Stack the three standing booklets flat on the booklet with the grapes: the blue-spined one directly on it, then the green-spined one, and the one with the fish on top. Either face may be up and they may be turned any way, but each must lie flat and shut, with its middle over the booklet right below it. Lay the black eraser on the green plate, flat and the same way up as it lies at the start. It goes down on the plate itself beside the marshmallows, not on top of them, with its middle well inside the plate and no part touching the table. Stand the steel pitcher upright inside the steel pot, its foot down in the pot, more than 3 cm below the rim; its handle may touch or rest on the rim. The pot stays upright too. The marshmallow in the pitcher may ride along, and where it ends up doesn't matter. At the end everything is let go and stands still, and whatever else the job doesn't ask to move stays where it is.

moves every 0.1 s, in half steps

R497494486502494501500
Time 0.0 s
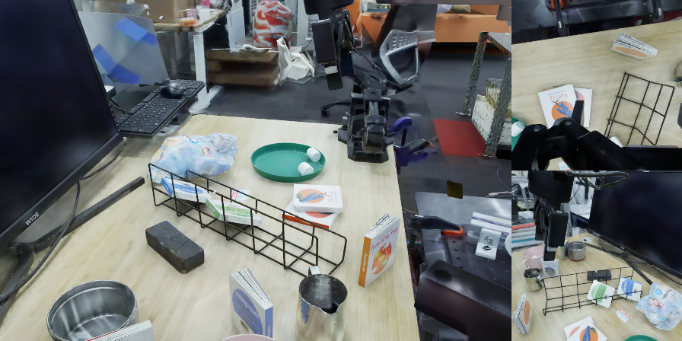C528 R534560432524596485464494407088e626456403

R494488472501488503500
R486500432503464507500
R480510396504444509500
R477532375505424515500
R479548367506412518500
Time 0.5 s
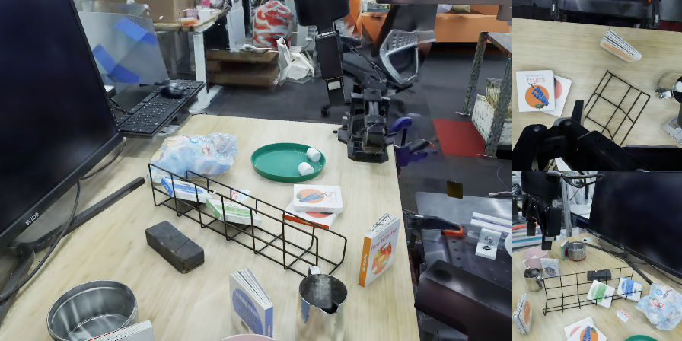C528 R530562416524597492491494401088e626456402

R484562379503406521500
R487568393502404520500
R490572407499402521500
R487576414499402521500
R485586418497400520500
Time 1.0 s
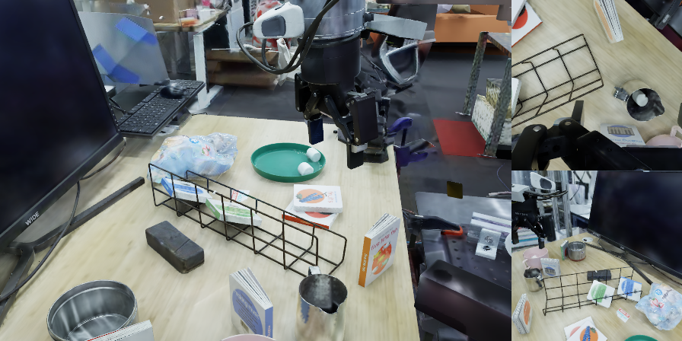C528 R526575394513599502550496414088e625456401

R483596418496400518500
R483614418493400515500
R480628419492400514500
R483630433492418509500
R485628446493436507500
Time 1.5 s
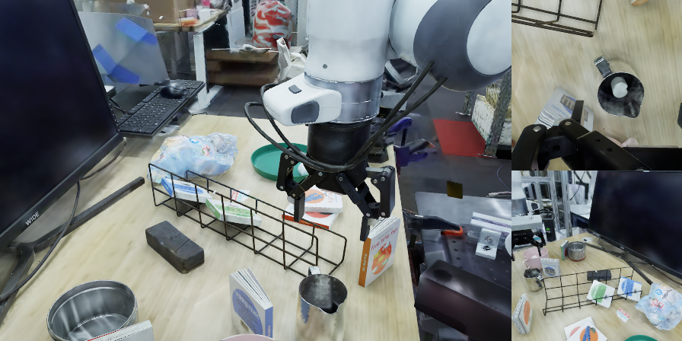C528 R524596379501600502590499456088e613456400

R487602464495460504500
R489578476496478502500
R491548485497490501500
R490528489497494501500
R487510490
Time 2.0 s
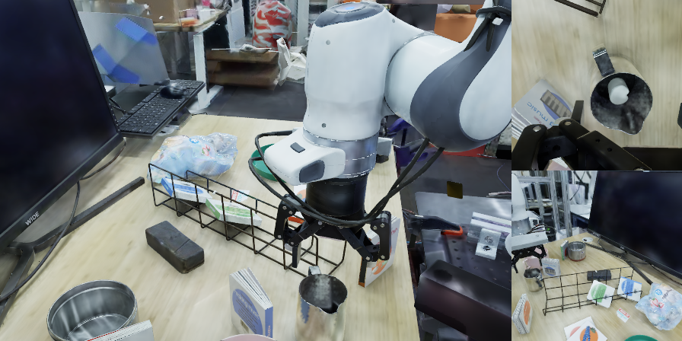C528 R524609376501600501595499468088e599459397

R487502490
R489498491
R491498492
R491498492
R491498492
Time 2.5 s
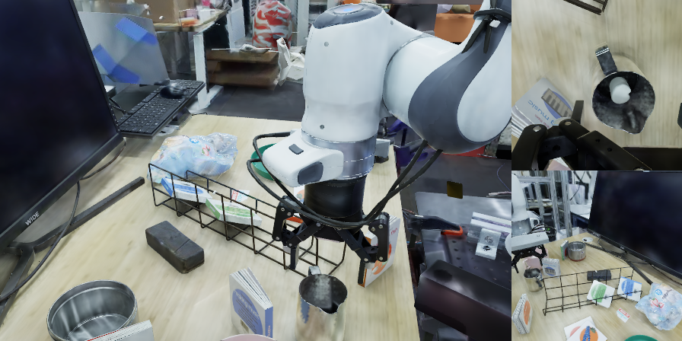C528 R523609376501600501595499468088e598459397

R493498493
R496500495
hold
hold
hold
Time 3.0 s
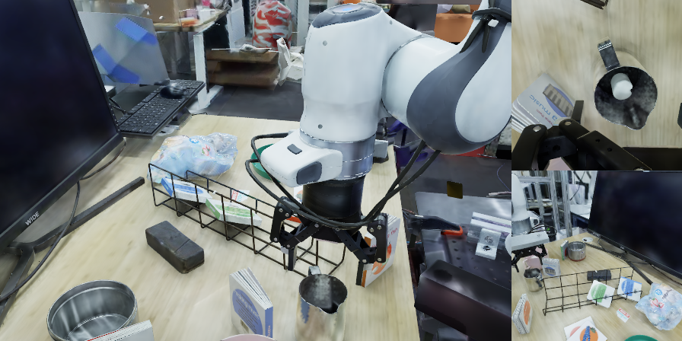C528 R522609375501600500595499469088e597459397

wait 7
R497512501
R496524500
R492546497
R489564498
R489564498
R491560499
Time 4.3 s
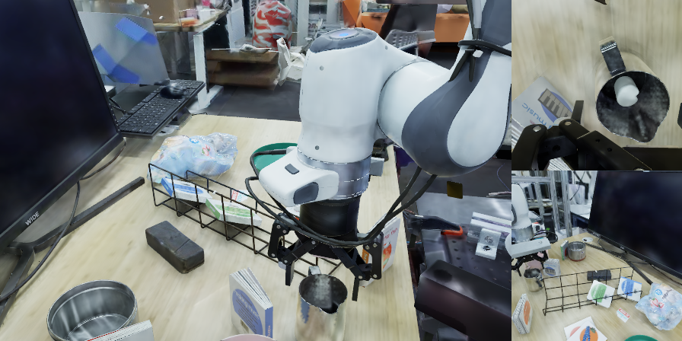C528 R521617374500600499595500469088e591462395

R493544500
R494528501
R499514502
R503506502
R503500502
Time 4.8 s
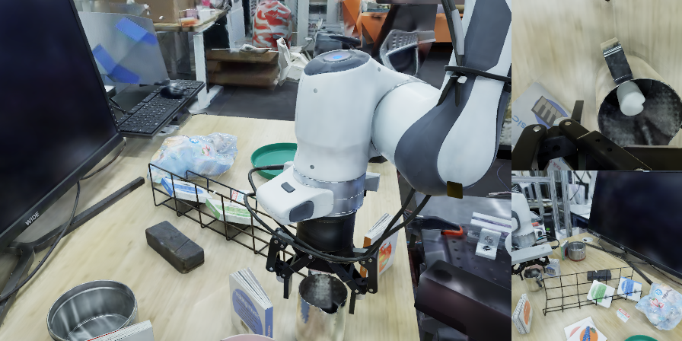C528 R521622374501600499595499468088e585464394

R503500502
R503500502502498501460
R503500502502498501460
R505500503502498501460
R505500503502498501460
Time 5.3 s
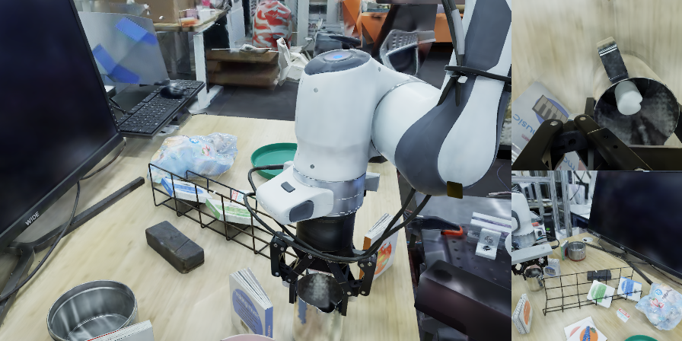C528 R521622374501600499595499468070e585464394

R505500503502498501460
R505500503502500501460
R505500503502500501460
R505500503
R507500504
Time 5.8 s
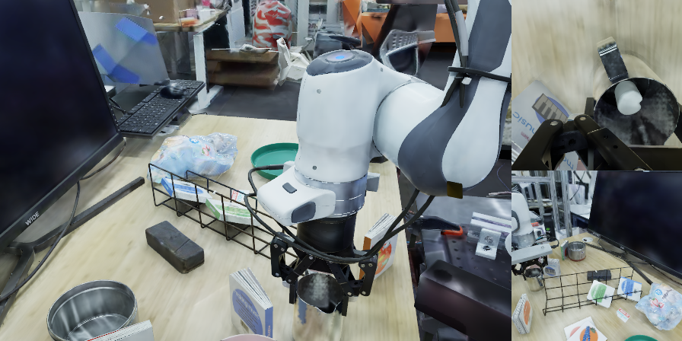C528 R521621374500600500595500470070e585464394

R507500504
R505500503
R505500503
R505500503
R505500503
R503500502
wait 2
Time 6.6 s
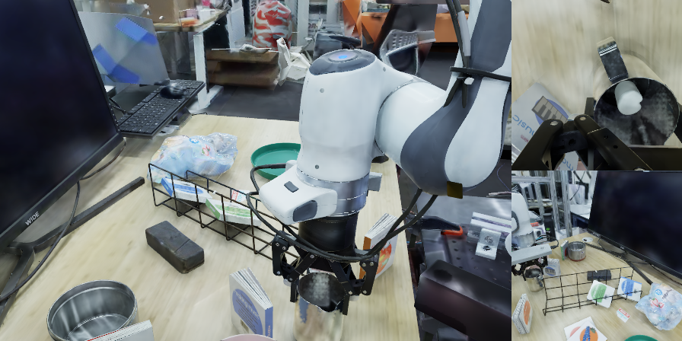C528 R521621375500600500595500469070e586464394

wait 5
R503486499
R503472499
R503430499
R497386498
R480342494499512502490
R468314492497524505490
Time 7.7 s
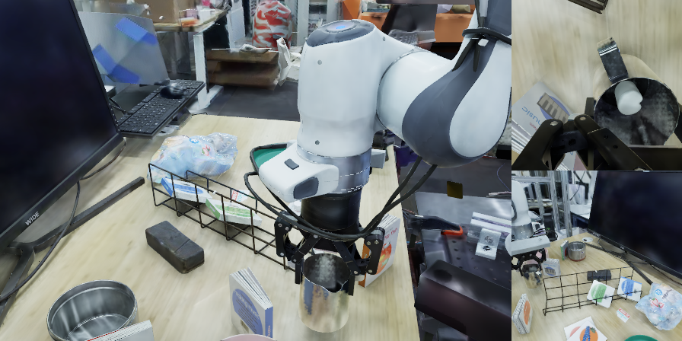C528 R522611376503600502594498467070e595460396

R433316486497550505490
R404330480497572505490
R379366479495586504490
R363400474496592502490
R355434471496594500490
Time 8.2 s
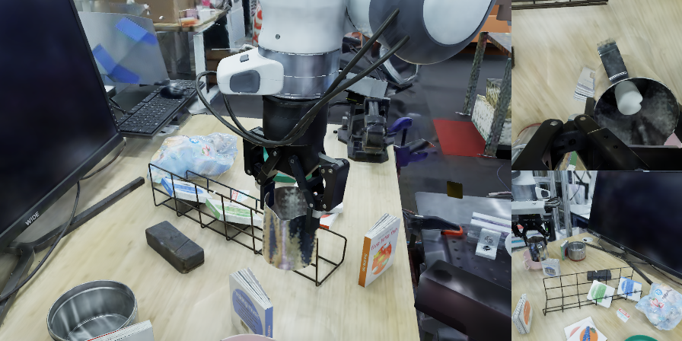C528 R507584375499600501570501428070e607457399

R349456470497594498490
R343476468497594498490
R340486469497594498490
R336496468498594499490
R335500470499594497490
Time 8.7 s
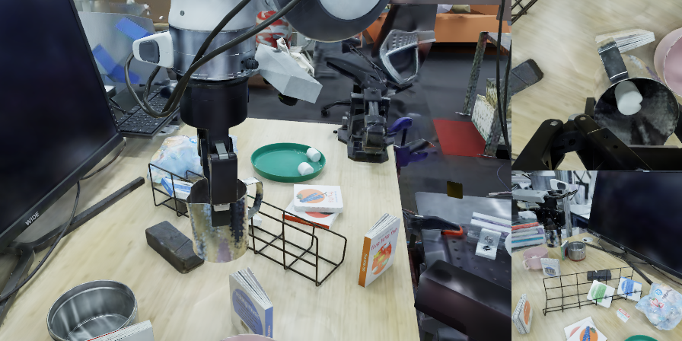C528 R484579372499600500516501401070e590462397

R329510471499594497490
R325518471497594498490
R319536469498592499490
R315550464498588499490
R336562464498568499490
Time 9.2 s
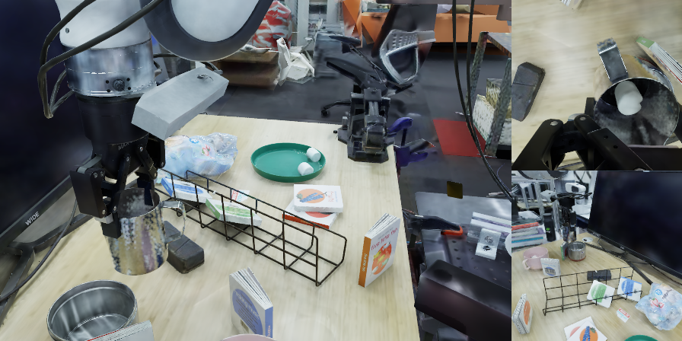C528 R457584370499600501459501409070e569475393

R358568463497548498490
R395560468497526498490
R422548470497514498490
R447528472496508500490
R462514474496504500490
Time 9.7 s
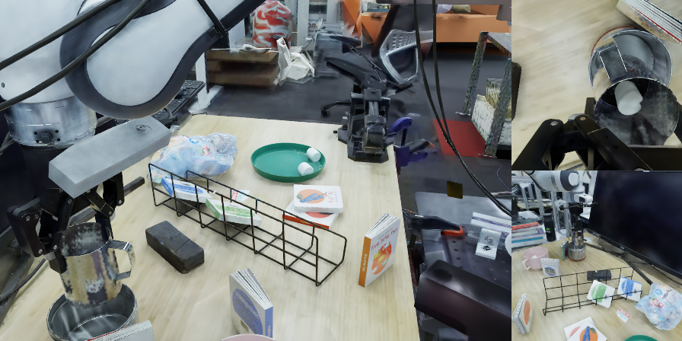C528 R443595369500600502445502416070e555489389

R474502477494502499490
R480496478494502499490
R484494481494502499490
R487496480494502499490
R487496480494502499490
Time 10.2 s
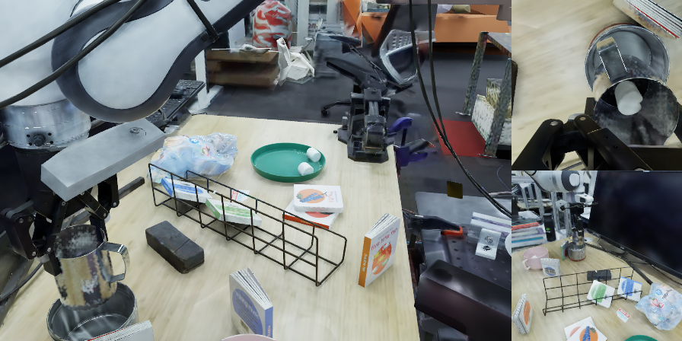C528 R442595368500600502445502416070e554491389

R487498480494502499490
R488498481494502499490
R492500483
R495502490
R499500494
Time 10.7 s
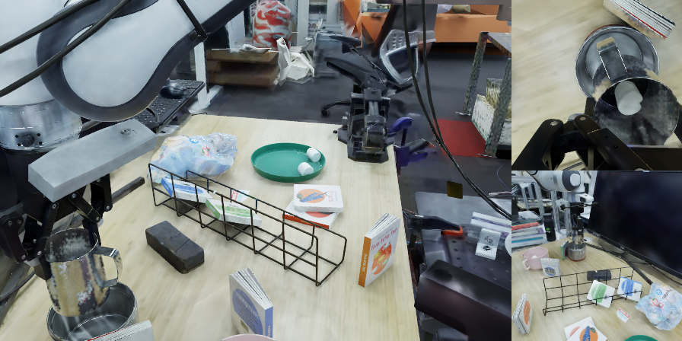C528 R440595366500600500444500417070e553493388

hold
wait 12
R502512501
R502524501
R500546500
R497564501
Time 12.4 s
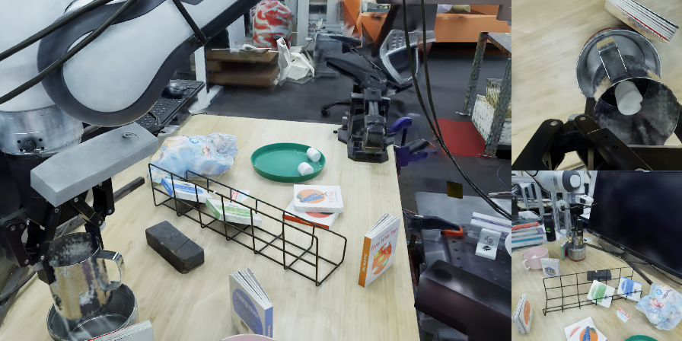C528 R441597366502600500445501417070e553493388

R492576497
R486580496
R483576497499500506490
R483568497499500506490
R483558497499500506490
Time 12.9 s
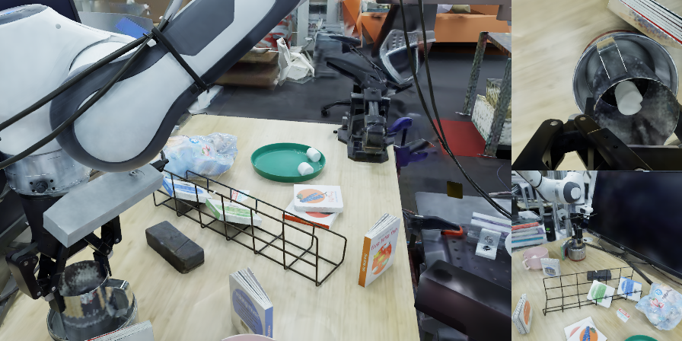C528 R442608366503600500445502417070e550497388

R485550498
R485540498
R486532496
R486524496
R488518497
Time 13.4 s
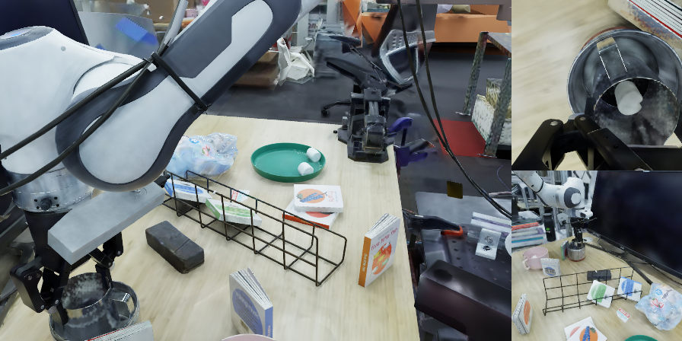C528 R442613366502600500445501417070e549500388

R488516497500500504517
R486514496500500504517
R488514497500500504517
R489510498500500504510
R494508499
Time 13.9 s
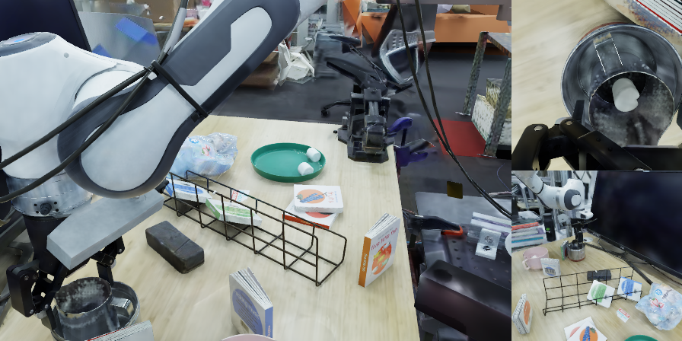C528 R440615366500600500445500417087e548501387

R498504499
hold
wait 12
R502484501
R503468502
R507432504
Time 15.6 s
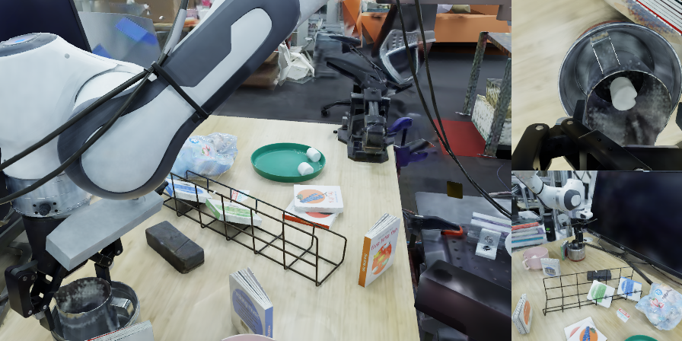C528 R439614365499600500445499417086e549500388

R510402506
R528404546506504499500
R546420585513510499500
R564456635522516502500
R577486664528520504500
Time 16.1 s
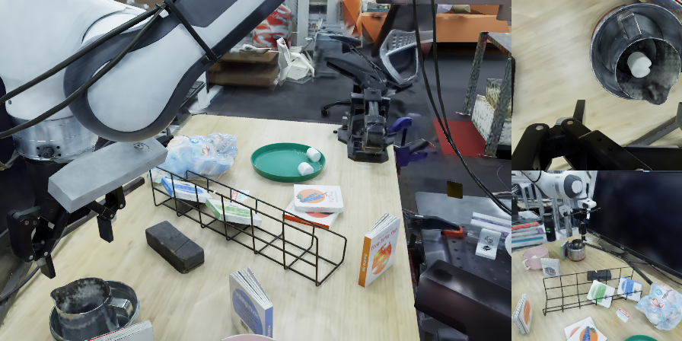C528 R440601373496600503442500418086e553492389

R582512674533522507494
R583526672537524509494
R581542661537522509493
R577552652535520508500
R564558625527516505500
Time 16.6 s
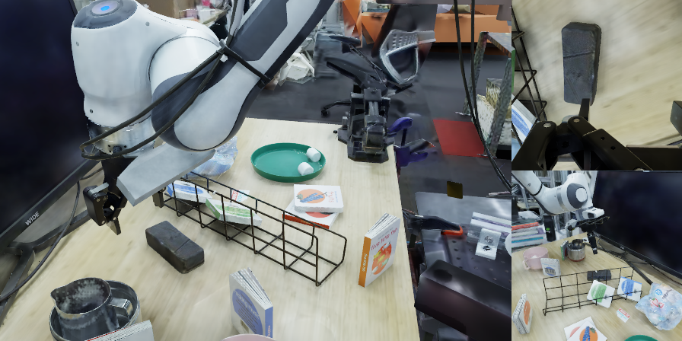C528 R451607407494596526431514429078e559484391

R552562601520512506500
R534552566514506504500
R520548543510502504500
R508534521506500501500
R503524511
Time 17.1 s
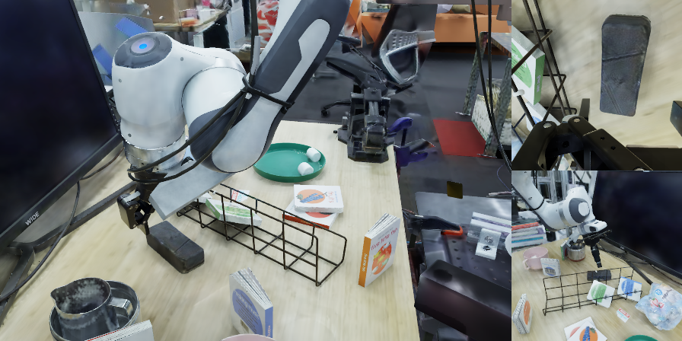C528 R459616421494594533427518434078e558485392

R499514506
R497508505
R497504505
R497502505
R497502505
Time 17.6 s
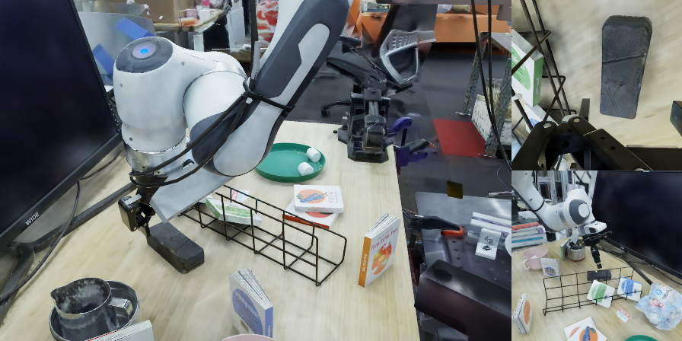C528 R459618421493594534427518434078e557486392

R497504505
R498504503
R496502502
hold
hold
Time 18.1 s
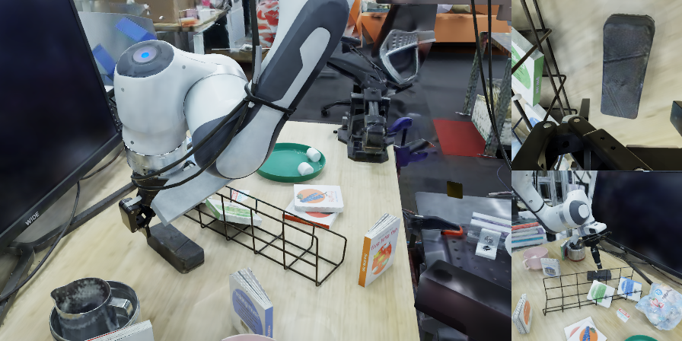C528 R459618422493593535427519434078e557487391

hold
hold
hold
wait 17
R503516502
R501530506
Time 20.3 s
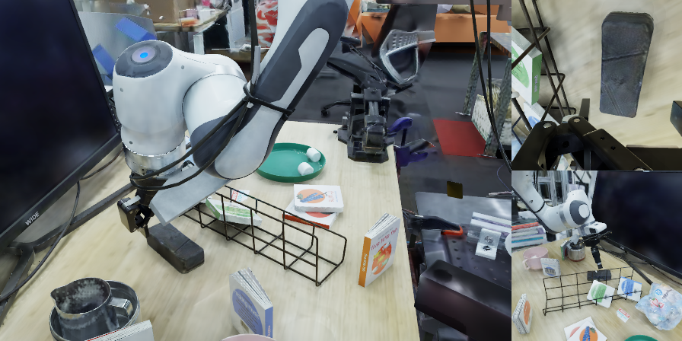C528 R458619422493593535427519434078e556487391

R502556508
R499576513
R495578511
R492570509
R490550505497500505500
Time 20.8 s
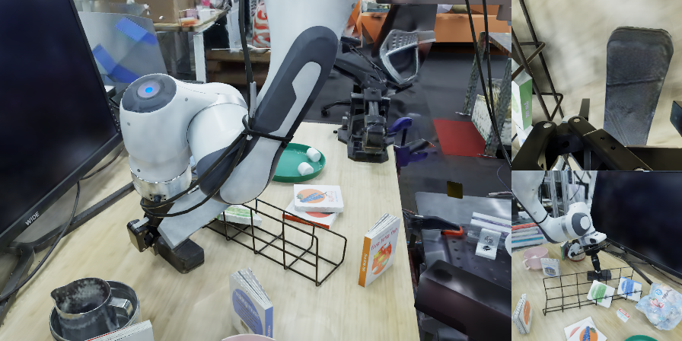C528 R461630424495593536428522435078e552493391

R487532501497500505500
R491514499496500507500
R495506497496500507500
R498502496496500507500
R499502497497500505500
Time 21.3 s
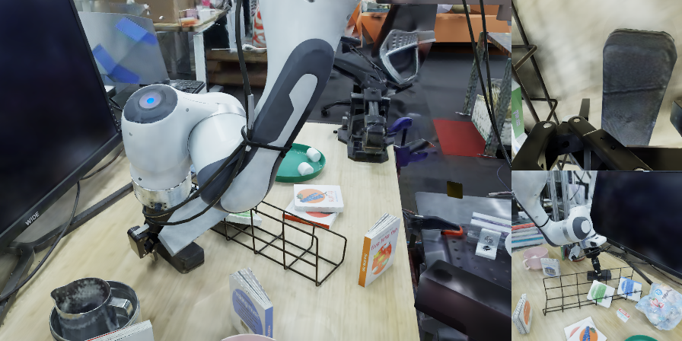C528 R460633424495593536428521434078e551495391

R499502497497500505460
R499502497497500505460
R499502497497500505460
R499502497497500505460
R504504498498500503460
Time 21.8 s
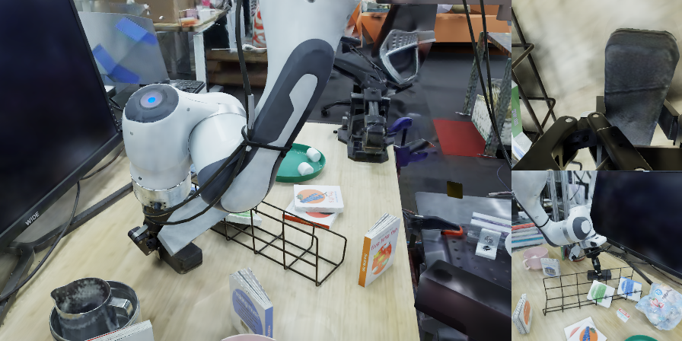C528 R459633424493593536427520434053e551495391

R504504498498500503460
R506502499499500502460
R506502499499500502460
R506502499
R507502497
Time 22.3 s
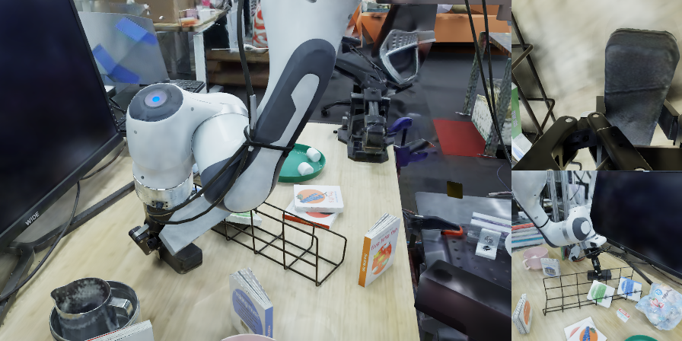C528 R459633424492593535427519434053e551495391

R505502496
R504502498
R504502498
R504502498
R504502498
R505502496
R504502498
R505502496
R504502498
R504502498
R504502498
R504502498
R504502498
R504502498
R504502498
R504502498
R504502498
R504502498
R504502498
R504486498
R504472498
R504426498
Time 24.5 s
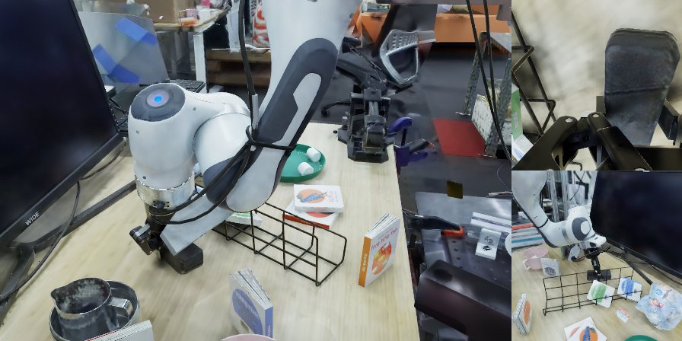C528 R460632424492593535427518434052e552493391

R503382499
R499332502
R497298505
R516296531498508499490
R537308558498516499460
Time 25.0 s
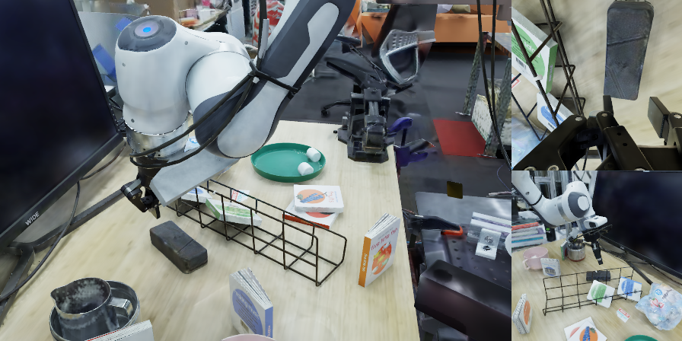C528 R460608424493593535424518437037e562481393

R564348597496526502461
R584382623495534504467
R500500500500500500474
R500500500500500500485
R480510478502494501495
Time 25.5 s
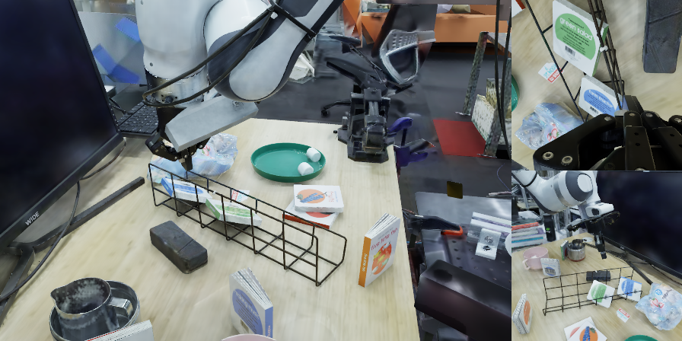C528 R468597432497594535419518445000e571472397

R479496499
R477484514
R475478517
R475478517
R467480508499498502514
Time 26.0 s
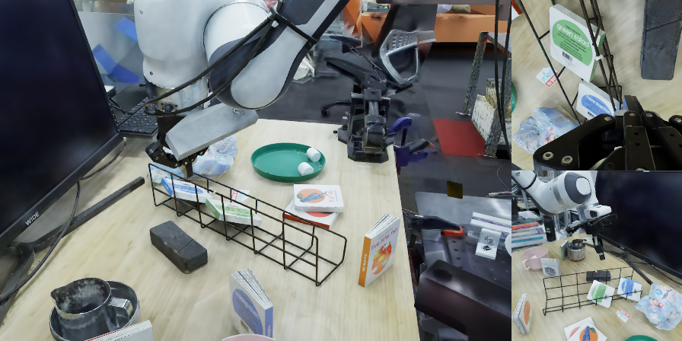C528 R468598431496594535419518444001e570473396

R463482498496498500507
R455506481488496493526
R453534466480494483517
R452564460473494476540
R449584461469492471534
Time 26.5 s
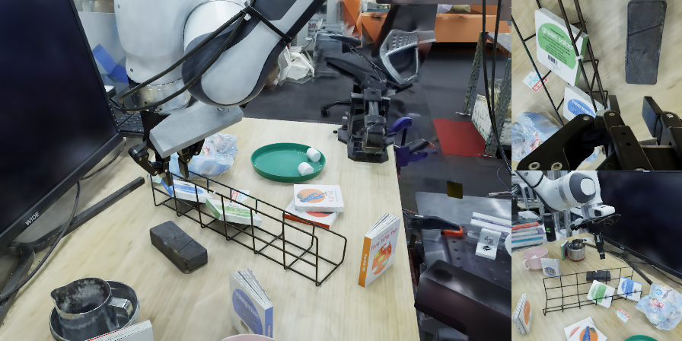C528 R463600427501596527421517442034e565477397

R454588469469492474540
R457586475473492476530
R465572481478494482524
R469558481482496487515
R476538482486496492505
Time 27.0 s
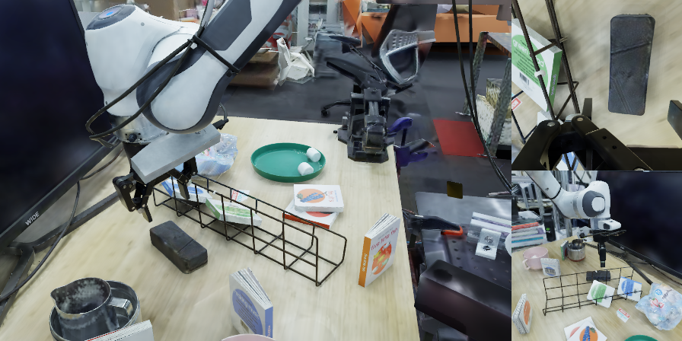C528 R459615425510598517424519438074e555488400

R480524483490498494500
R485512486490498494500
R488504485490498496500
R490500486490498496500
R491500487490498496500
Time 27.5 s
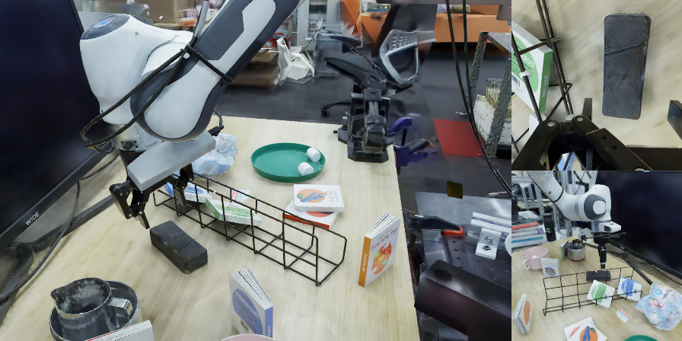C528 R458617425511598517425519437074e553491400

R491500487490498496500
R493500489490500496500
R494500491493500496500
R496502495
R497504498
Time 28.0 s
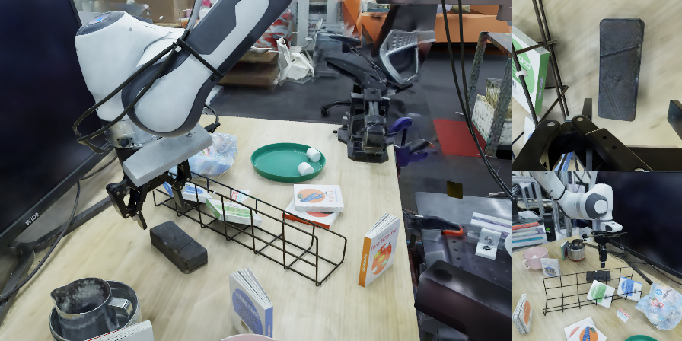C528 R457617423513598513425518436074e552492401

R498504499
hold
hold
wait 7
R507514500
R510530499
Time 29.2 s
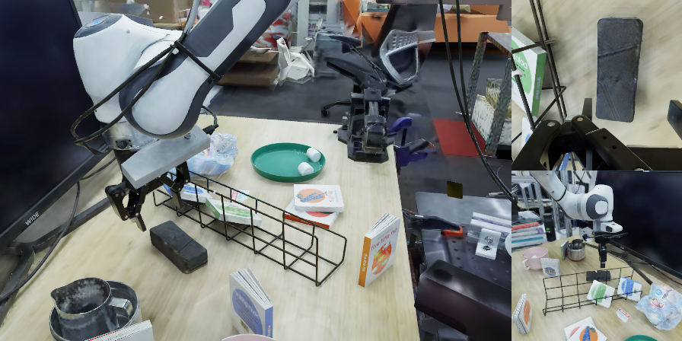C528 R457617423513598513425519436074e551493401

R519558500
R524582499
R519586500
R513580501
R504558500
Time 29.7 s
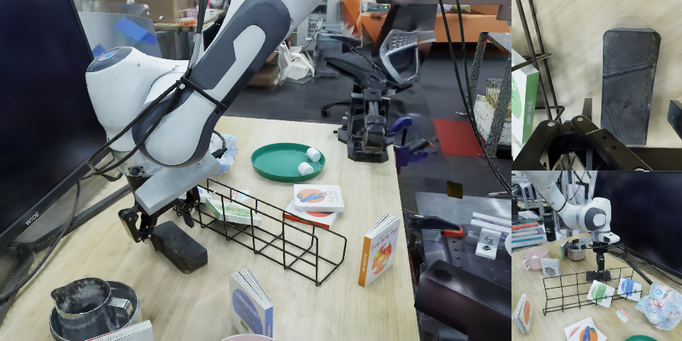C528 R461629423516598513426521436074e549497401

R500538500
R492522495494502510500
R486514489488502516500
R482512484482500524500
R483510482478498528500
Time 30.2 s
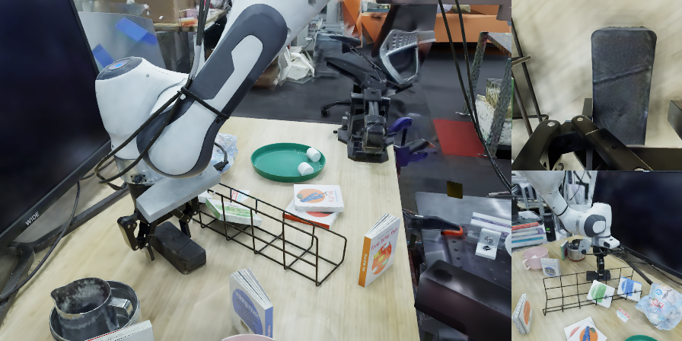C528 R459634422509599508424512436074e548498402

R491506485482498524500
R499498487486498519500
R505492489492498514500
R507490488495498508500
R508490491499500506460
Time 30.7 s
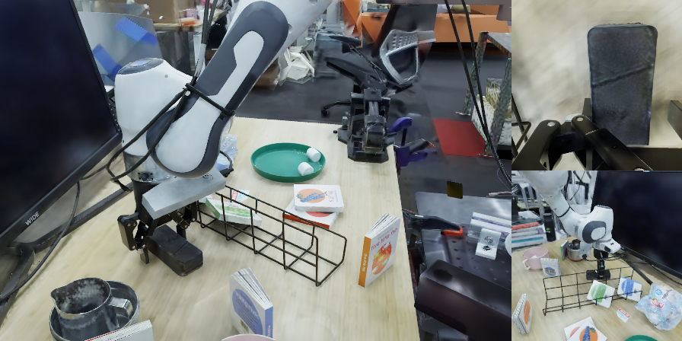C528 R457635421501600501424501435073e549497406

R509490494499500506460
R509492494500500504460
R509492496500500504460
R509494496500498504460
R508496498499498502460
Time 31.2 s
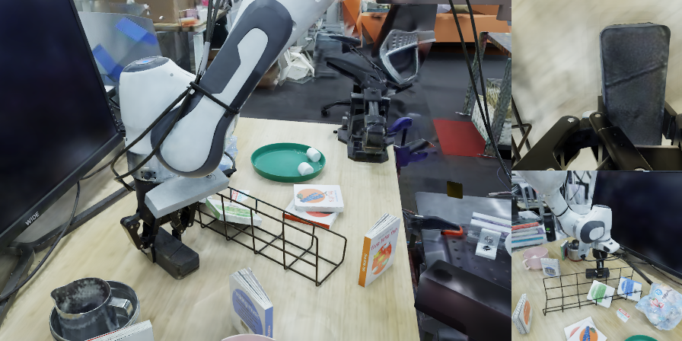C528 R457634420499600500424500435050e549496406

R506496499500500500460
R500498500500500500460
hold
hold
hold
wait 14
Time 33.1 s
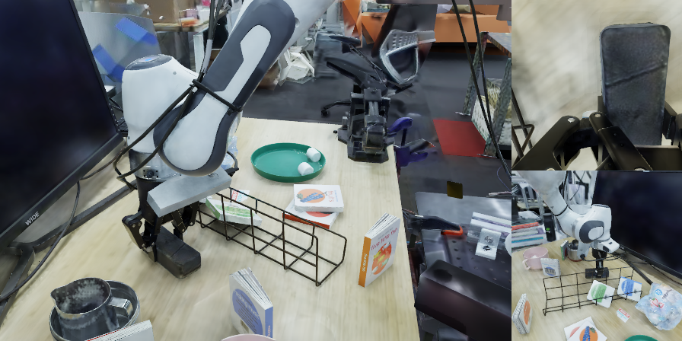C528 R458634420499600500424499435050e550495406

hold
hold
hold
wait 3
R502484501
R503470499
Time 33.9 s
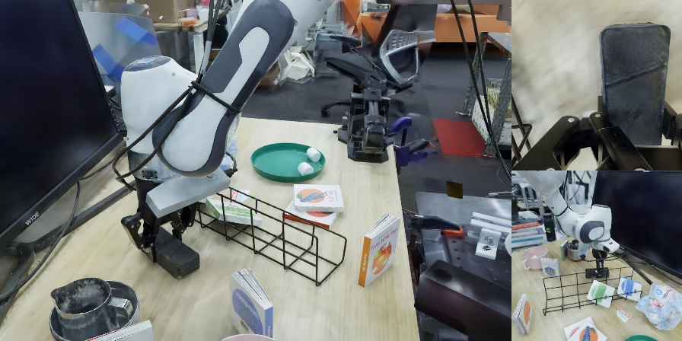C528 R457634420499600500424499435050e550495406

R504428500
R509390501
R514346500
R521318501
R539318517500506496490
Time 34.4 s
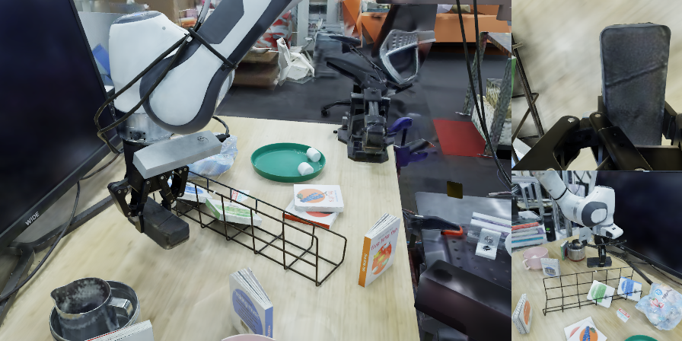C528 R454614420497600499424497435050e556487406

R556330535502512497490
R585366572503524495490
R607398600503532495490
R624432622501542494490
R631454634500546496490
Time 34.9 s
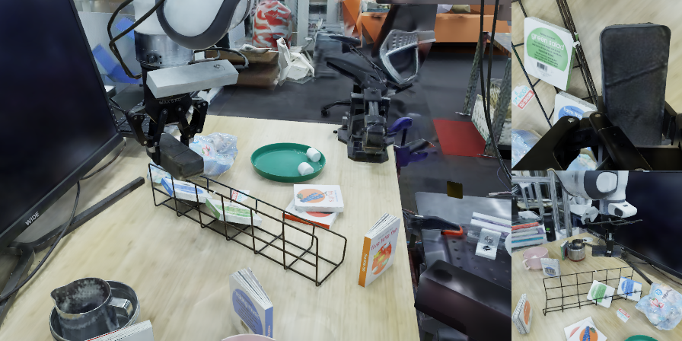C528 R463592437497600500415498447050e569474409

R633474635498550496490
R630484631498552496490
R625496625498556499490
R620504622498558499490
R613516620499558502490
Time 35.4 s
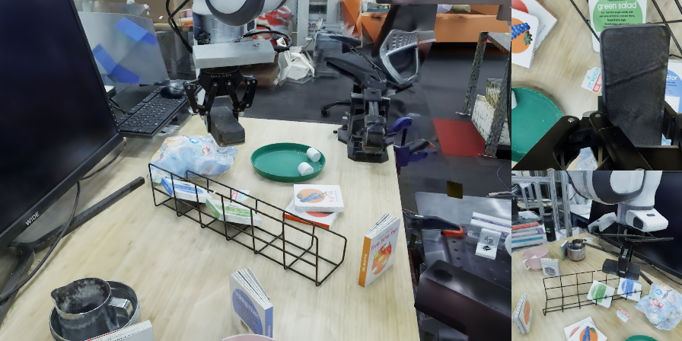C528 R484591465500600500403500478050e577469415

R609524620498556503490
R605536620500556504490
R602544620501554503490
R596558619501552503490
R590570620502550501490
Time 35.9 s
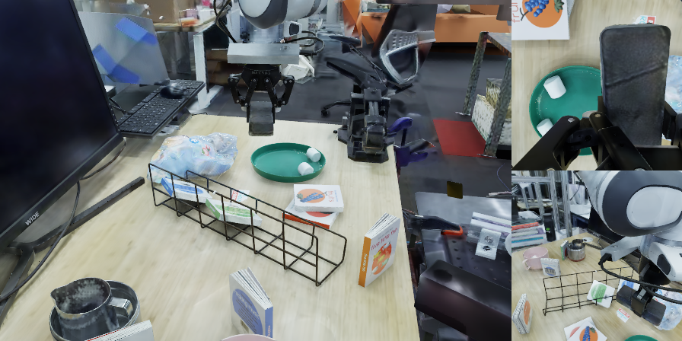C528 R503598490499600499401499510050e578470422

R582588615502546501490
R575600610503542499490
R557600590501530498490
R540594572501518498490
R519574549502508501490
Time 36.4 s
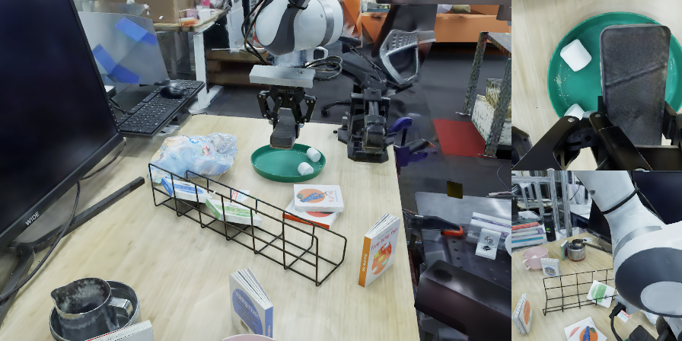C528 R517615508500600500405500531050e572478431

R504558531
R497536517
R494522510
R495510508
R496502507
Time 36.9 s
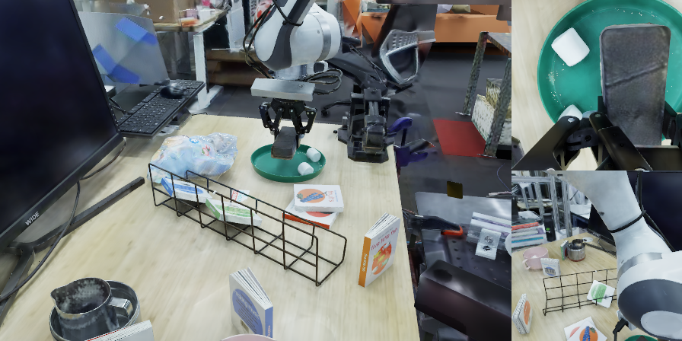C528 R517622510500600500405500532050e568483434

R497500505
R498500503
hold
hold
hold
hold
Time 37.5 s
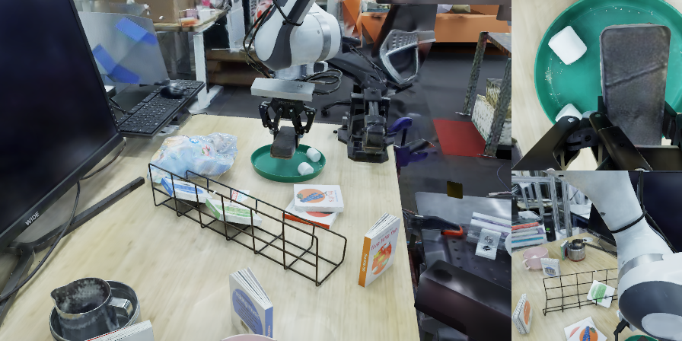C528 R517622511499600500405499532050e569483435

hold
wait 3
R501510498
R500520500
R497538501
R496552502
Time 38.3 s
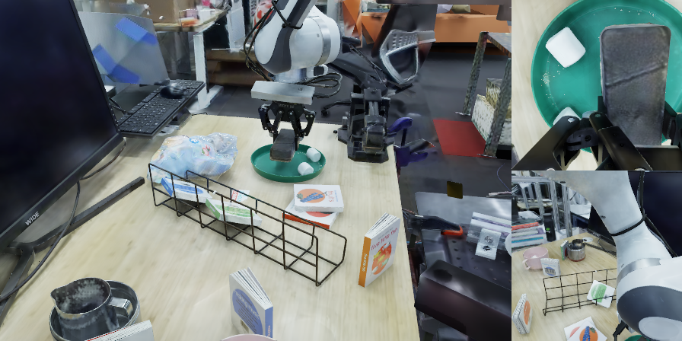C528 R517625511498600500405498532050e568484436

R497554505
R496548507
R495534508
R495522508
R493510507
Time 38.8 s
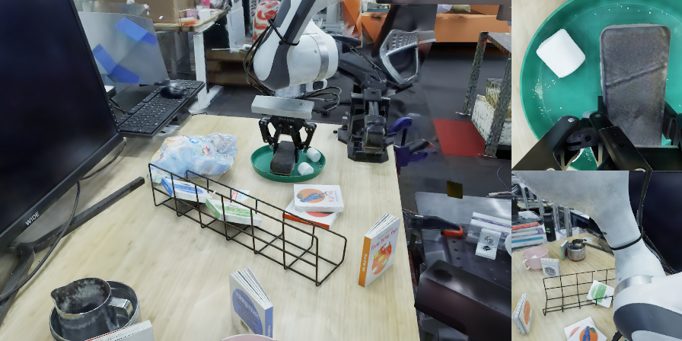C528 R517632511499600500405499532050e565488438

R494504506
R494500506500500500515
R495500504500500500515
R497500505500500500515
R498502503500500500509
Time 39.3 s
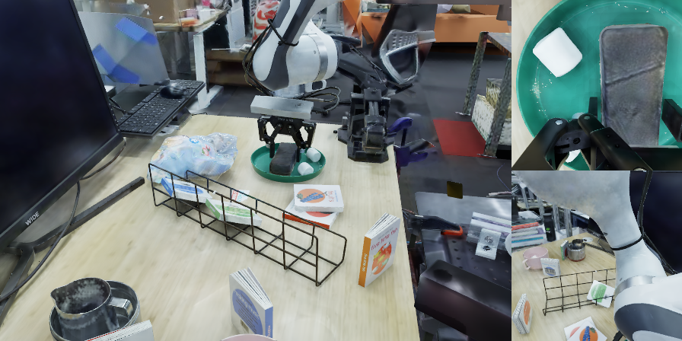C528 R517632511498600500405498532065e565488438

R498502503
hold
hold
hold
hold
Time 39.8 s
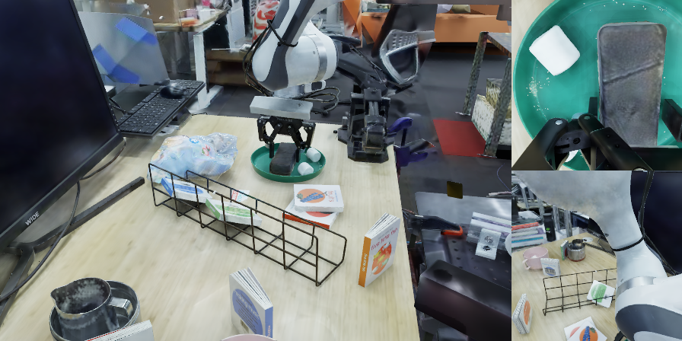C528 R516633512499600501405498532065e565489438

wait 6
R502484497
R502470497
R505432492
R508396486
R507376448497492498500
R506370407495486497500
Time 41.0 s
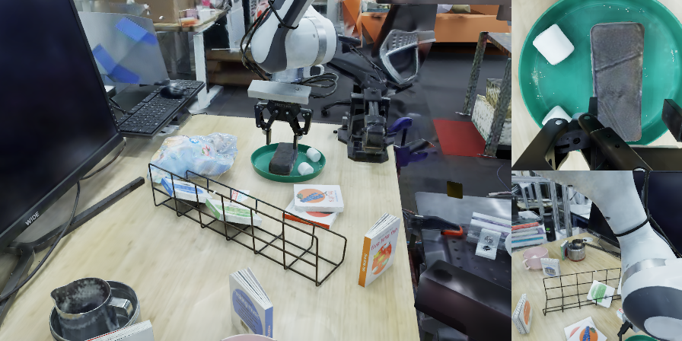C528 R514622511497600500405497530065e568483435

R505386357492480497500
R508406326490476496500
R510426310490474496500
R512438307488472497500
R512448307488470497500
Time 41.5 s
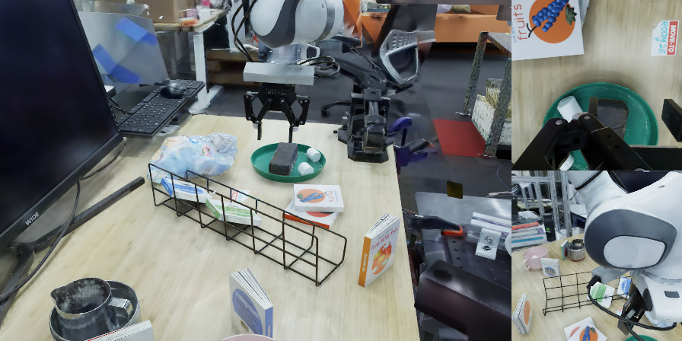C528 R508607482496600492401497514065e578470423

R512452312488468497500
R512458314488466497500
R511460316488464497500
R510466318489462495500
R508470321489462495500
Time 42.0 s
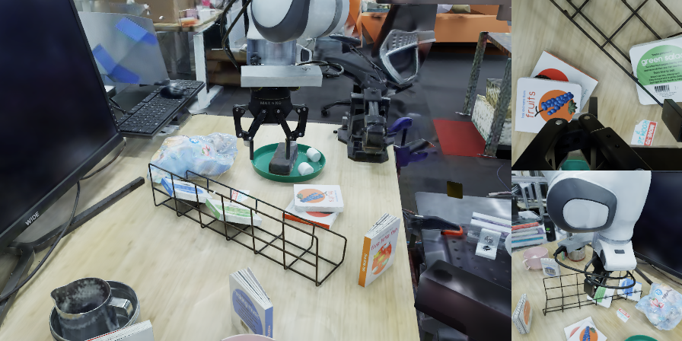C528 R505602448500598482400498492065e586464414

R507474323489462495500
R506478324487462494500
R503482325487464494500
R501486324487466494500
R498490326489470495500
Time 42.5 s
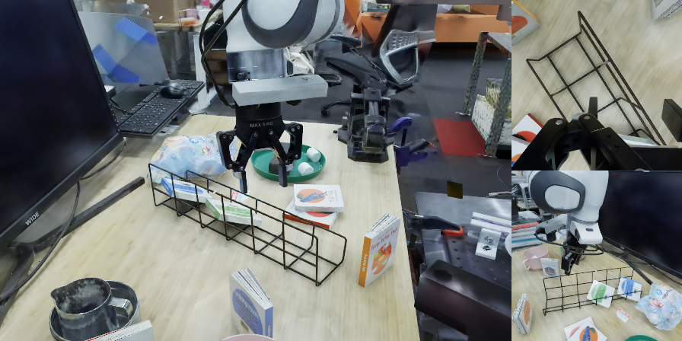C528 R502599414508596474405499468065e588462408

R495492327489472495500
R490498331490474494500
R486504333490476494500
R486514357494486494500
R486522378499494494500
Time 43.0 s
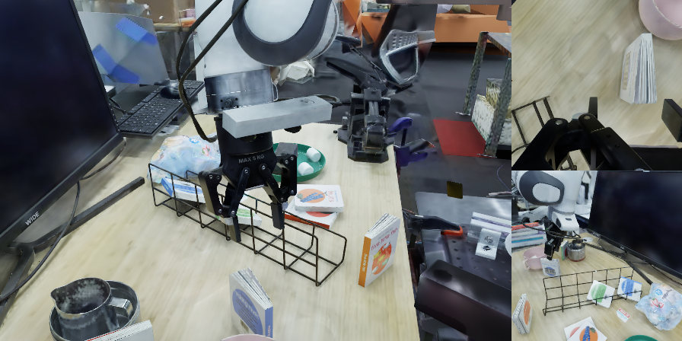C528 R499598382513594470412497452065e586463402

R489524415501500494500
R489524441502504497500
R491522466502506497500
R491518480503506499500
R492514490503506499500
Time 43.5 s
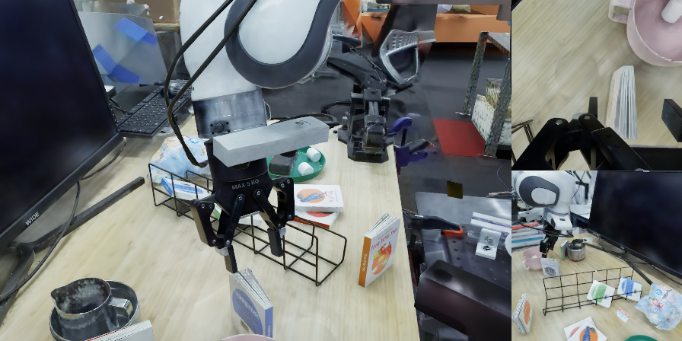C528 R499601372516594469413498450065e582465399

R494510494504506500500
R496508495504506500500
R496508495504506500500
R496508495504506500500
R498508496504506500500
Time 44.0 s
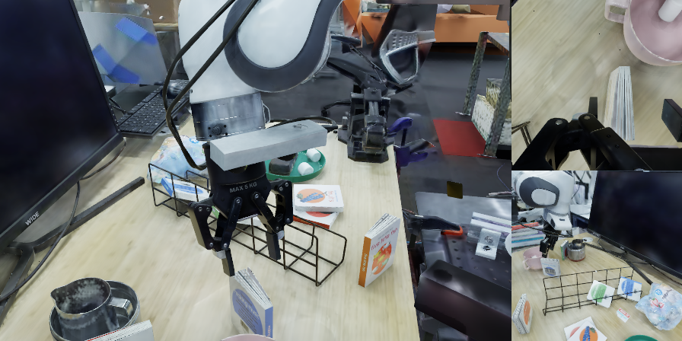C528 R498602371515594469412498452065e581466399

R500506500
R502504504
R503502507
R503500507
R503500507
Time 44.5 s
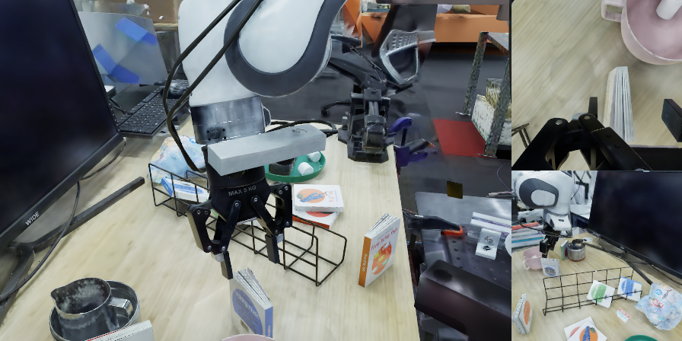C528 R497602371515594470412499453065e581466398

R504500505
R503500502
R504498500
R504498500
R503498502
R502498504
R502498504
hold
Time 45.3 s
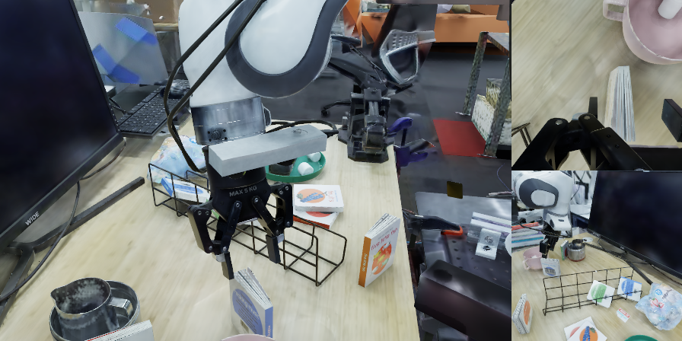C528 R498603371515594470412499453065e580466398

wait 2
R500510500
R500524500498498499500
R497548501
R494570499
R490576496
R490572494
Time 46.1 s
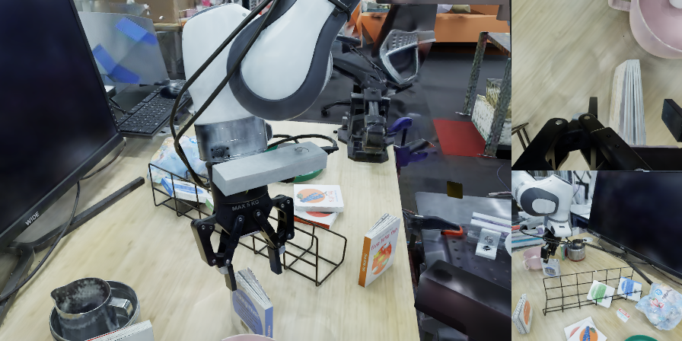C528 R499610373515595472412500453065e577468398

R490554489
R488536485
R485520483494498501460
R483510482494498501460
R483508482493498500460
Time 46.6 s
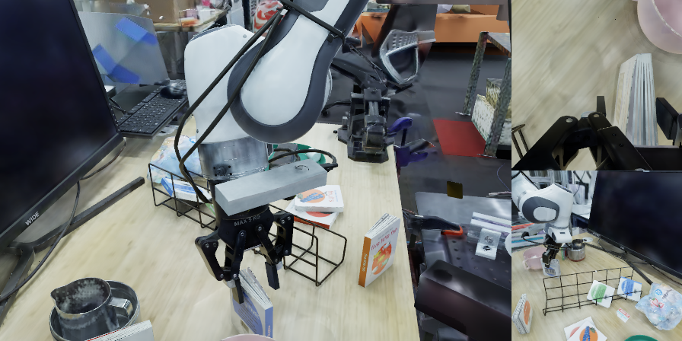C528 R499615373516595473412501452046e574470398

R485508483493498500460
R486508484493498500460
R489508484494498499470
R493508489496500500474
R495508490497500498474
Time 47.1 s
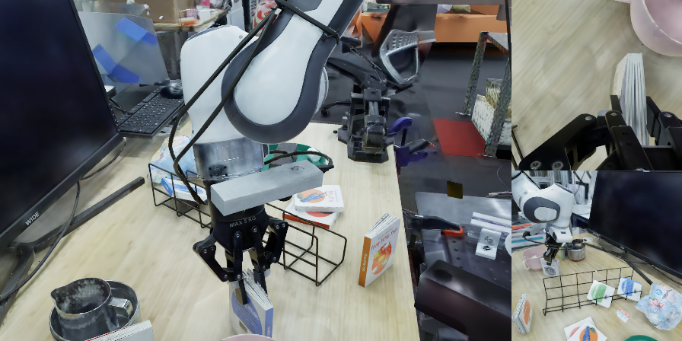C528 R497615372515595471412499452027e573471398

R497508493497500498474
R499508494
R500508496
R500508496
R500508496
R500508496
R500508496
R500508496
R500508496
R500508496
R500508496
R502508497
R502508497
R502508497
R502508497
R502508497
R502508497
R502508497
R502494497
R502480497
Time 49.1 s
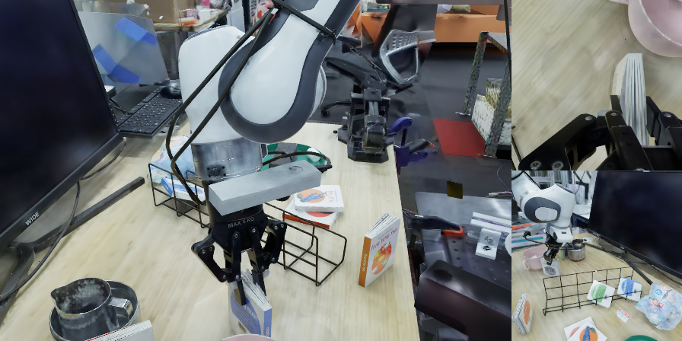C528 R497615371515594471412499452027e573471398

R502436497
R504394498
R508348503
R514316508
R525324539502492504490
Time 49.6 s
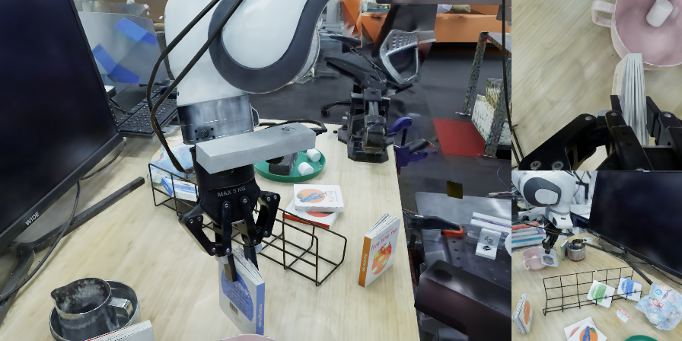C528 R494598368516593467413497450027e580467399

R537344565502482508490
R556386615495460516490
R570422652489442521490
R582456674484428525490
R586474676479420527490
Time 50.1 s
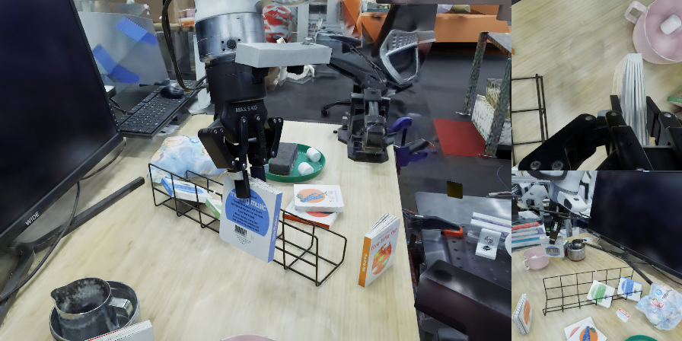C528 R499581388514592464434482427027e593460404

R585486662472416525490
R580492644467414522490
R573498633462414519490
R564504627460414515490
R553514627459414510490
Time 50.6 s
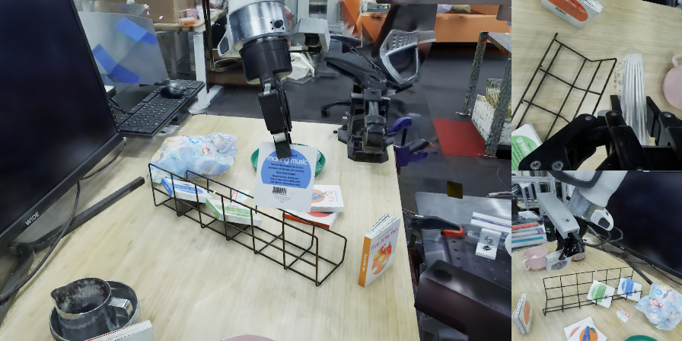C528 R511581415523585453485456412027e592461411

R547522633459412505490
R545534639461410499490
R545540646462410493490
R547552652464410487490
R547560659464410482490
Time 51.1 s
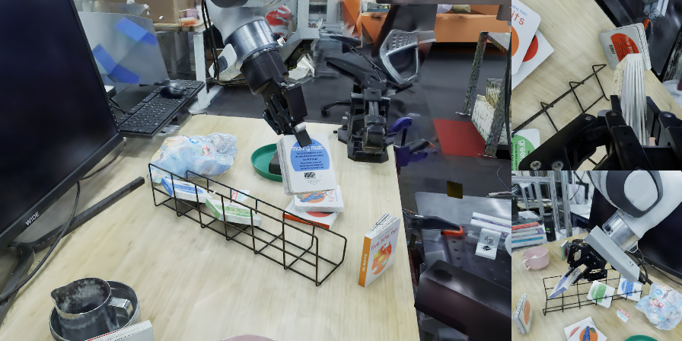C528 R521589438549573452532434433027e574473421

R545576655466416479490
R541586653470422476490
R530586625479442480490
R522580601489462484490
R514554572496478488490
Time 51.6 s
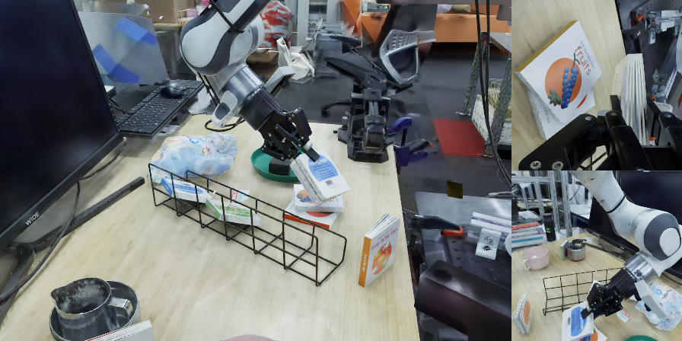C528 R527608459571560464547421462027e557494431

R510530556501488491490
R507504542503494495490
R505490534505496496490
R505480529507496497490
R506480528507496497490
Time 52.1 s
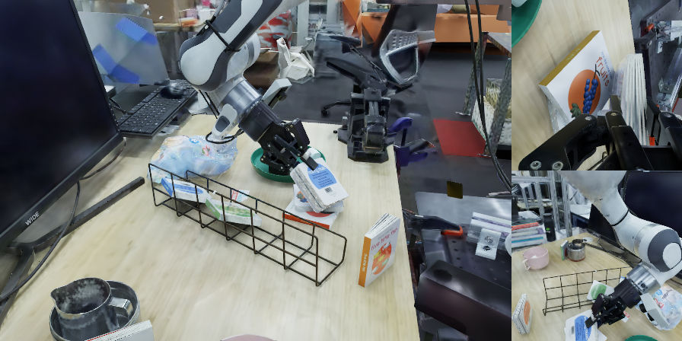C528 R527614462573559464547419464027e554500434

R508482524507496497490
R510482525508496495490
R511482524508496495490
R511482524508496495490
R510482518505498496490
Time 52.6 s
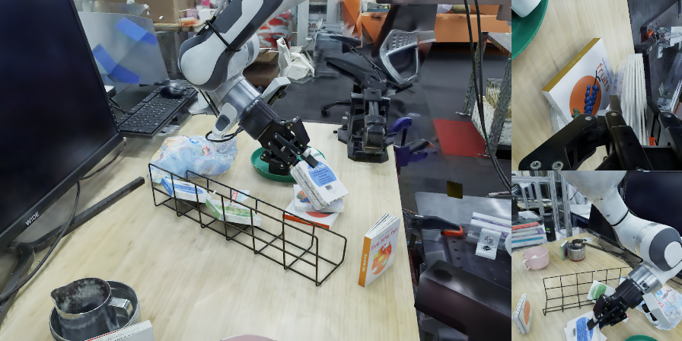C528 R528613464574559467548420464027e554500434

R506484509
R505486503
R503490499
R500492496
R500494496
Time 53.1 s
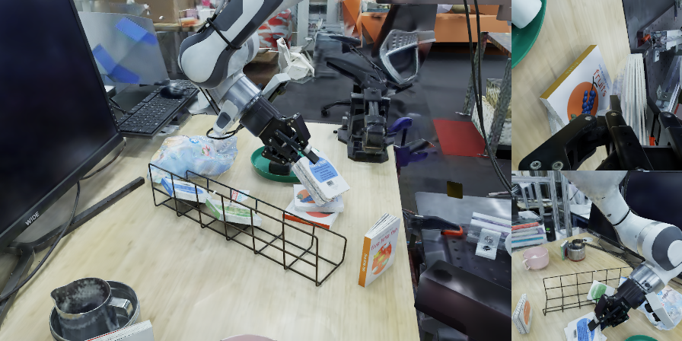C528 R528612466574558467547419463027e555500435

R500496496
hold
hold
R504500498
R504500498
R504500498
R504500498
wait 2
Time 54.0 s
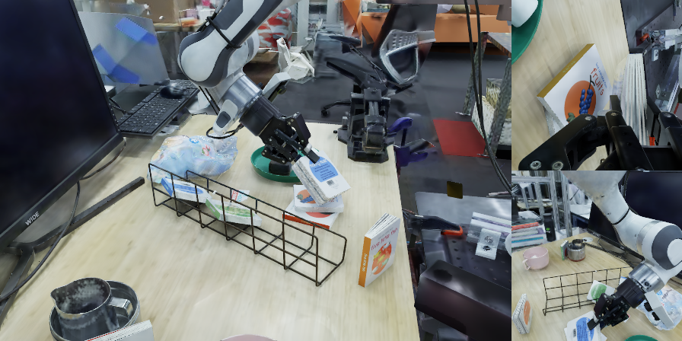C528 R528611465575558467546419463027e555499435

hold
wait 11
R498510503
R499518506
R499522506
R499524506
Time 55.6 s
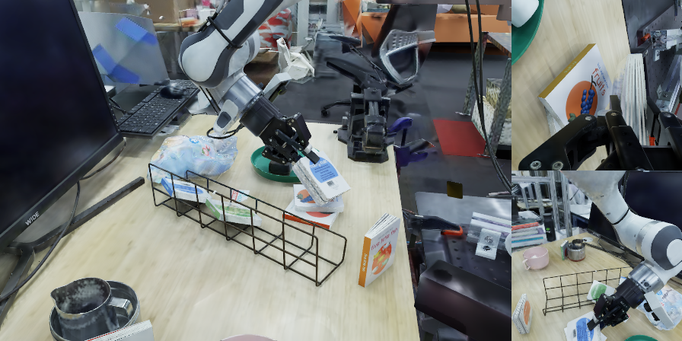C528 R528612465574559467547420463027e555499435

R499520506500500500516
R499518506500500500516
R499514506498500499516
R499512506498500499509
R499512506
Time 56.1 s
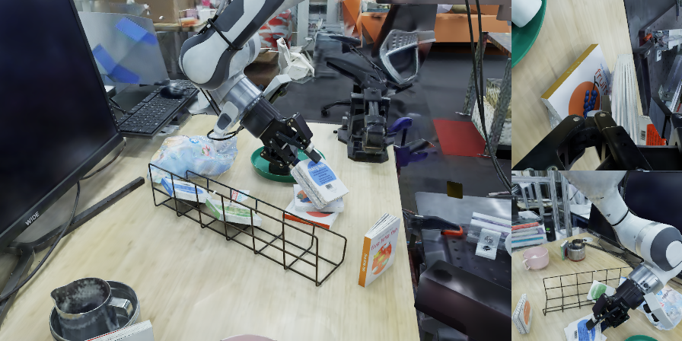C528 R528613465574559467547420463043e555500435

R499512506
R499512506
R497510505
R494506506
R493502503
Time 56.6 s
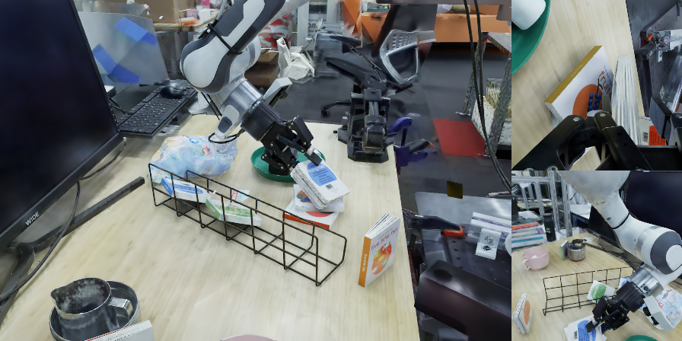C528 R529614466574558467546420463043e554501435

R494500501
R491506506
R488512511
R484522518
R482530522
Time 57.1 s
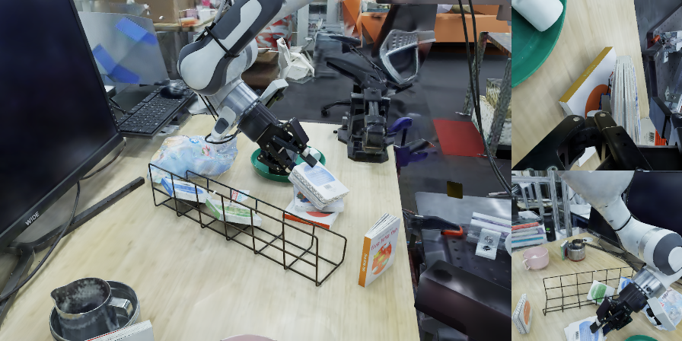C528 R526617468574559468548420463043e553504436

R475530529
R470526533
R466512535
R464500534
R471492527
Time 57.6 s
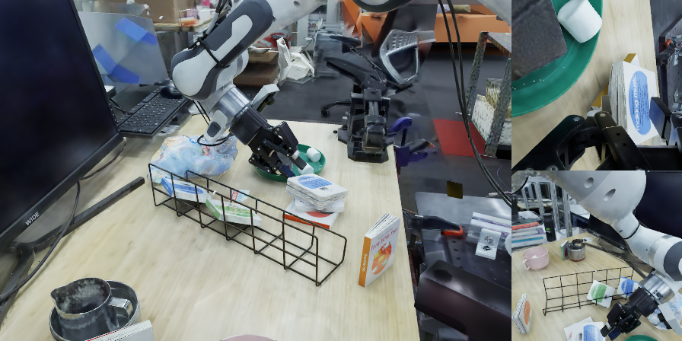C528 R521621474574559467548420463043e551514440

R478490520
R486492510
R493494503
R497494498
R500494496
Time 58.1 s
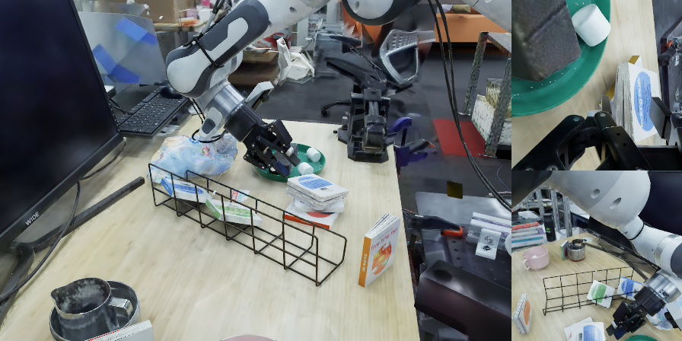C528 R519620477574559467548420463043e550518441

R501494494
R503492495
R502494497
R502496497
hold
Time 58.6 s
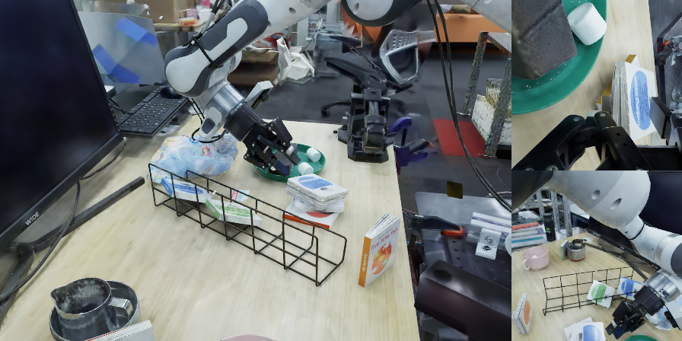C528 R519620476574558467547419463043e550518441

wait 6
R498486503
R494472506
R490438508
R486410510
R474396474507504507500
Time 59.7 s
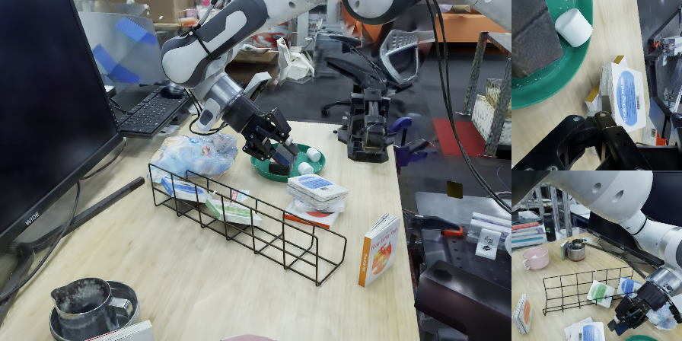C528 R518613477575557467546419464043e551516441

R462392436510510514500
R451402389516514519500
R446416348520520522500
R445436327522524525500
R451452318524526529500
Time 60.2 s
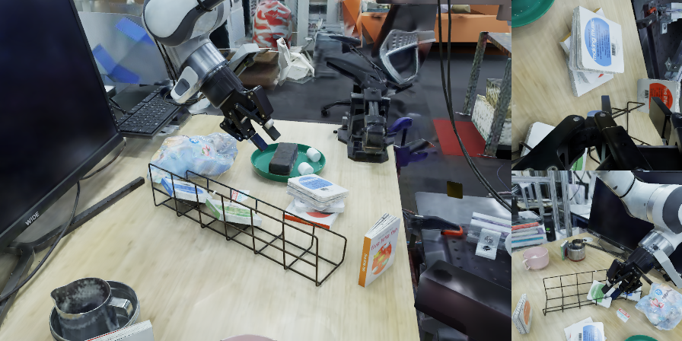C528 R505597459565569469552429453043e554499432

R455464319525528532500
R460470322527530533500
R461474325527532536500
R462478327527534536500
R461482329528534539500
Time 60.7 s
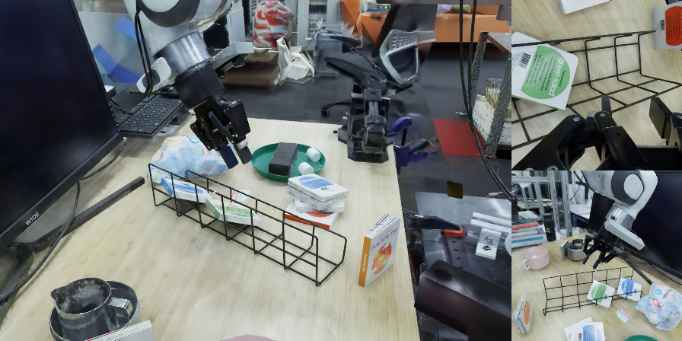C528 R491593428546585475558450436043e563481417

R461486332528534539500
R459492335526532538500
R460494338526530538500
R458498341524530536500
R454502347524528536500
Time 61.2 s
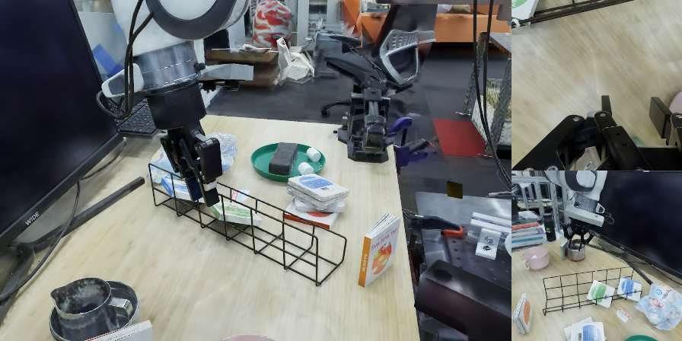C528 R479592395522596485556475421043e571472404

R453508353524526534500
R450512358525524532500
R449520362522520528500
R443530365521518527500
R444540385513516520500
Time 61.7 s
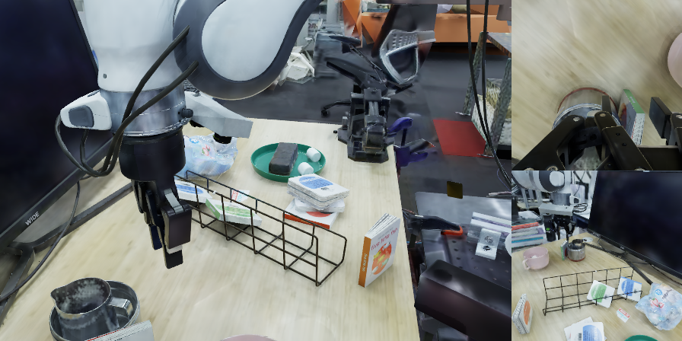C528 R470594366504600498552496415043e571473393

R444546404509512513500
R451544439503510507500
R457540464501508506500
R464530482501508506500
R473522490501508506500
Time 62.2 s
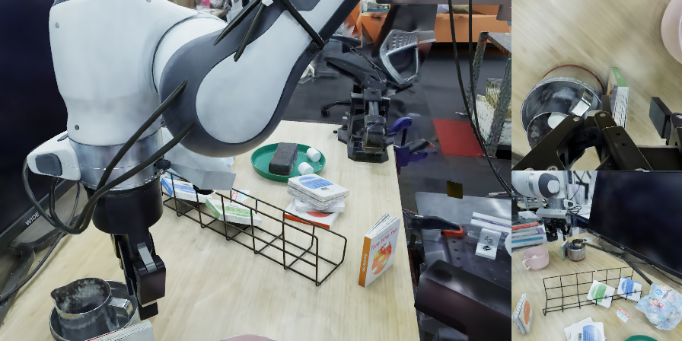C528 R464601355502600499550499413043e565479388

R481512493501508506500
R487506494501506506500
R490502496501506506500
R492502497502506504500
R492502497502506504500
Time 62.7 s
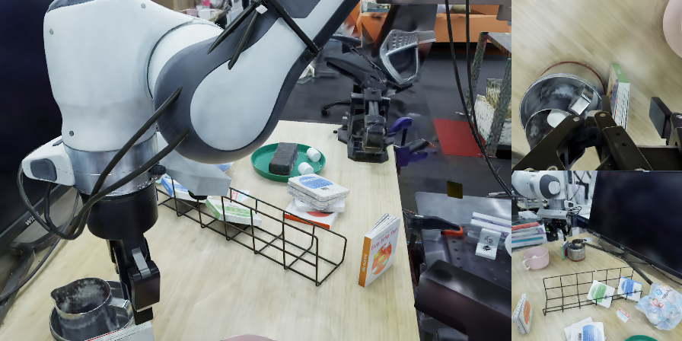C528 R463602354501600499550499413043e564480387

R493504500502506504500
R493504500501504503500
R495504504
R497502505
hold
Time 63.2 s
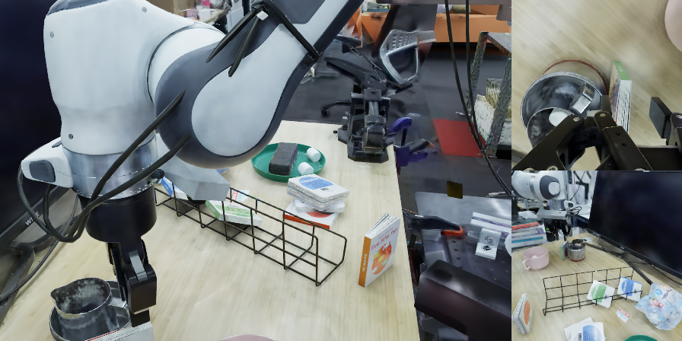C528 R462602354500600500548500412043e563481387

hold
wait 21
R504512500
R508526503
R514550504500500500491
R519570507500500500491
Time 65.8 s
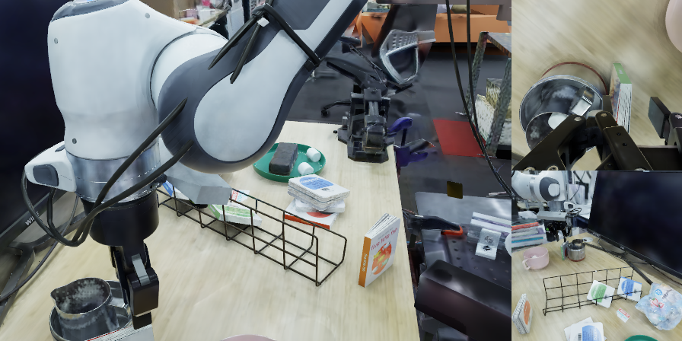C528 R463605354500600500548500412037e563481386

R516574505500500500493
R511568505
R505550503
R501534503
R492522495
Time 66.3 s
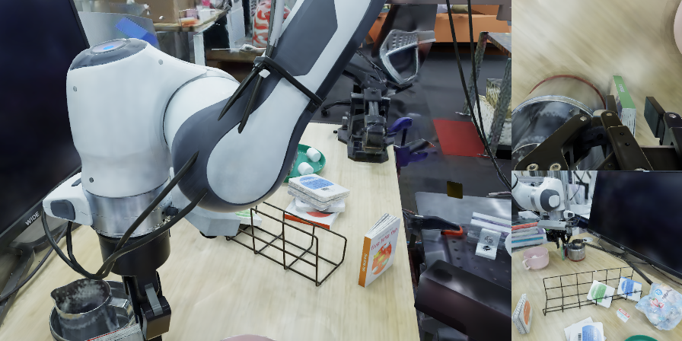C528 R465614355501600500548499412033e560484386

R484516488
R474514481501500503495
R465514476501500503495
R467516477502500501495
R471516482
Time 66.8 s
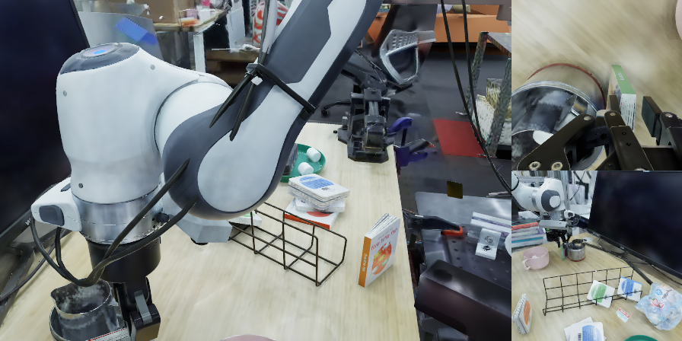C528 R462615352499600499548500412028e559486385

R481514488
R489512495
R494510499502502497473
R496510500502502497473
R497510501502502497475
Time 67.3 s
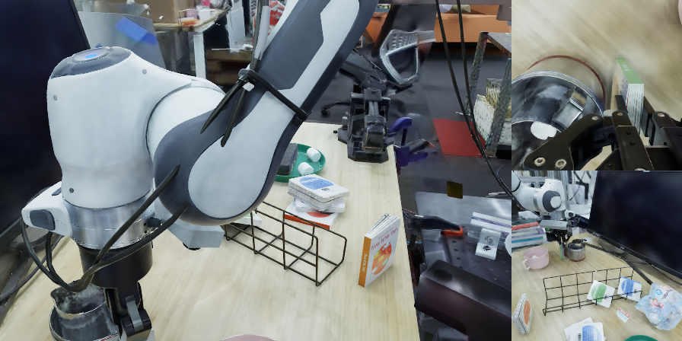C528 R460615351499600499549500413017e558488384

R500510500502502497484
R500510500501502498484
R500510500501502498484
R500510500
R500510500
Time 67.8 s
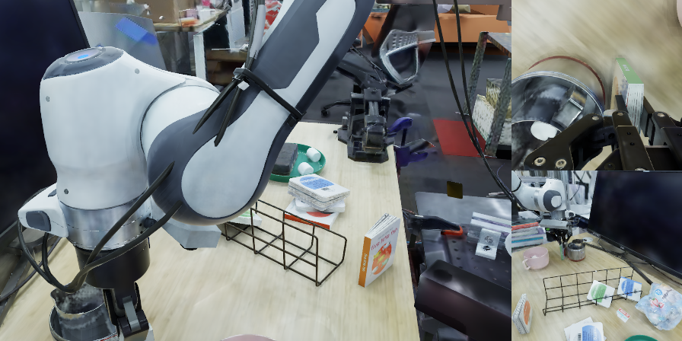C528 R460615351500600499548499412017e557488384

R500510500
R502510501
R502510501
R502510501
R502510501
R502510501
R500510500
R500510500
R500510500
R500510500
R500510500
R500510500
R500510500
R500510500
R500510500
R500510500
R500510500
R500510500
R500510500
R500510500
R506506490
R512502477
R514472473
R516444470
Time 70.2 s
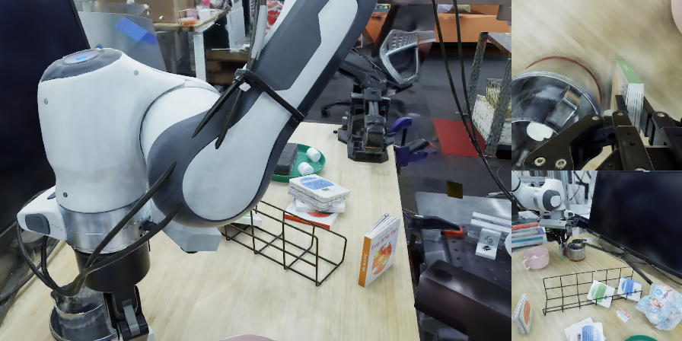C528 R461615349501600500547499412017e558488384

R514396478
R511350490
R519330519504508505490
R529328540509518508490
R557354583516538512490
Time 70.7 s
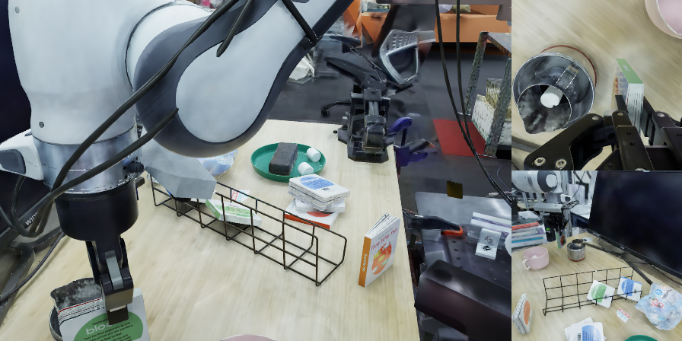C528 R460594348499600501541501409017e565480385

R580384621524554515490
R601416648531566515490
R613438658533574511490
R617454653532578508490
R614464646533580507490
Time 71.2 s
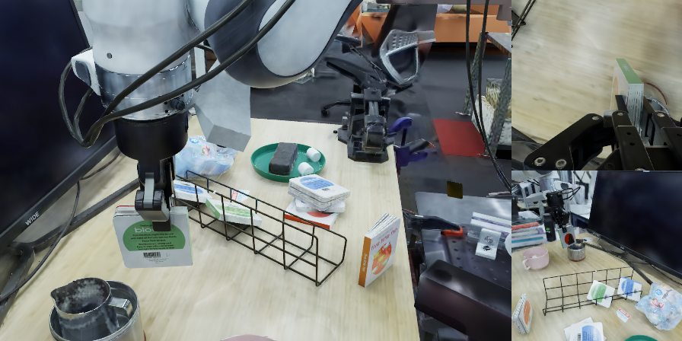C528 R472582373499597522497522403017e578469389

R607474638532582501490
R602480632532582499490
R595486628529580492490
R590490627528580489490
R587496625525580483490
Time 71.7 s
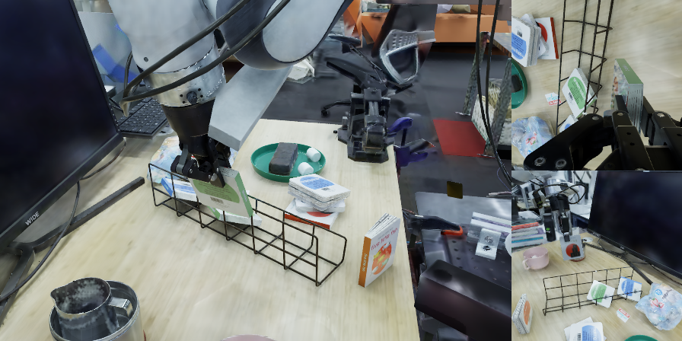C528 R488581398521591537450542425017e580467392

R579502623523580479490
R574512619517580473490
R569520616512582470490
R566528617507582467490
R566534617502580463490
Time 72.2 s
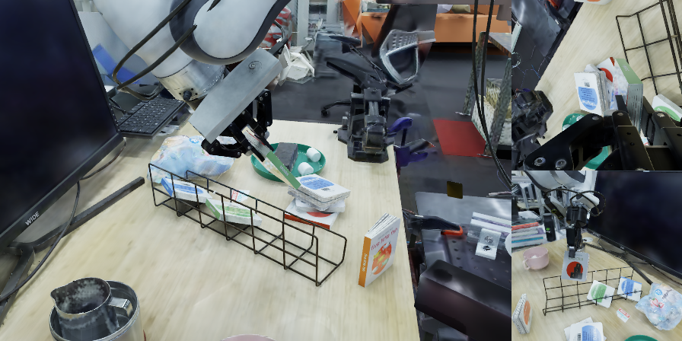C528 R504584423555579528430561464017e571472396

R567544620497578460490
R566550621494576461490
R562564619491570461490
R558572614487564464490
R544574591489542476490
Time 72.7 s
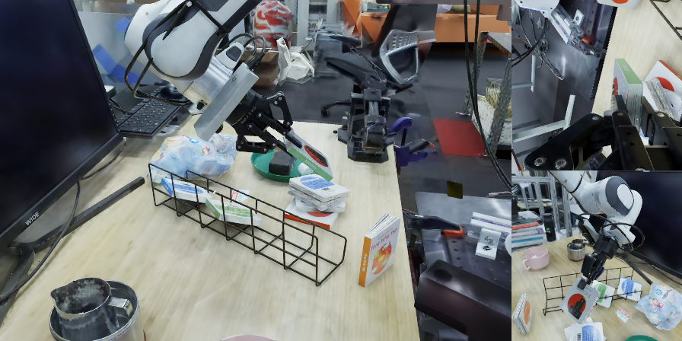C528 R519595448578562496438578495017e556487407

R531572571490524486490
R515554540492510495490
R504536517491502499490
R495518504492500505490
R494510501491500506490
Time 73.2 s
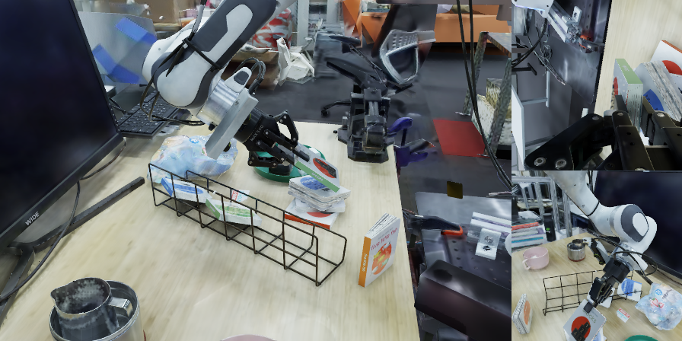C528 R523606456582557490443582499017e549498413

R496502500491500506490
R496500500491500506490
R496500500491500506490
R496498500491502506490
R498498499491502506490
R498498499491502506490
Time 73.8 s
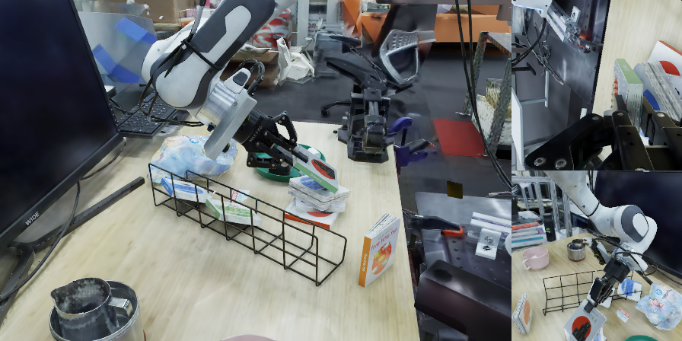C528 R522606456581557489442582498017e549498413

R500498500494502506490
R500498500495500504490
hold
R499496497
R500496496
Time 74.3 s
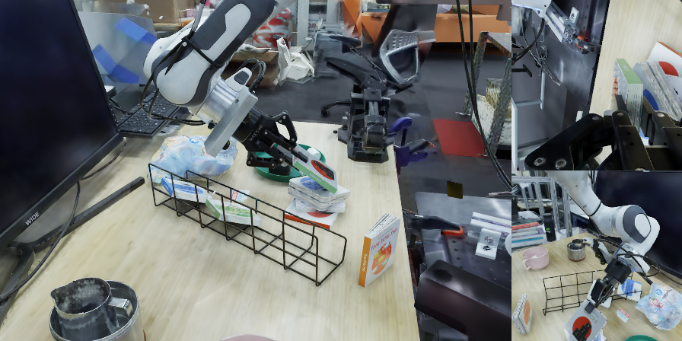C528 R522606456580558488441581496017e549498414

R500496496
R502498497
R505500496
R505500496
R505502496
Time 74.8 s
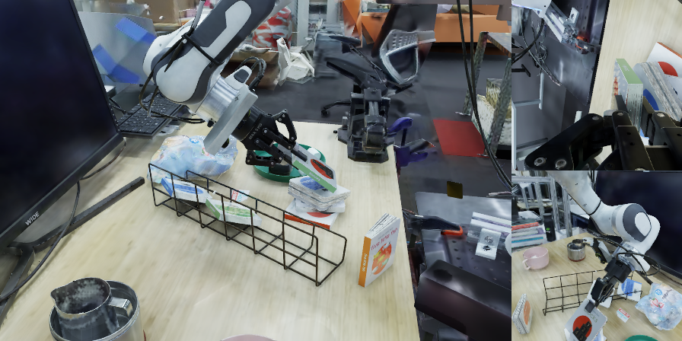C528 R522606456580559488441580495017e549497414

R504502498
hold
hold
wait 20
R503506502
R507514504499500502490
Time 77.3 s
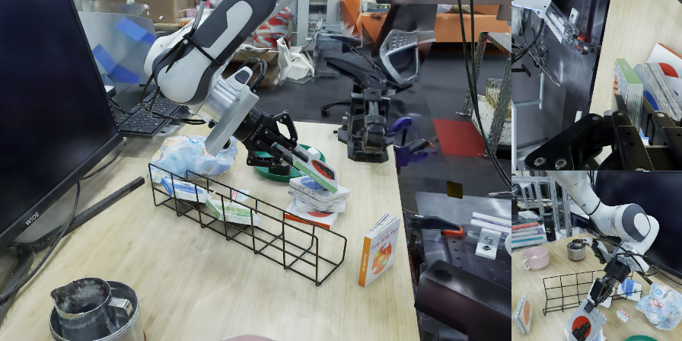C528 R522606456580559488441580496017e550497413

R507518504
R507518504
R503512502499502502518
R502508501500500500518
R500506500498500499518
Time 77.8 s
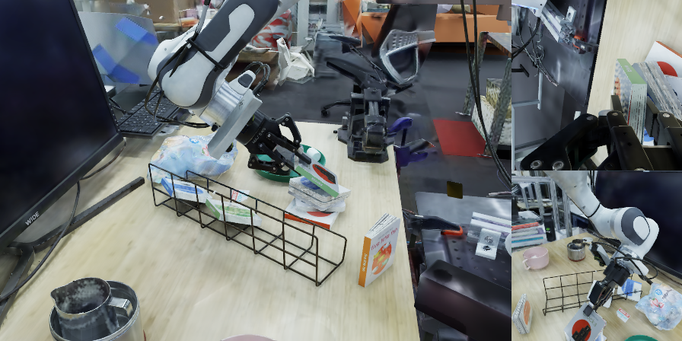C528 R523608457580559488440580496029e550497414

R500504500498500499509
R499504502
R499504502
R499504502
R499504502
R499504502
R497504501
hold
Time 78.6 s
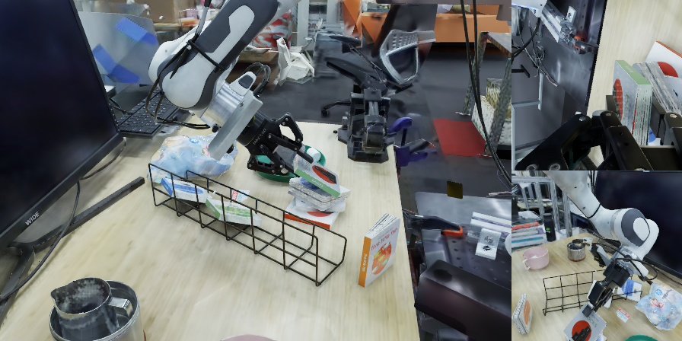C528 R524609457580559487441580496034e549498414

R487504501
R478508501
R467512500
R459516498
R450510497
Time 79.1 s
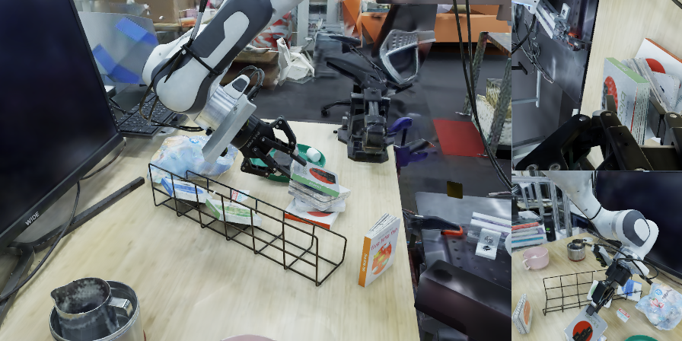C528 R520611457580559489440580495034e548501415

R443502497
R446494497
R451490495
R464490494497506501500
R472492492497506501500
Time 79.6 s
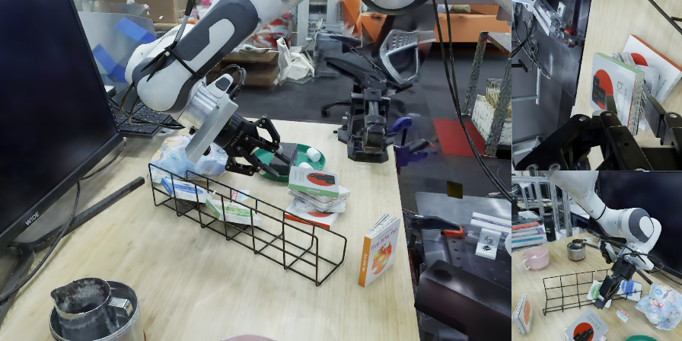C528 R512610458580559490440580495034e545507416

R482494491498506499500
R489496488498506499500
R491498487
R494498487
R494498487
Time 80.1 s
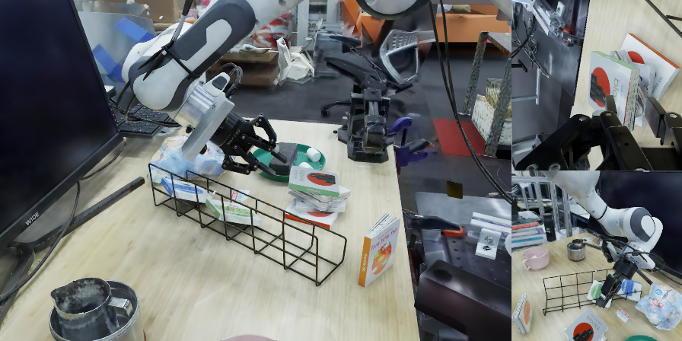C528 R511610459580559489440580495034e545508417

R495498485498506499500
R496498491
R497498493
hold
hold
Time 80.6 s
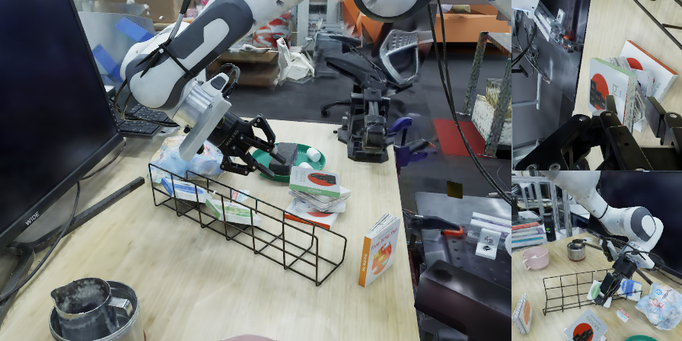C528 R510610457580559487440580496034e544509417

hold
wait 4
R496484502
R493470503
R490438501
R487410499
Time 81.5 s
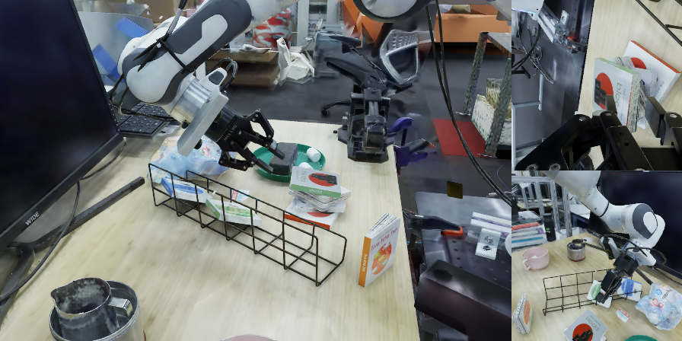C528 R509606457580558487441581497034e545508417

R512412472503506514505
R522432469506506518505
R555442438509512527500
R579462415518518539505
R580478418515516536505
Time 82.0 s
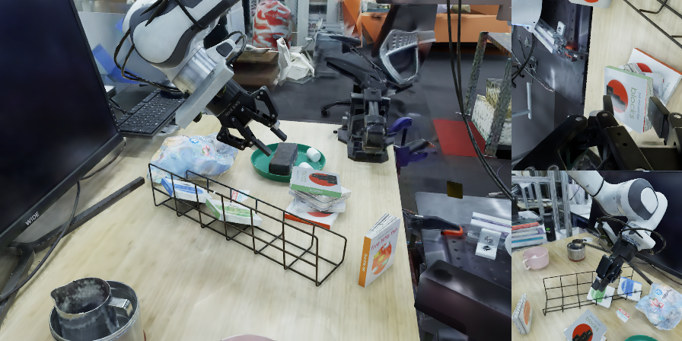C528 R510595453571569486431572506042e554492413

R604482398520522543500
R620492387529528549505
R628498377538534557505
R643500365547534557510
R672512357551534551506
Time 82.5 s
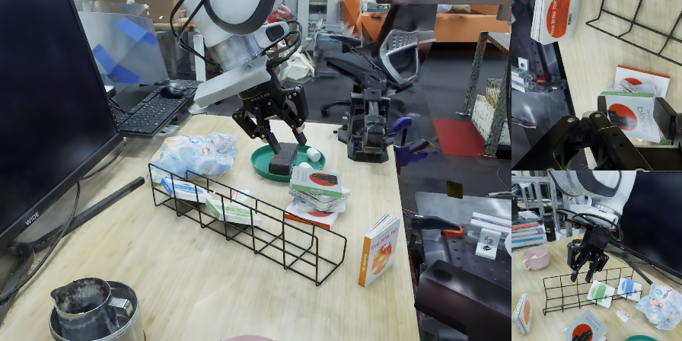C528 R516590439543590496417541539052e581466406

R698536345555534544510
R710558341557532540505
R688566353552524535507
R643554373546518536500e648486508
R595540408529508530500
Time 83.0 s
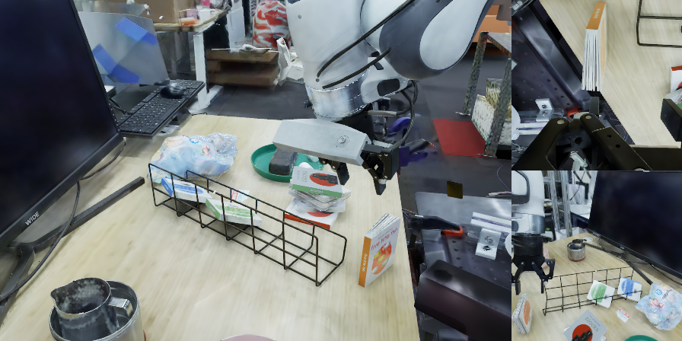C528 R545598415529593522425508565063e613456407

R559530440513502520500
R533522469503496514500
R518518483501494510500
R509512489499492509500
R506508490499490509500
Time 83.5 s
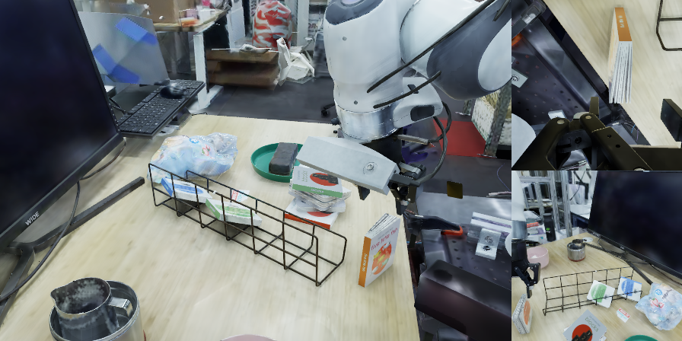C528 R550601410526593525427502569063e617456407

R505506492500490507500
R505504492500488507500
R505504492500488507500
R505504492500488507500
R508502491499490506500
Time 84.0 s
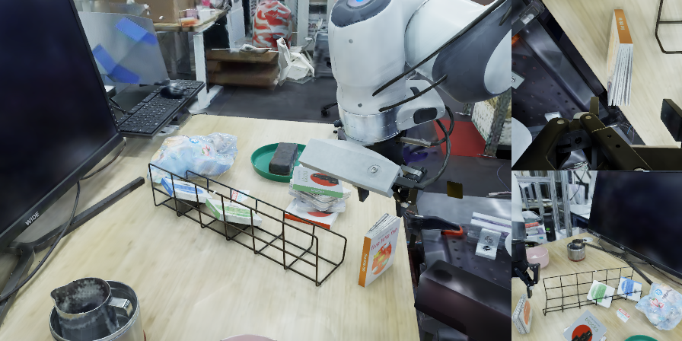C528 R550602410523594526425500566063e617456407

R507500493500494504500
R503496495
hold
hold
hold
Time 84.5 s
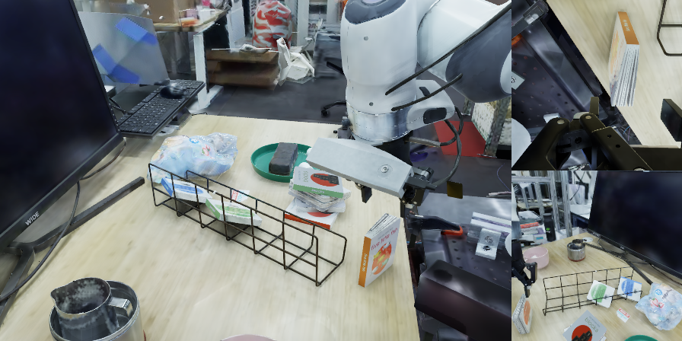C528 R551602409521594526424499565063e620456408

hold
hold
hold
hold
hold
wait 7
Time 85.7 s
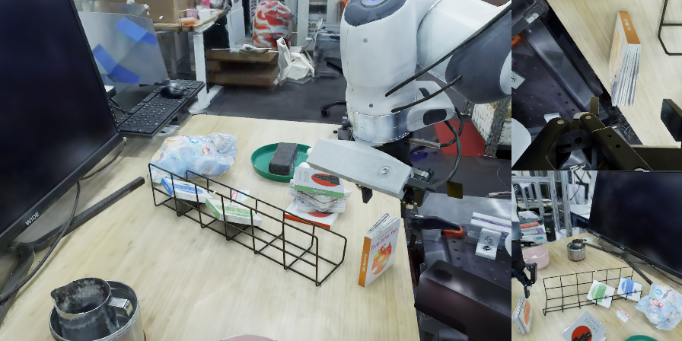C528 R551602409521594526424499565063e619456407

hold
R496514502
R497528501
R496552500
R493572500
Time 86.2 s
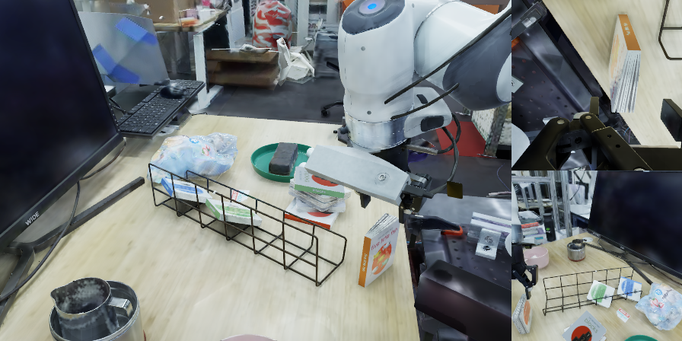C528 R550605409521594526424499565063e615456406

R493574503
R497568505
R496548507
R493532507
R493518507499502502460
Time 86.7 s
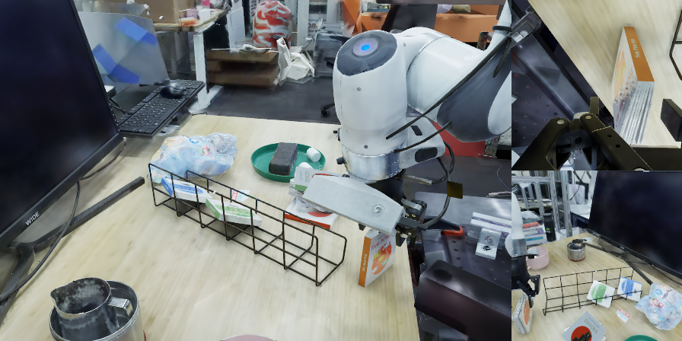C528 R551615408522594527424500565062e603458403

R493508507499502502460
R493504507498500503460
R496502507498500503460
R497502505498500503461
R499502506498500503472
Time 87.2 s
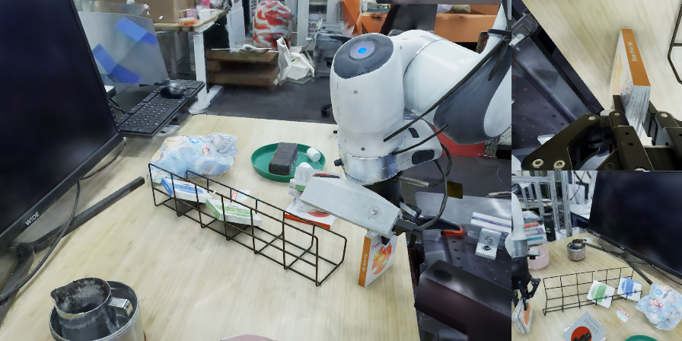C528 R550616409522594527424500565022e601458402

R499502506499500502479
R499502506499500502479
R500502504499500502479
R500502504
R500502504
R500502504
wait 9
R503502499
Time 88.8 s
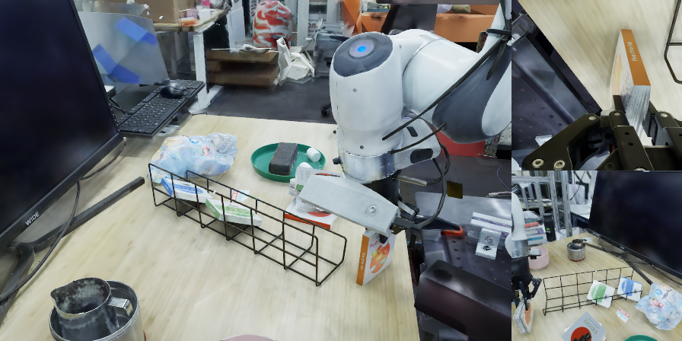C528 R549616409522594527424499565022e603458403

R503502499
R503502499
R503502499
R503502499
R503502499
R503488499
R506474499
R506432499
R506392499
R497356520486494489490
R489334536473490479490
R475352567459484463490
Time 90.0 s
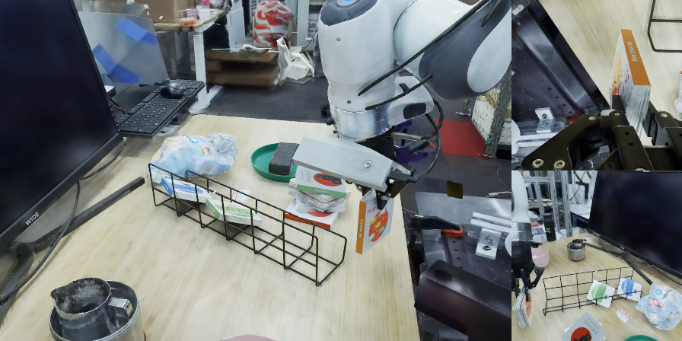C528 R547600416526594524422505563021e613456407

R462378592450480452490
R453422605447476441490
R443456610448472432490
R431492610454470426490
R422518607459466422490
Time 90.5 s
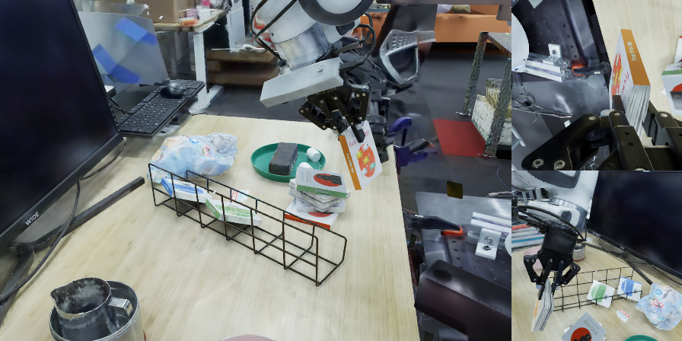C528 R542585441552585504423545544021e600460410

R413546601463466423490
R410566599466468422490e215682499
R417576573471476437490e271680515
R426580546474484451490
R442564513480492468490
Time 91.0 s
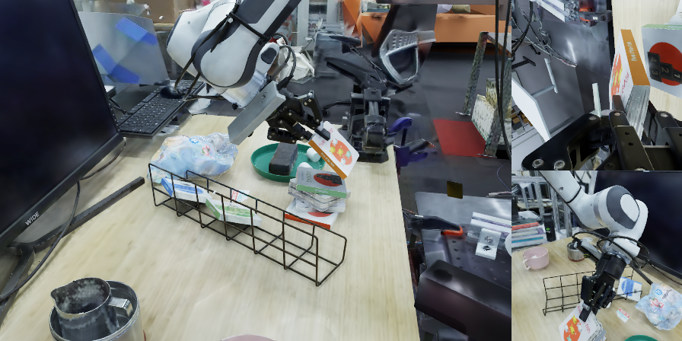C528 R532598464579561507440576526021e560482409

R453542489483496482490
R462516469485500490490
R467500458484502495490
R474490451485504498490
R478488448485504498490
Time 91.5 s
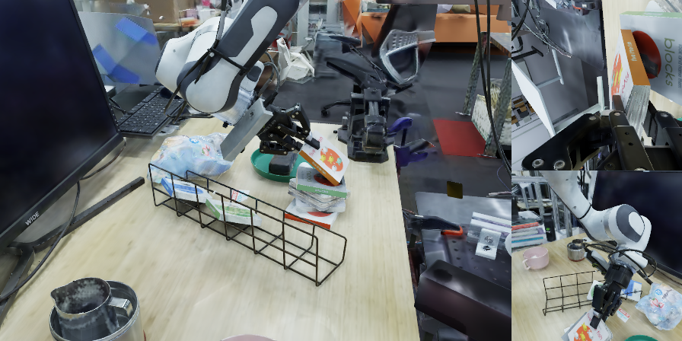C528 R529604469582557509443579523022e552492411

R482488449485506498490
R485490448485506498490
R485492448485504498490
R486492447485504498490
R488492455488504497490
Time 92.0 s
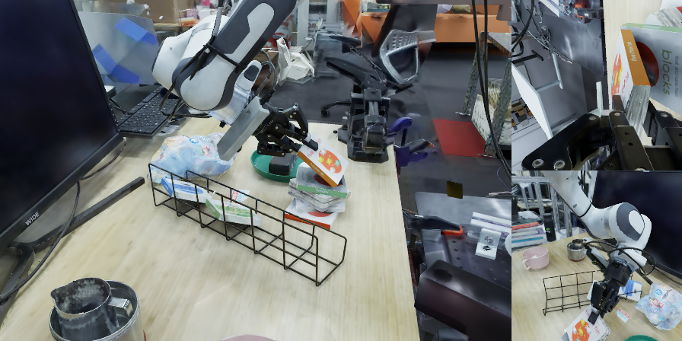C528 R527604465582557505443580521022e552492411

R493492470492502497490
R499496487
hold
hold
hold
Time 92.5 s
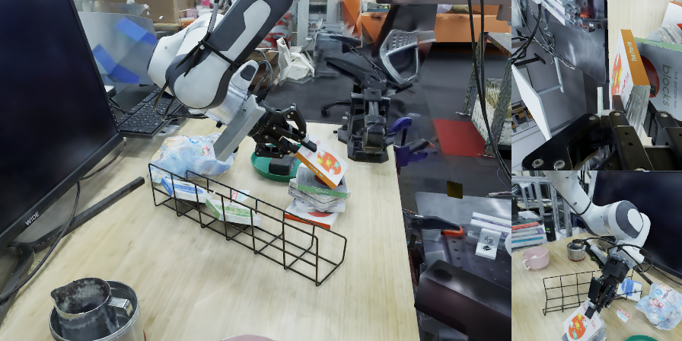C528 R527603462582557503444581519022e552493411

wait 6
R497506501
R497512501
R497516501
R497520501
R497516501502500501519
R494512501502500501519
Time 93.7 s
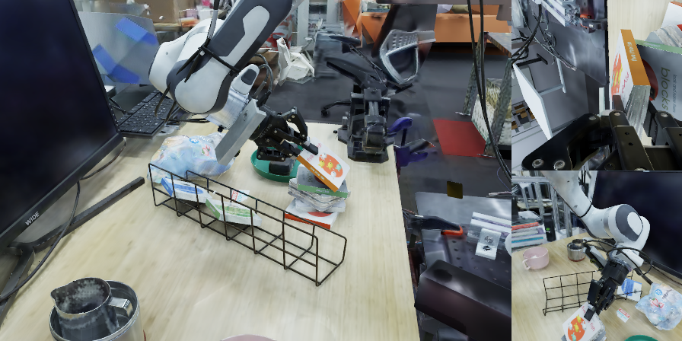C528 R527605462583555503445581519025e551494411

R494510501502500501519
R493508503502500504511
R494506501
R494506501
R494506501
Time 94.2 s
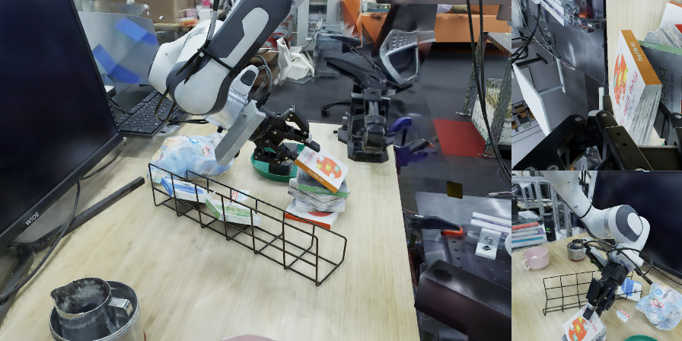C528 R527605462583556503445581519041e551494411

R497506501
R497504501
hold
hold
hold
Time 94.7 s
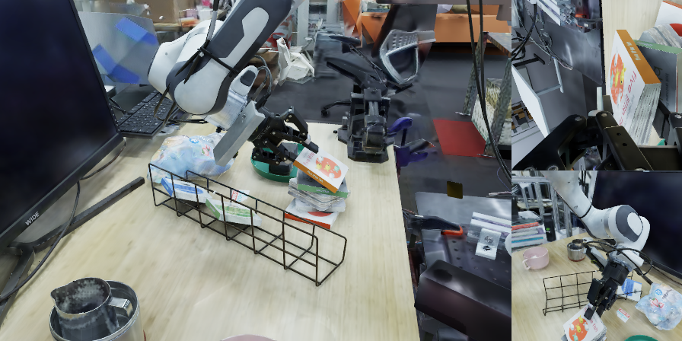C528 R526606462582557503444580520041e551494411

R494504501
R483508504
R471512508
R460516511
R450514516
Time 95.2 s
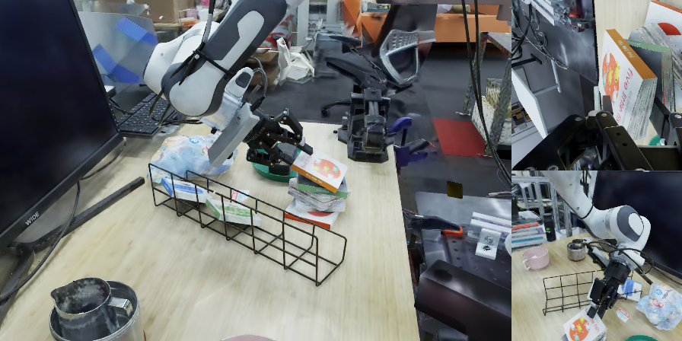C528 R523607463581558504442579520041e550497412

R445508520
R449498518497500493500
R454490516497500493500
R467488512495500492500
R477488507494500494500
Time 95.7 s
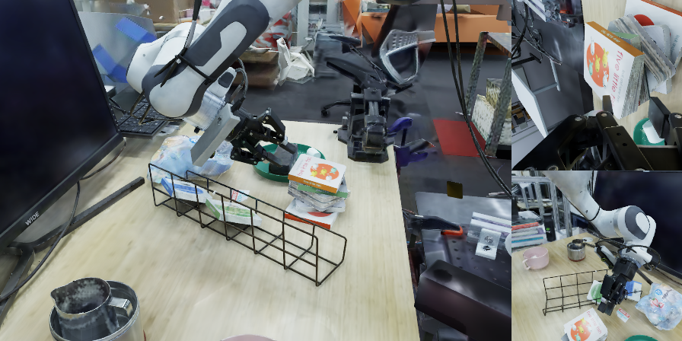C528 R515607466581558505443579522041e546504413

R486490503494500494500
R493492500493500496500
R498494499493500496500
R499494497493498496500
R501492498494498494500
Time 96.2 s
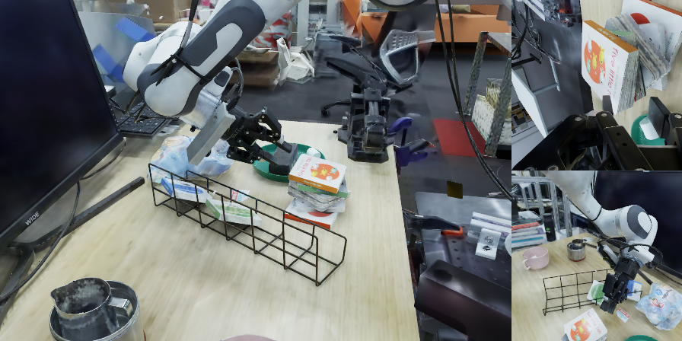C528 R513607466581558504443579522041e546505414

R501492498494498494500
R501494498496500495500
hold
hold
hold
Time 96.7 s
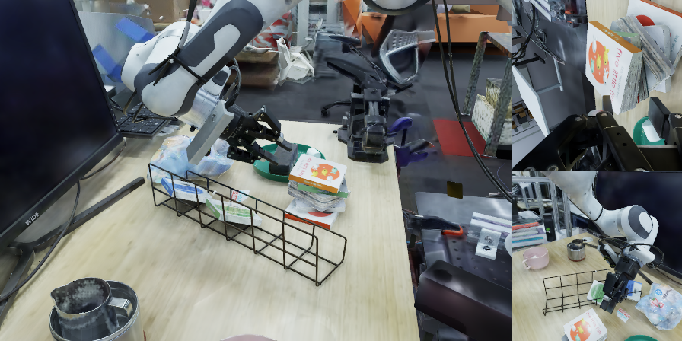C528 R513606466583556503444581520041e545507415

hold
hold
R497486501
R493474503
R490438505
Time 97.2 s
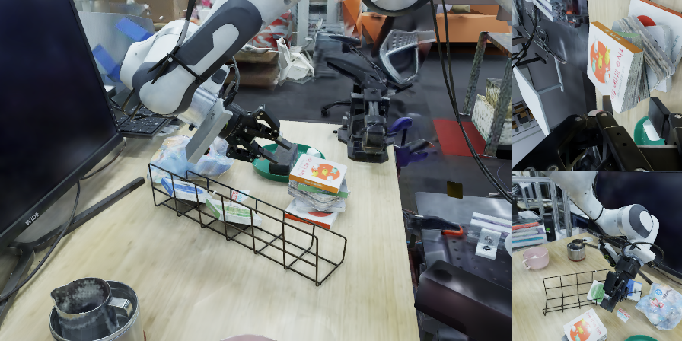C528 R513605466583556503445581520041e545506415

R486406508
R489392510
R495386511
R503404511
R508426510
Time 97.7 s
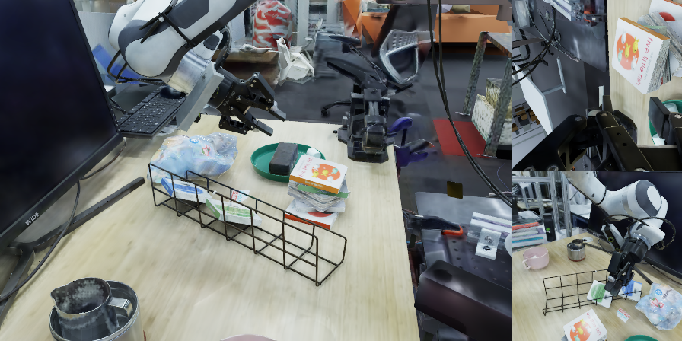C528 R510589466582557501444581520041e547502415

R509450508
R512468507
R512478507504496498500
R511484509504494498500
R511486509504494498500
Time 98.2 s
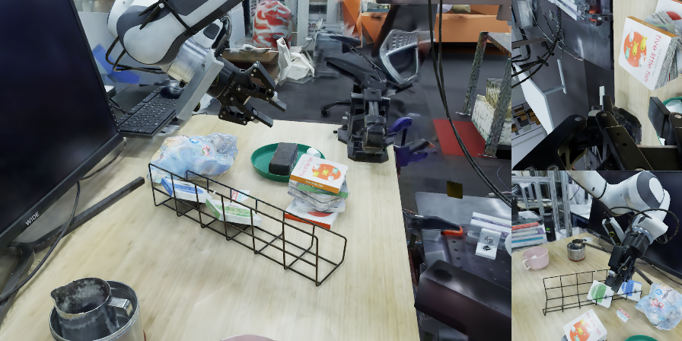C528 R510585466582557501444581519041e548500415

R509486508504496498500
R510486506
R509486508
R508488505
R508490503
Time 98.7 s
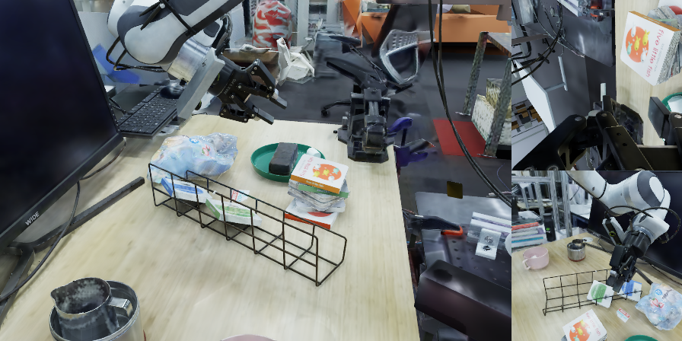C528 R510584467583556502445581520041e548500415

R507494497
R507498497
R504500498
hold
hold
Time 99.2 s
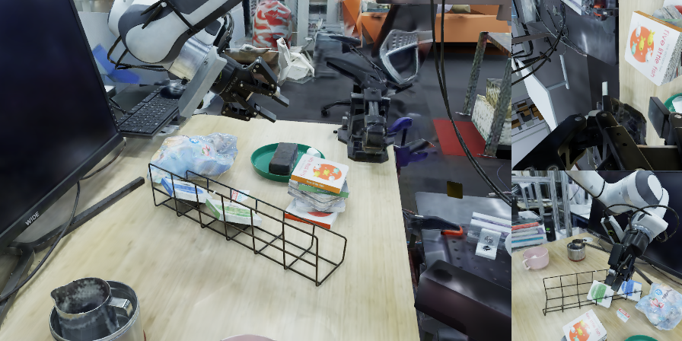C528 R511583467583555503445581520041e549499414

R499504502
R498504503
R496504502
R496504502
R496504502
R497502501
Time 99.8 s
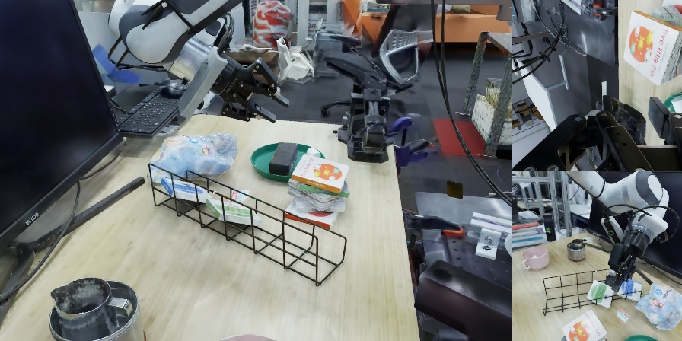C528 R511583467583556503445581520041e549499414

hold
hold
hold
hold
hold
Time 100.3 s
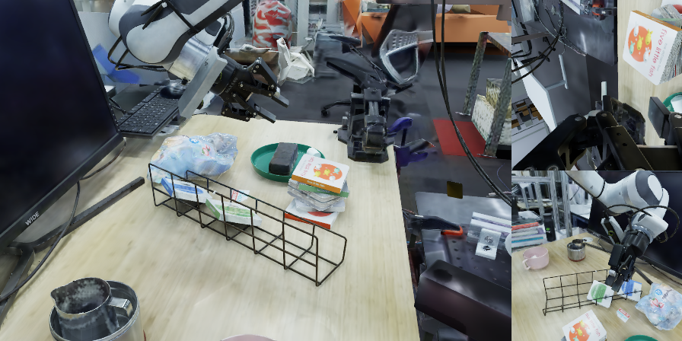C528 R511583467583556503445581520041e549499414

hold
hold
hold
hold
hold
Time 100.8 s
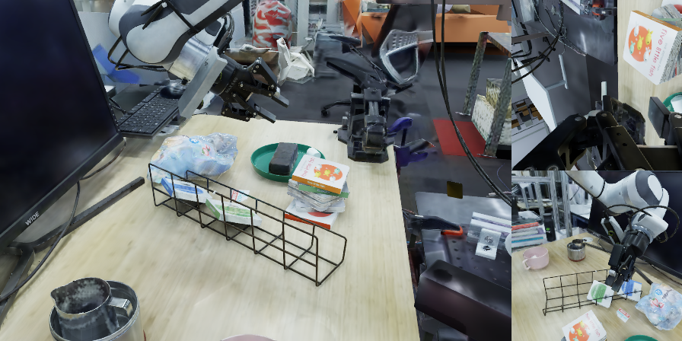C528 R511583467583556503445581520041e549499414

hold
hold
hold
hold
hold
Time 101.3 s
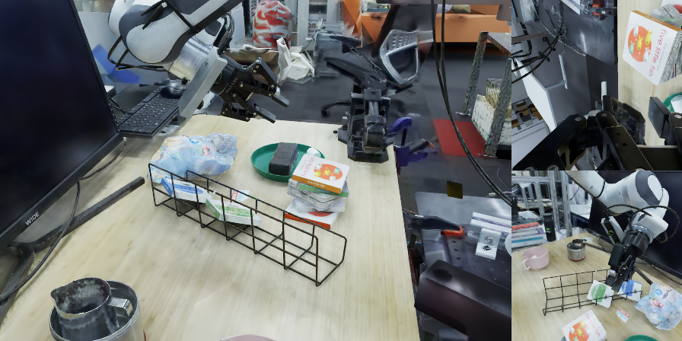C528 R511583467583556503445581520041e549499414

done
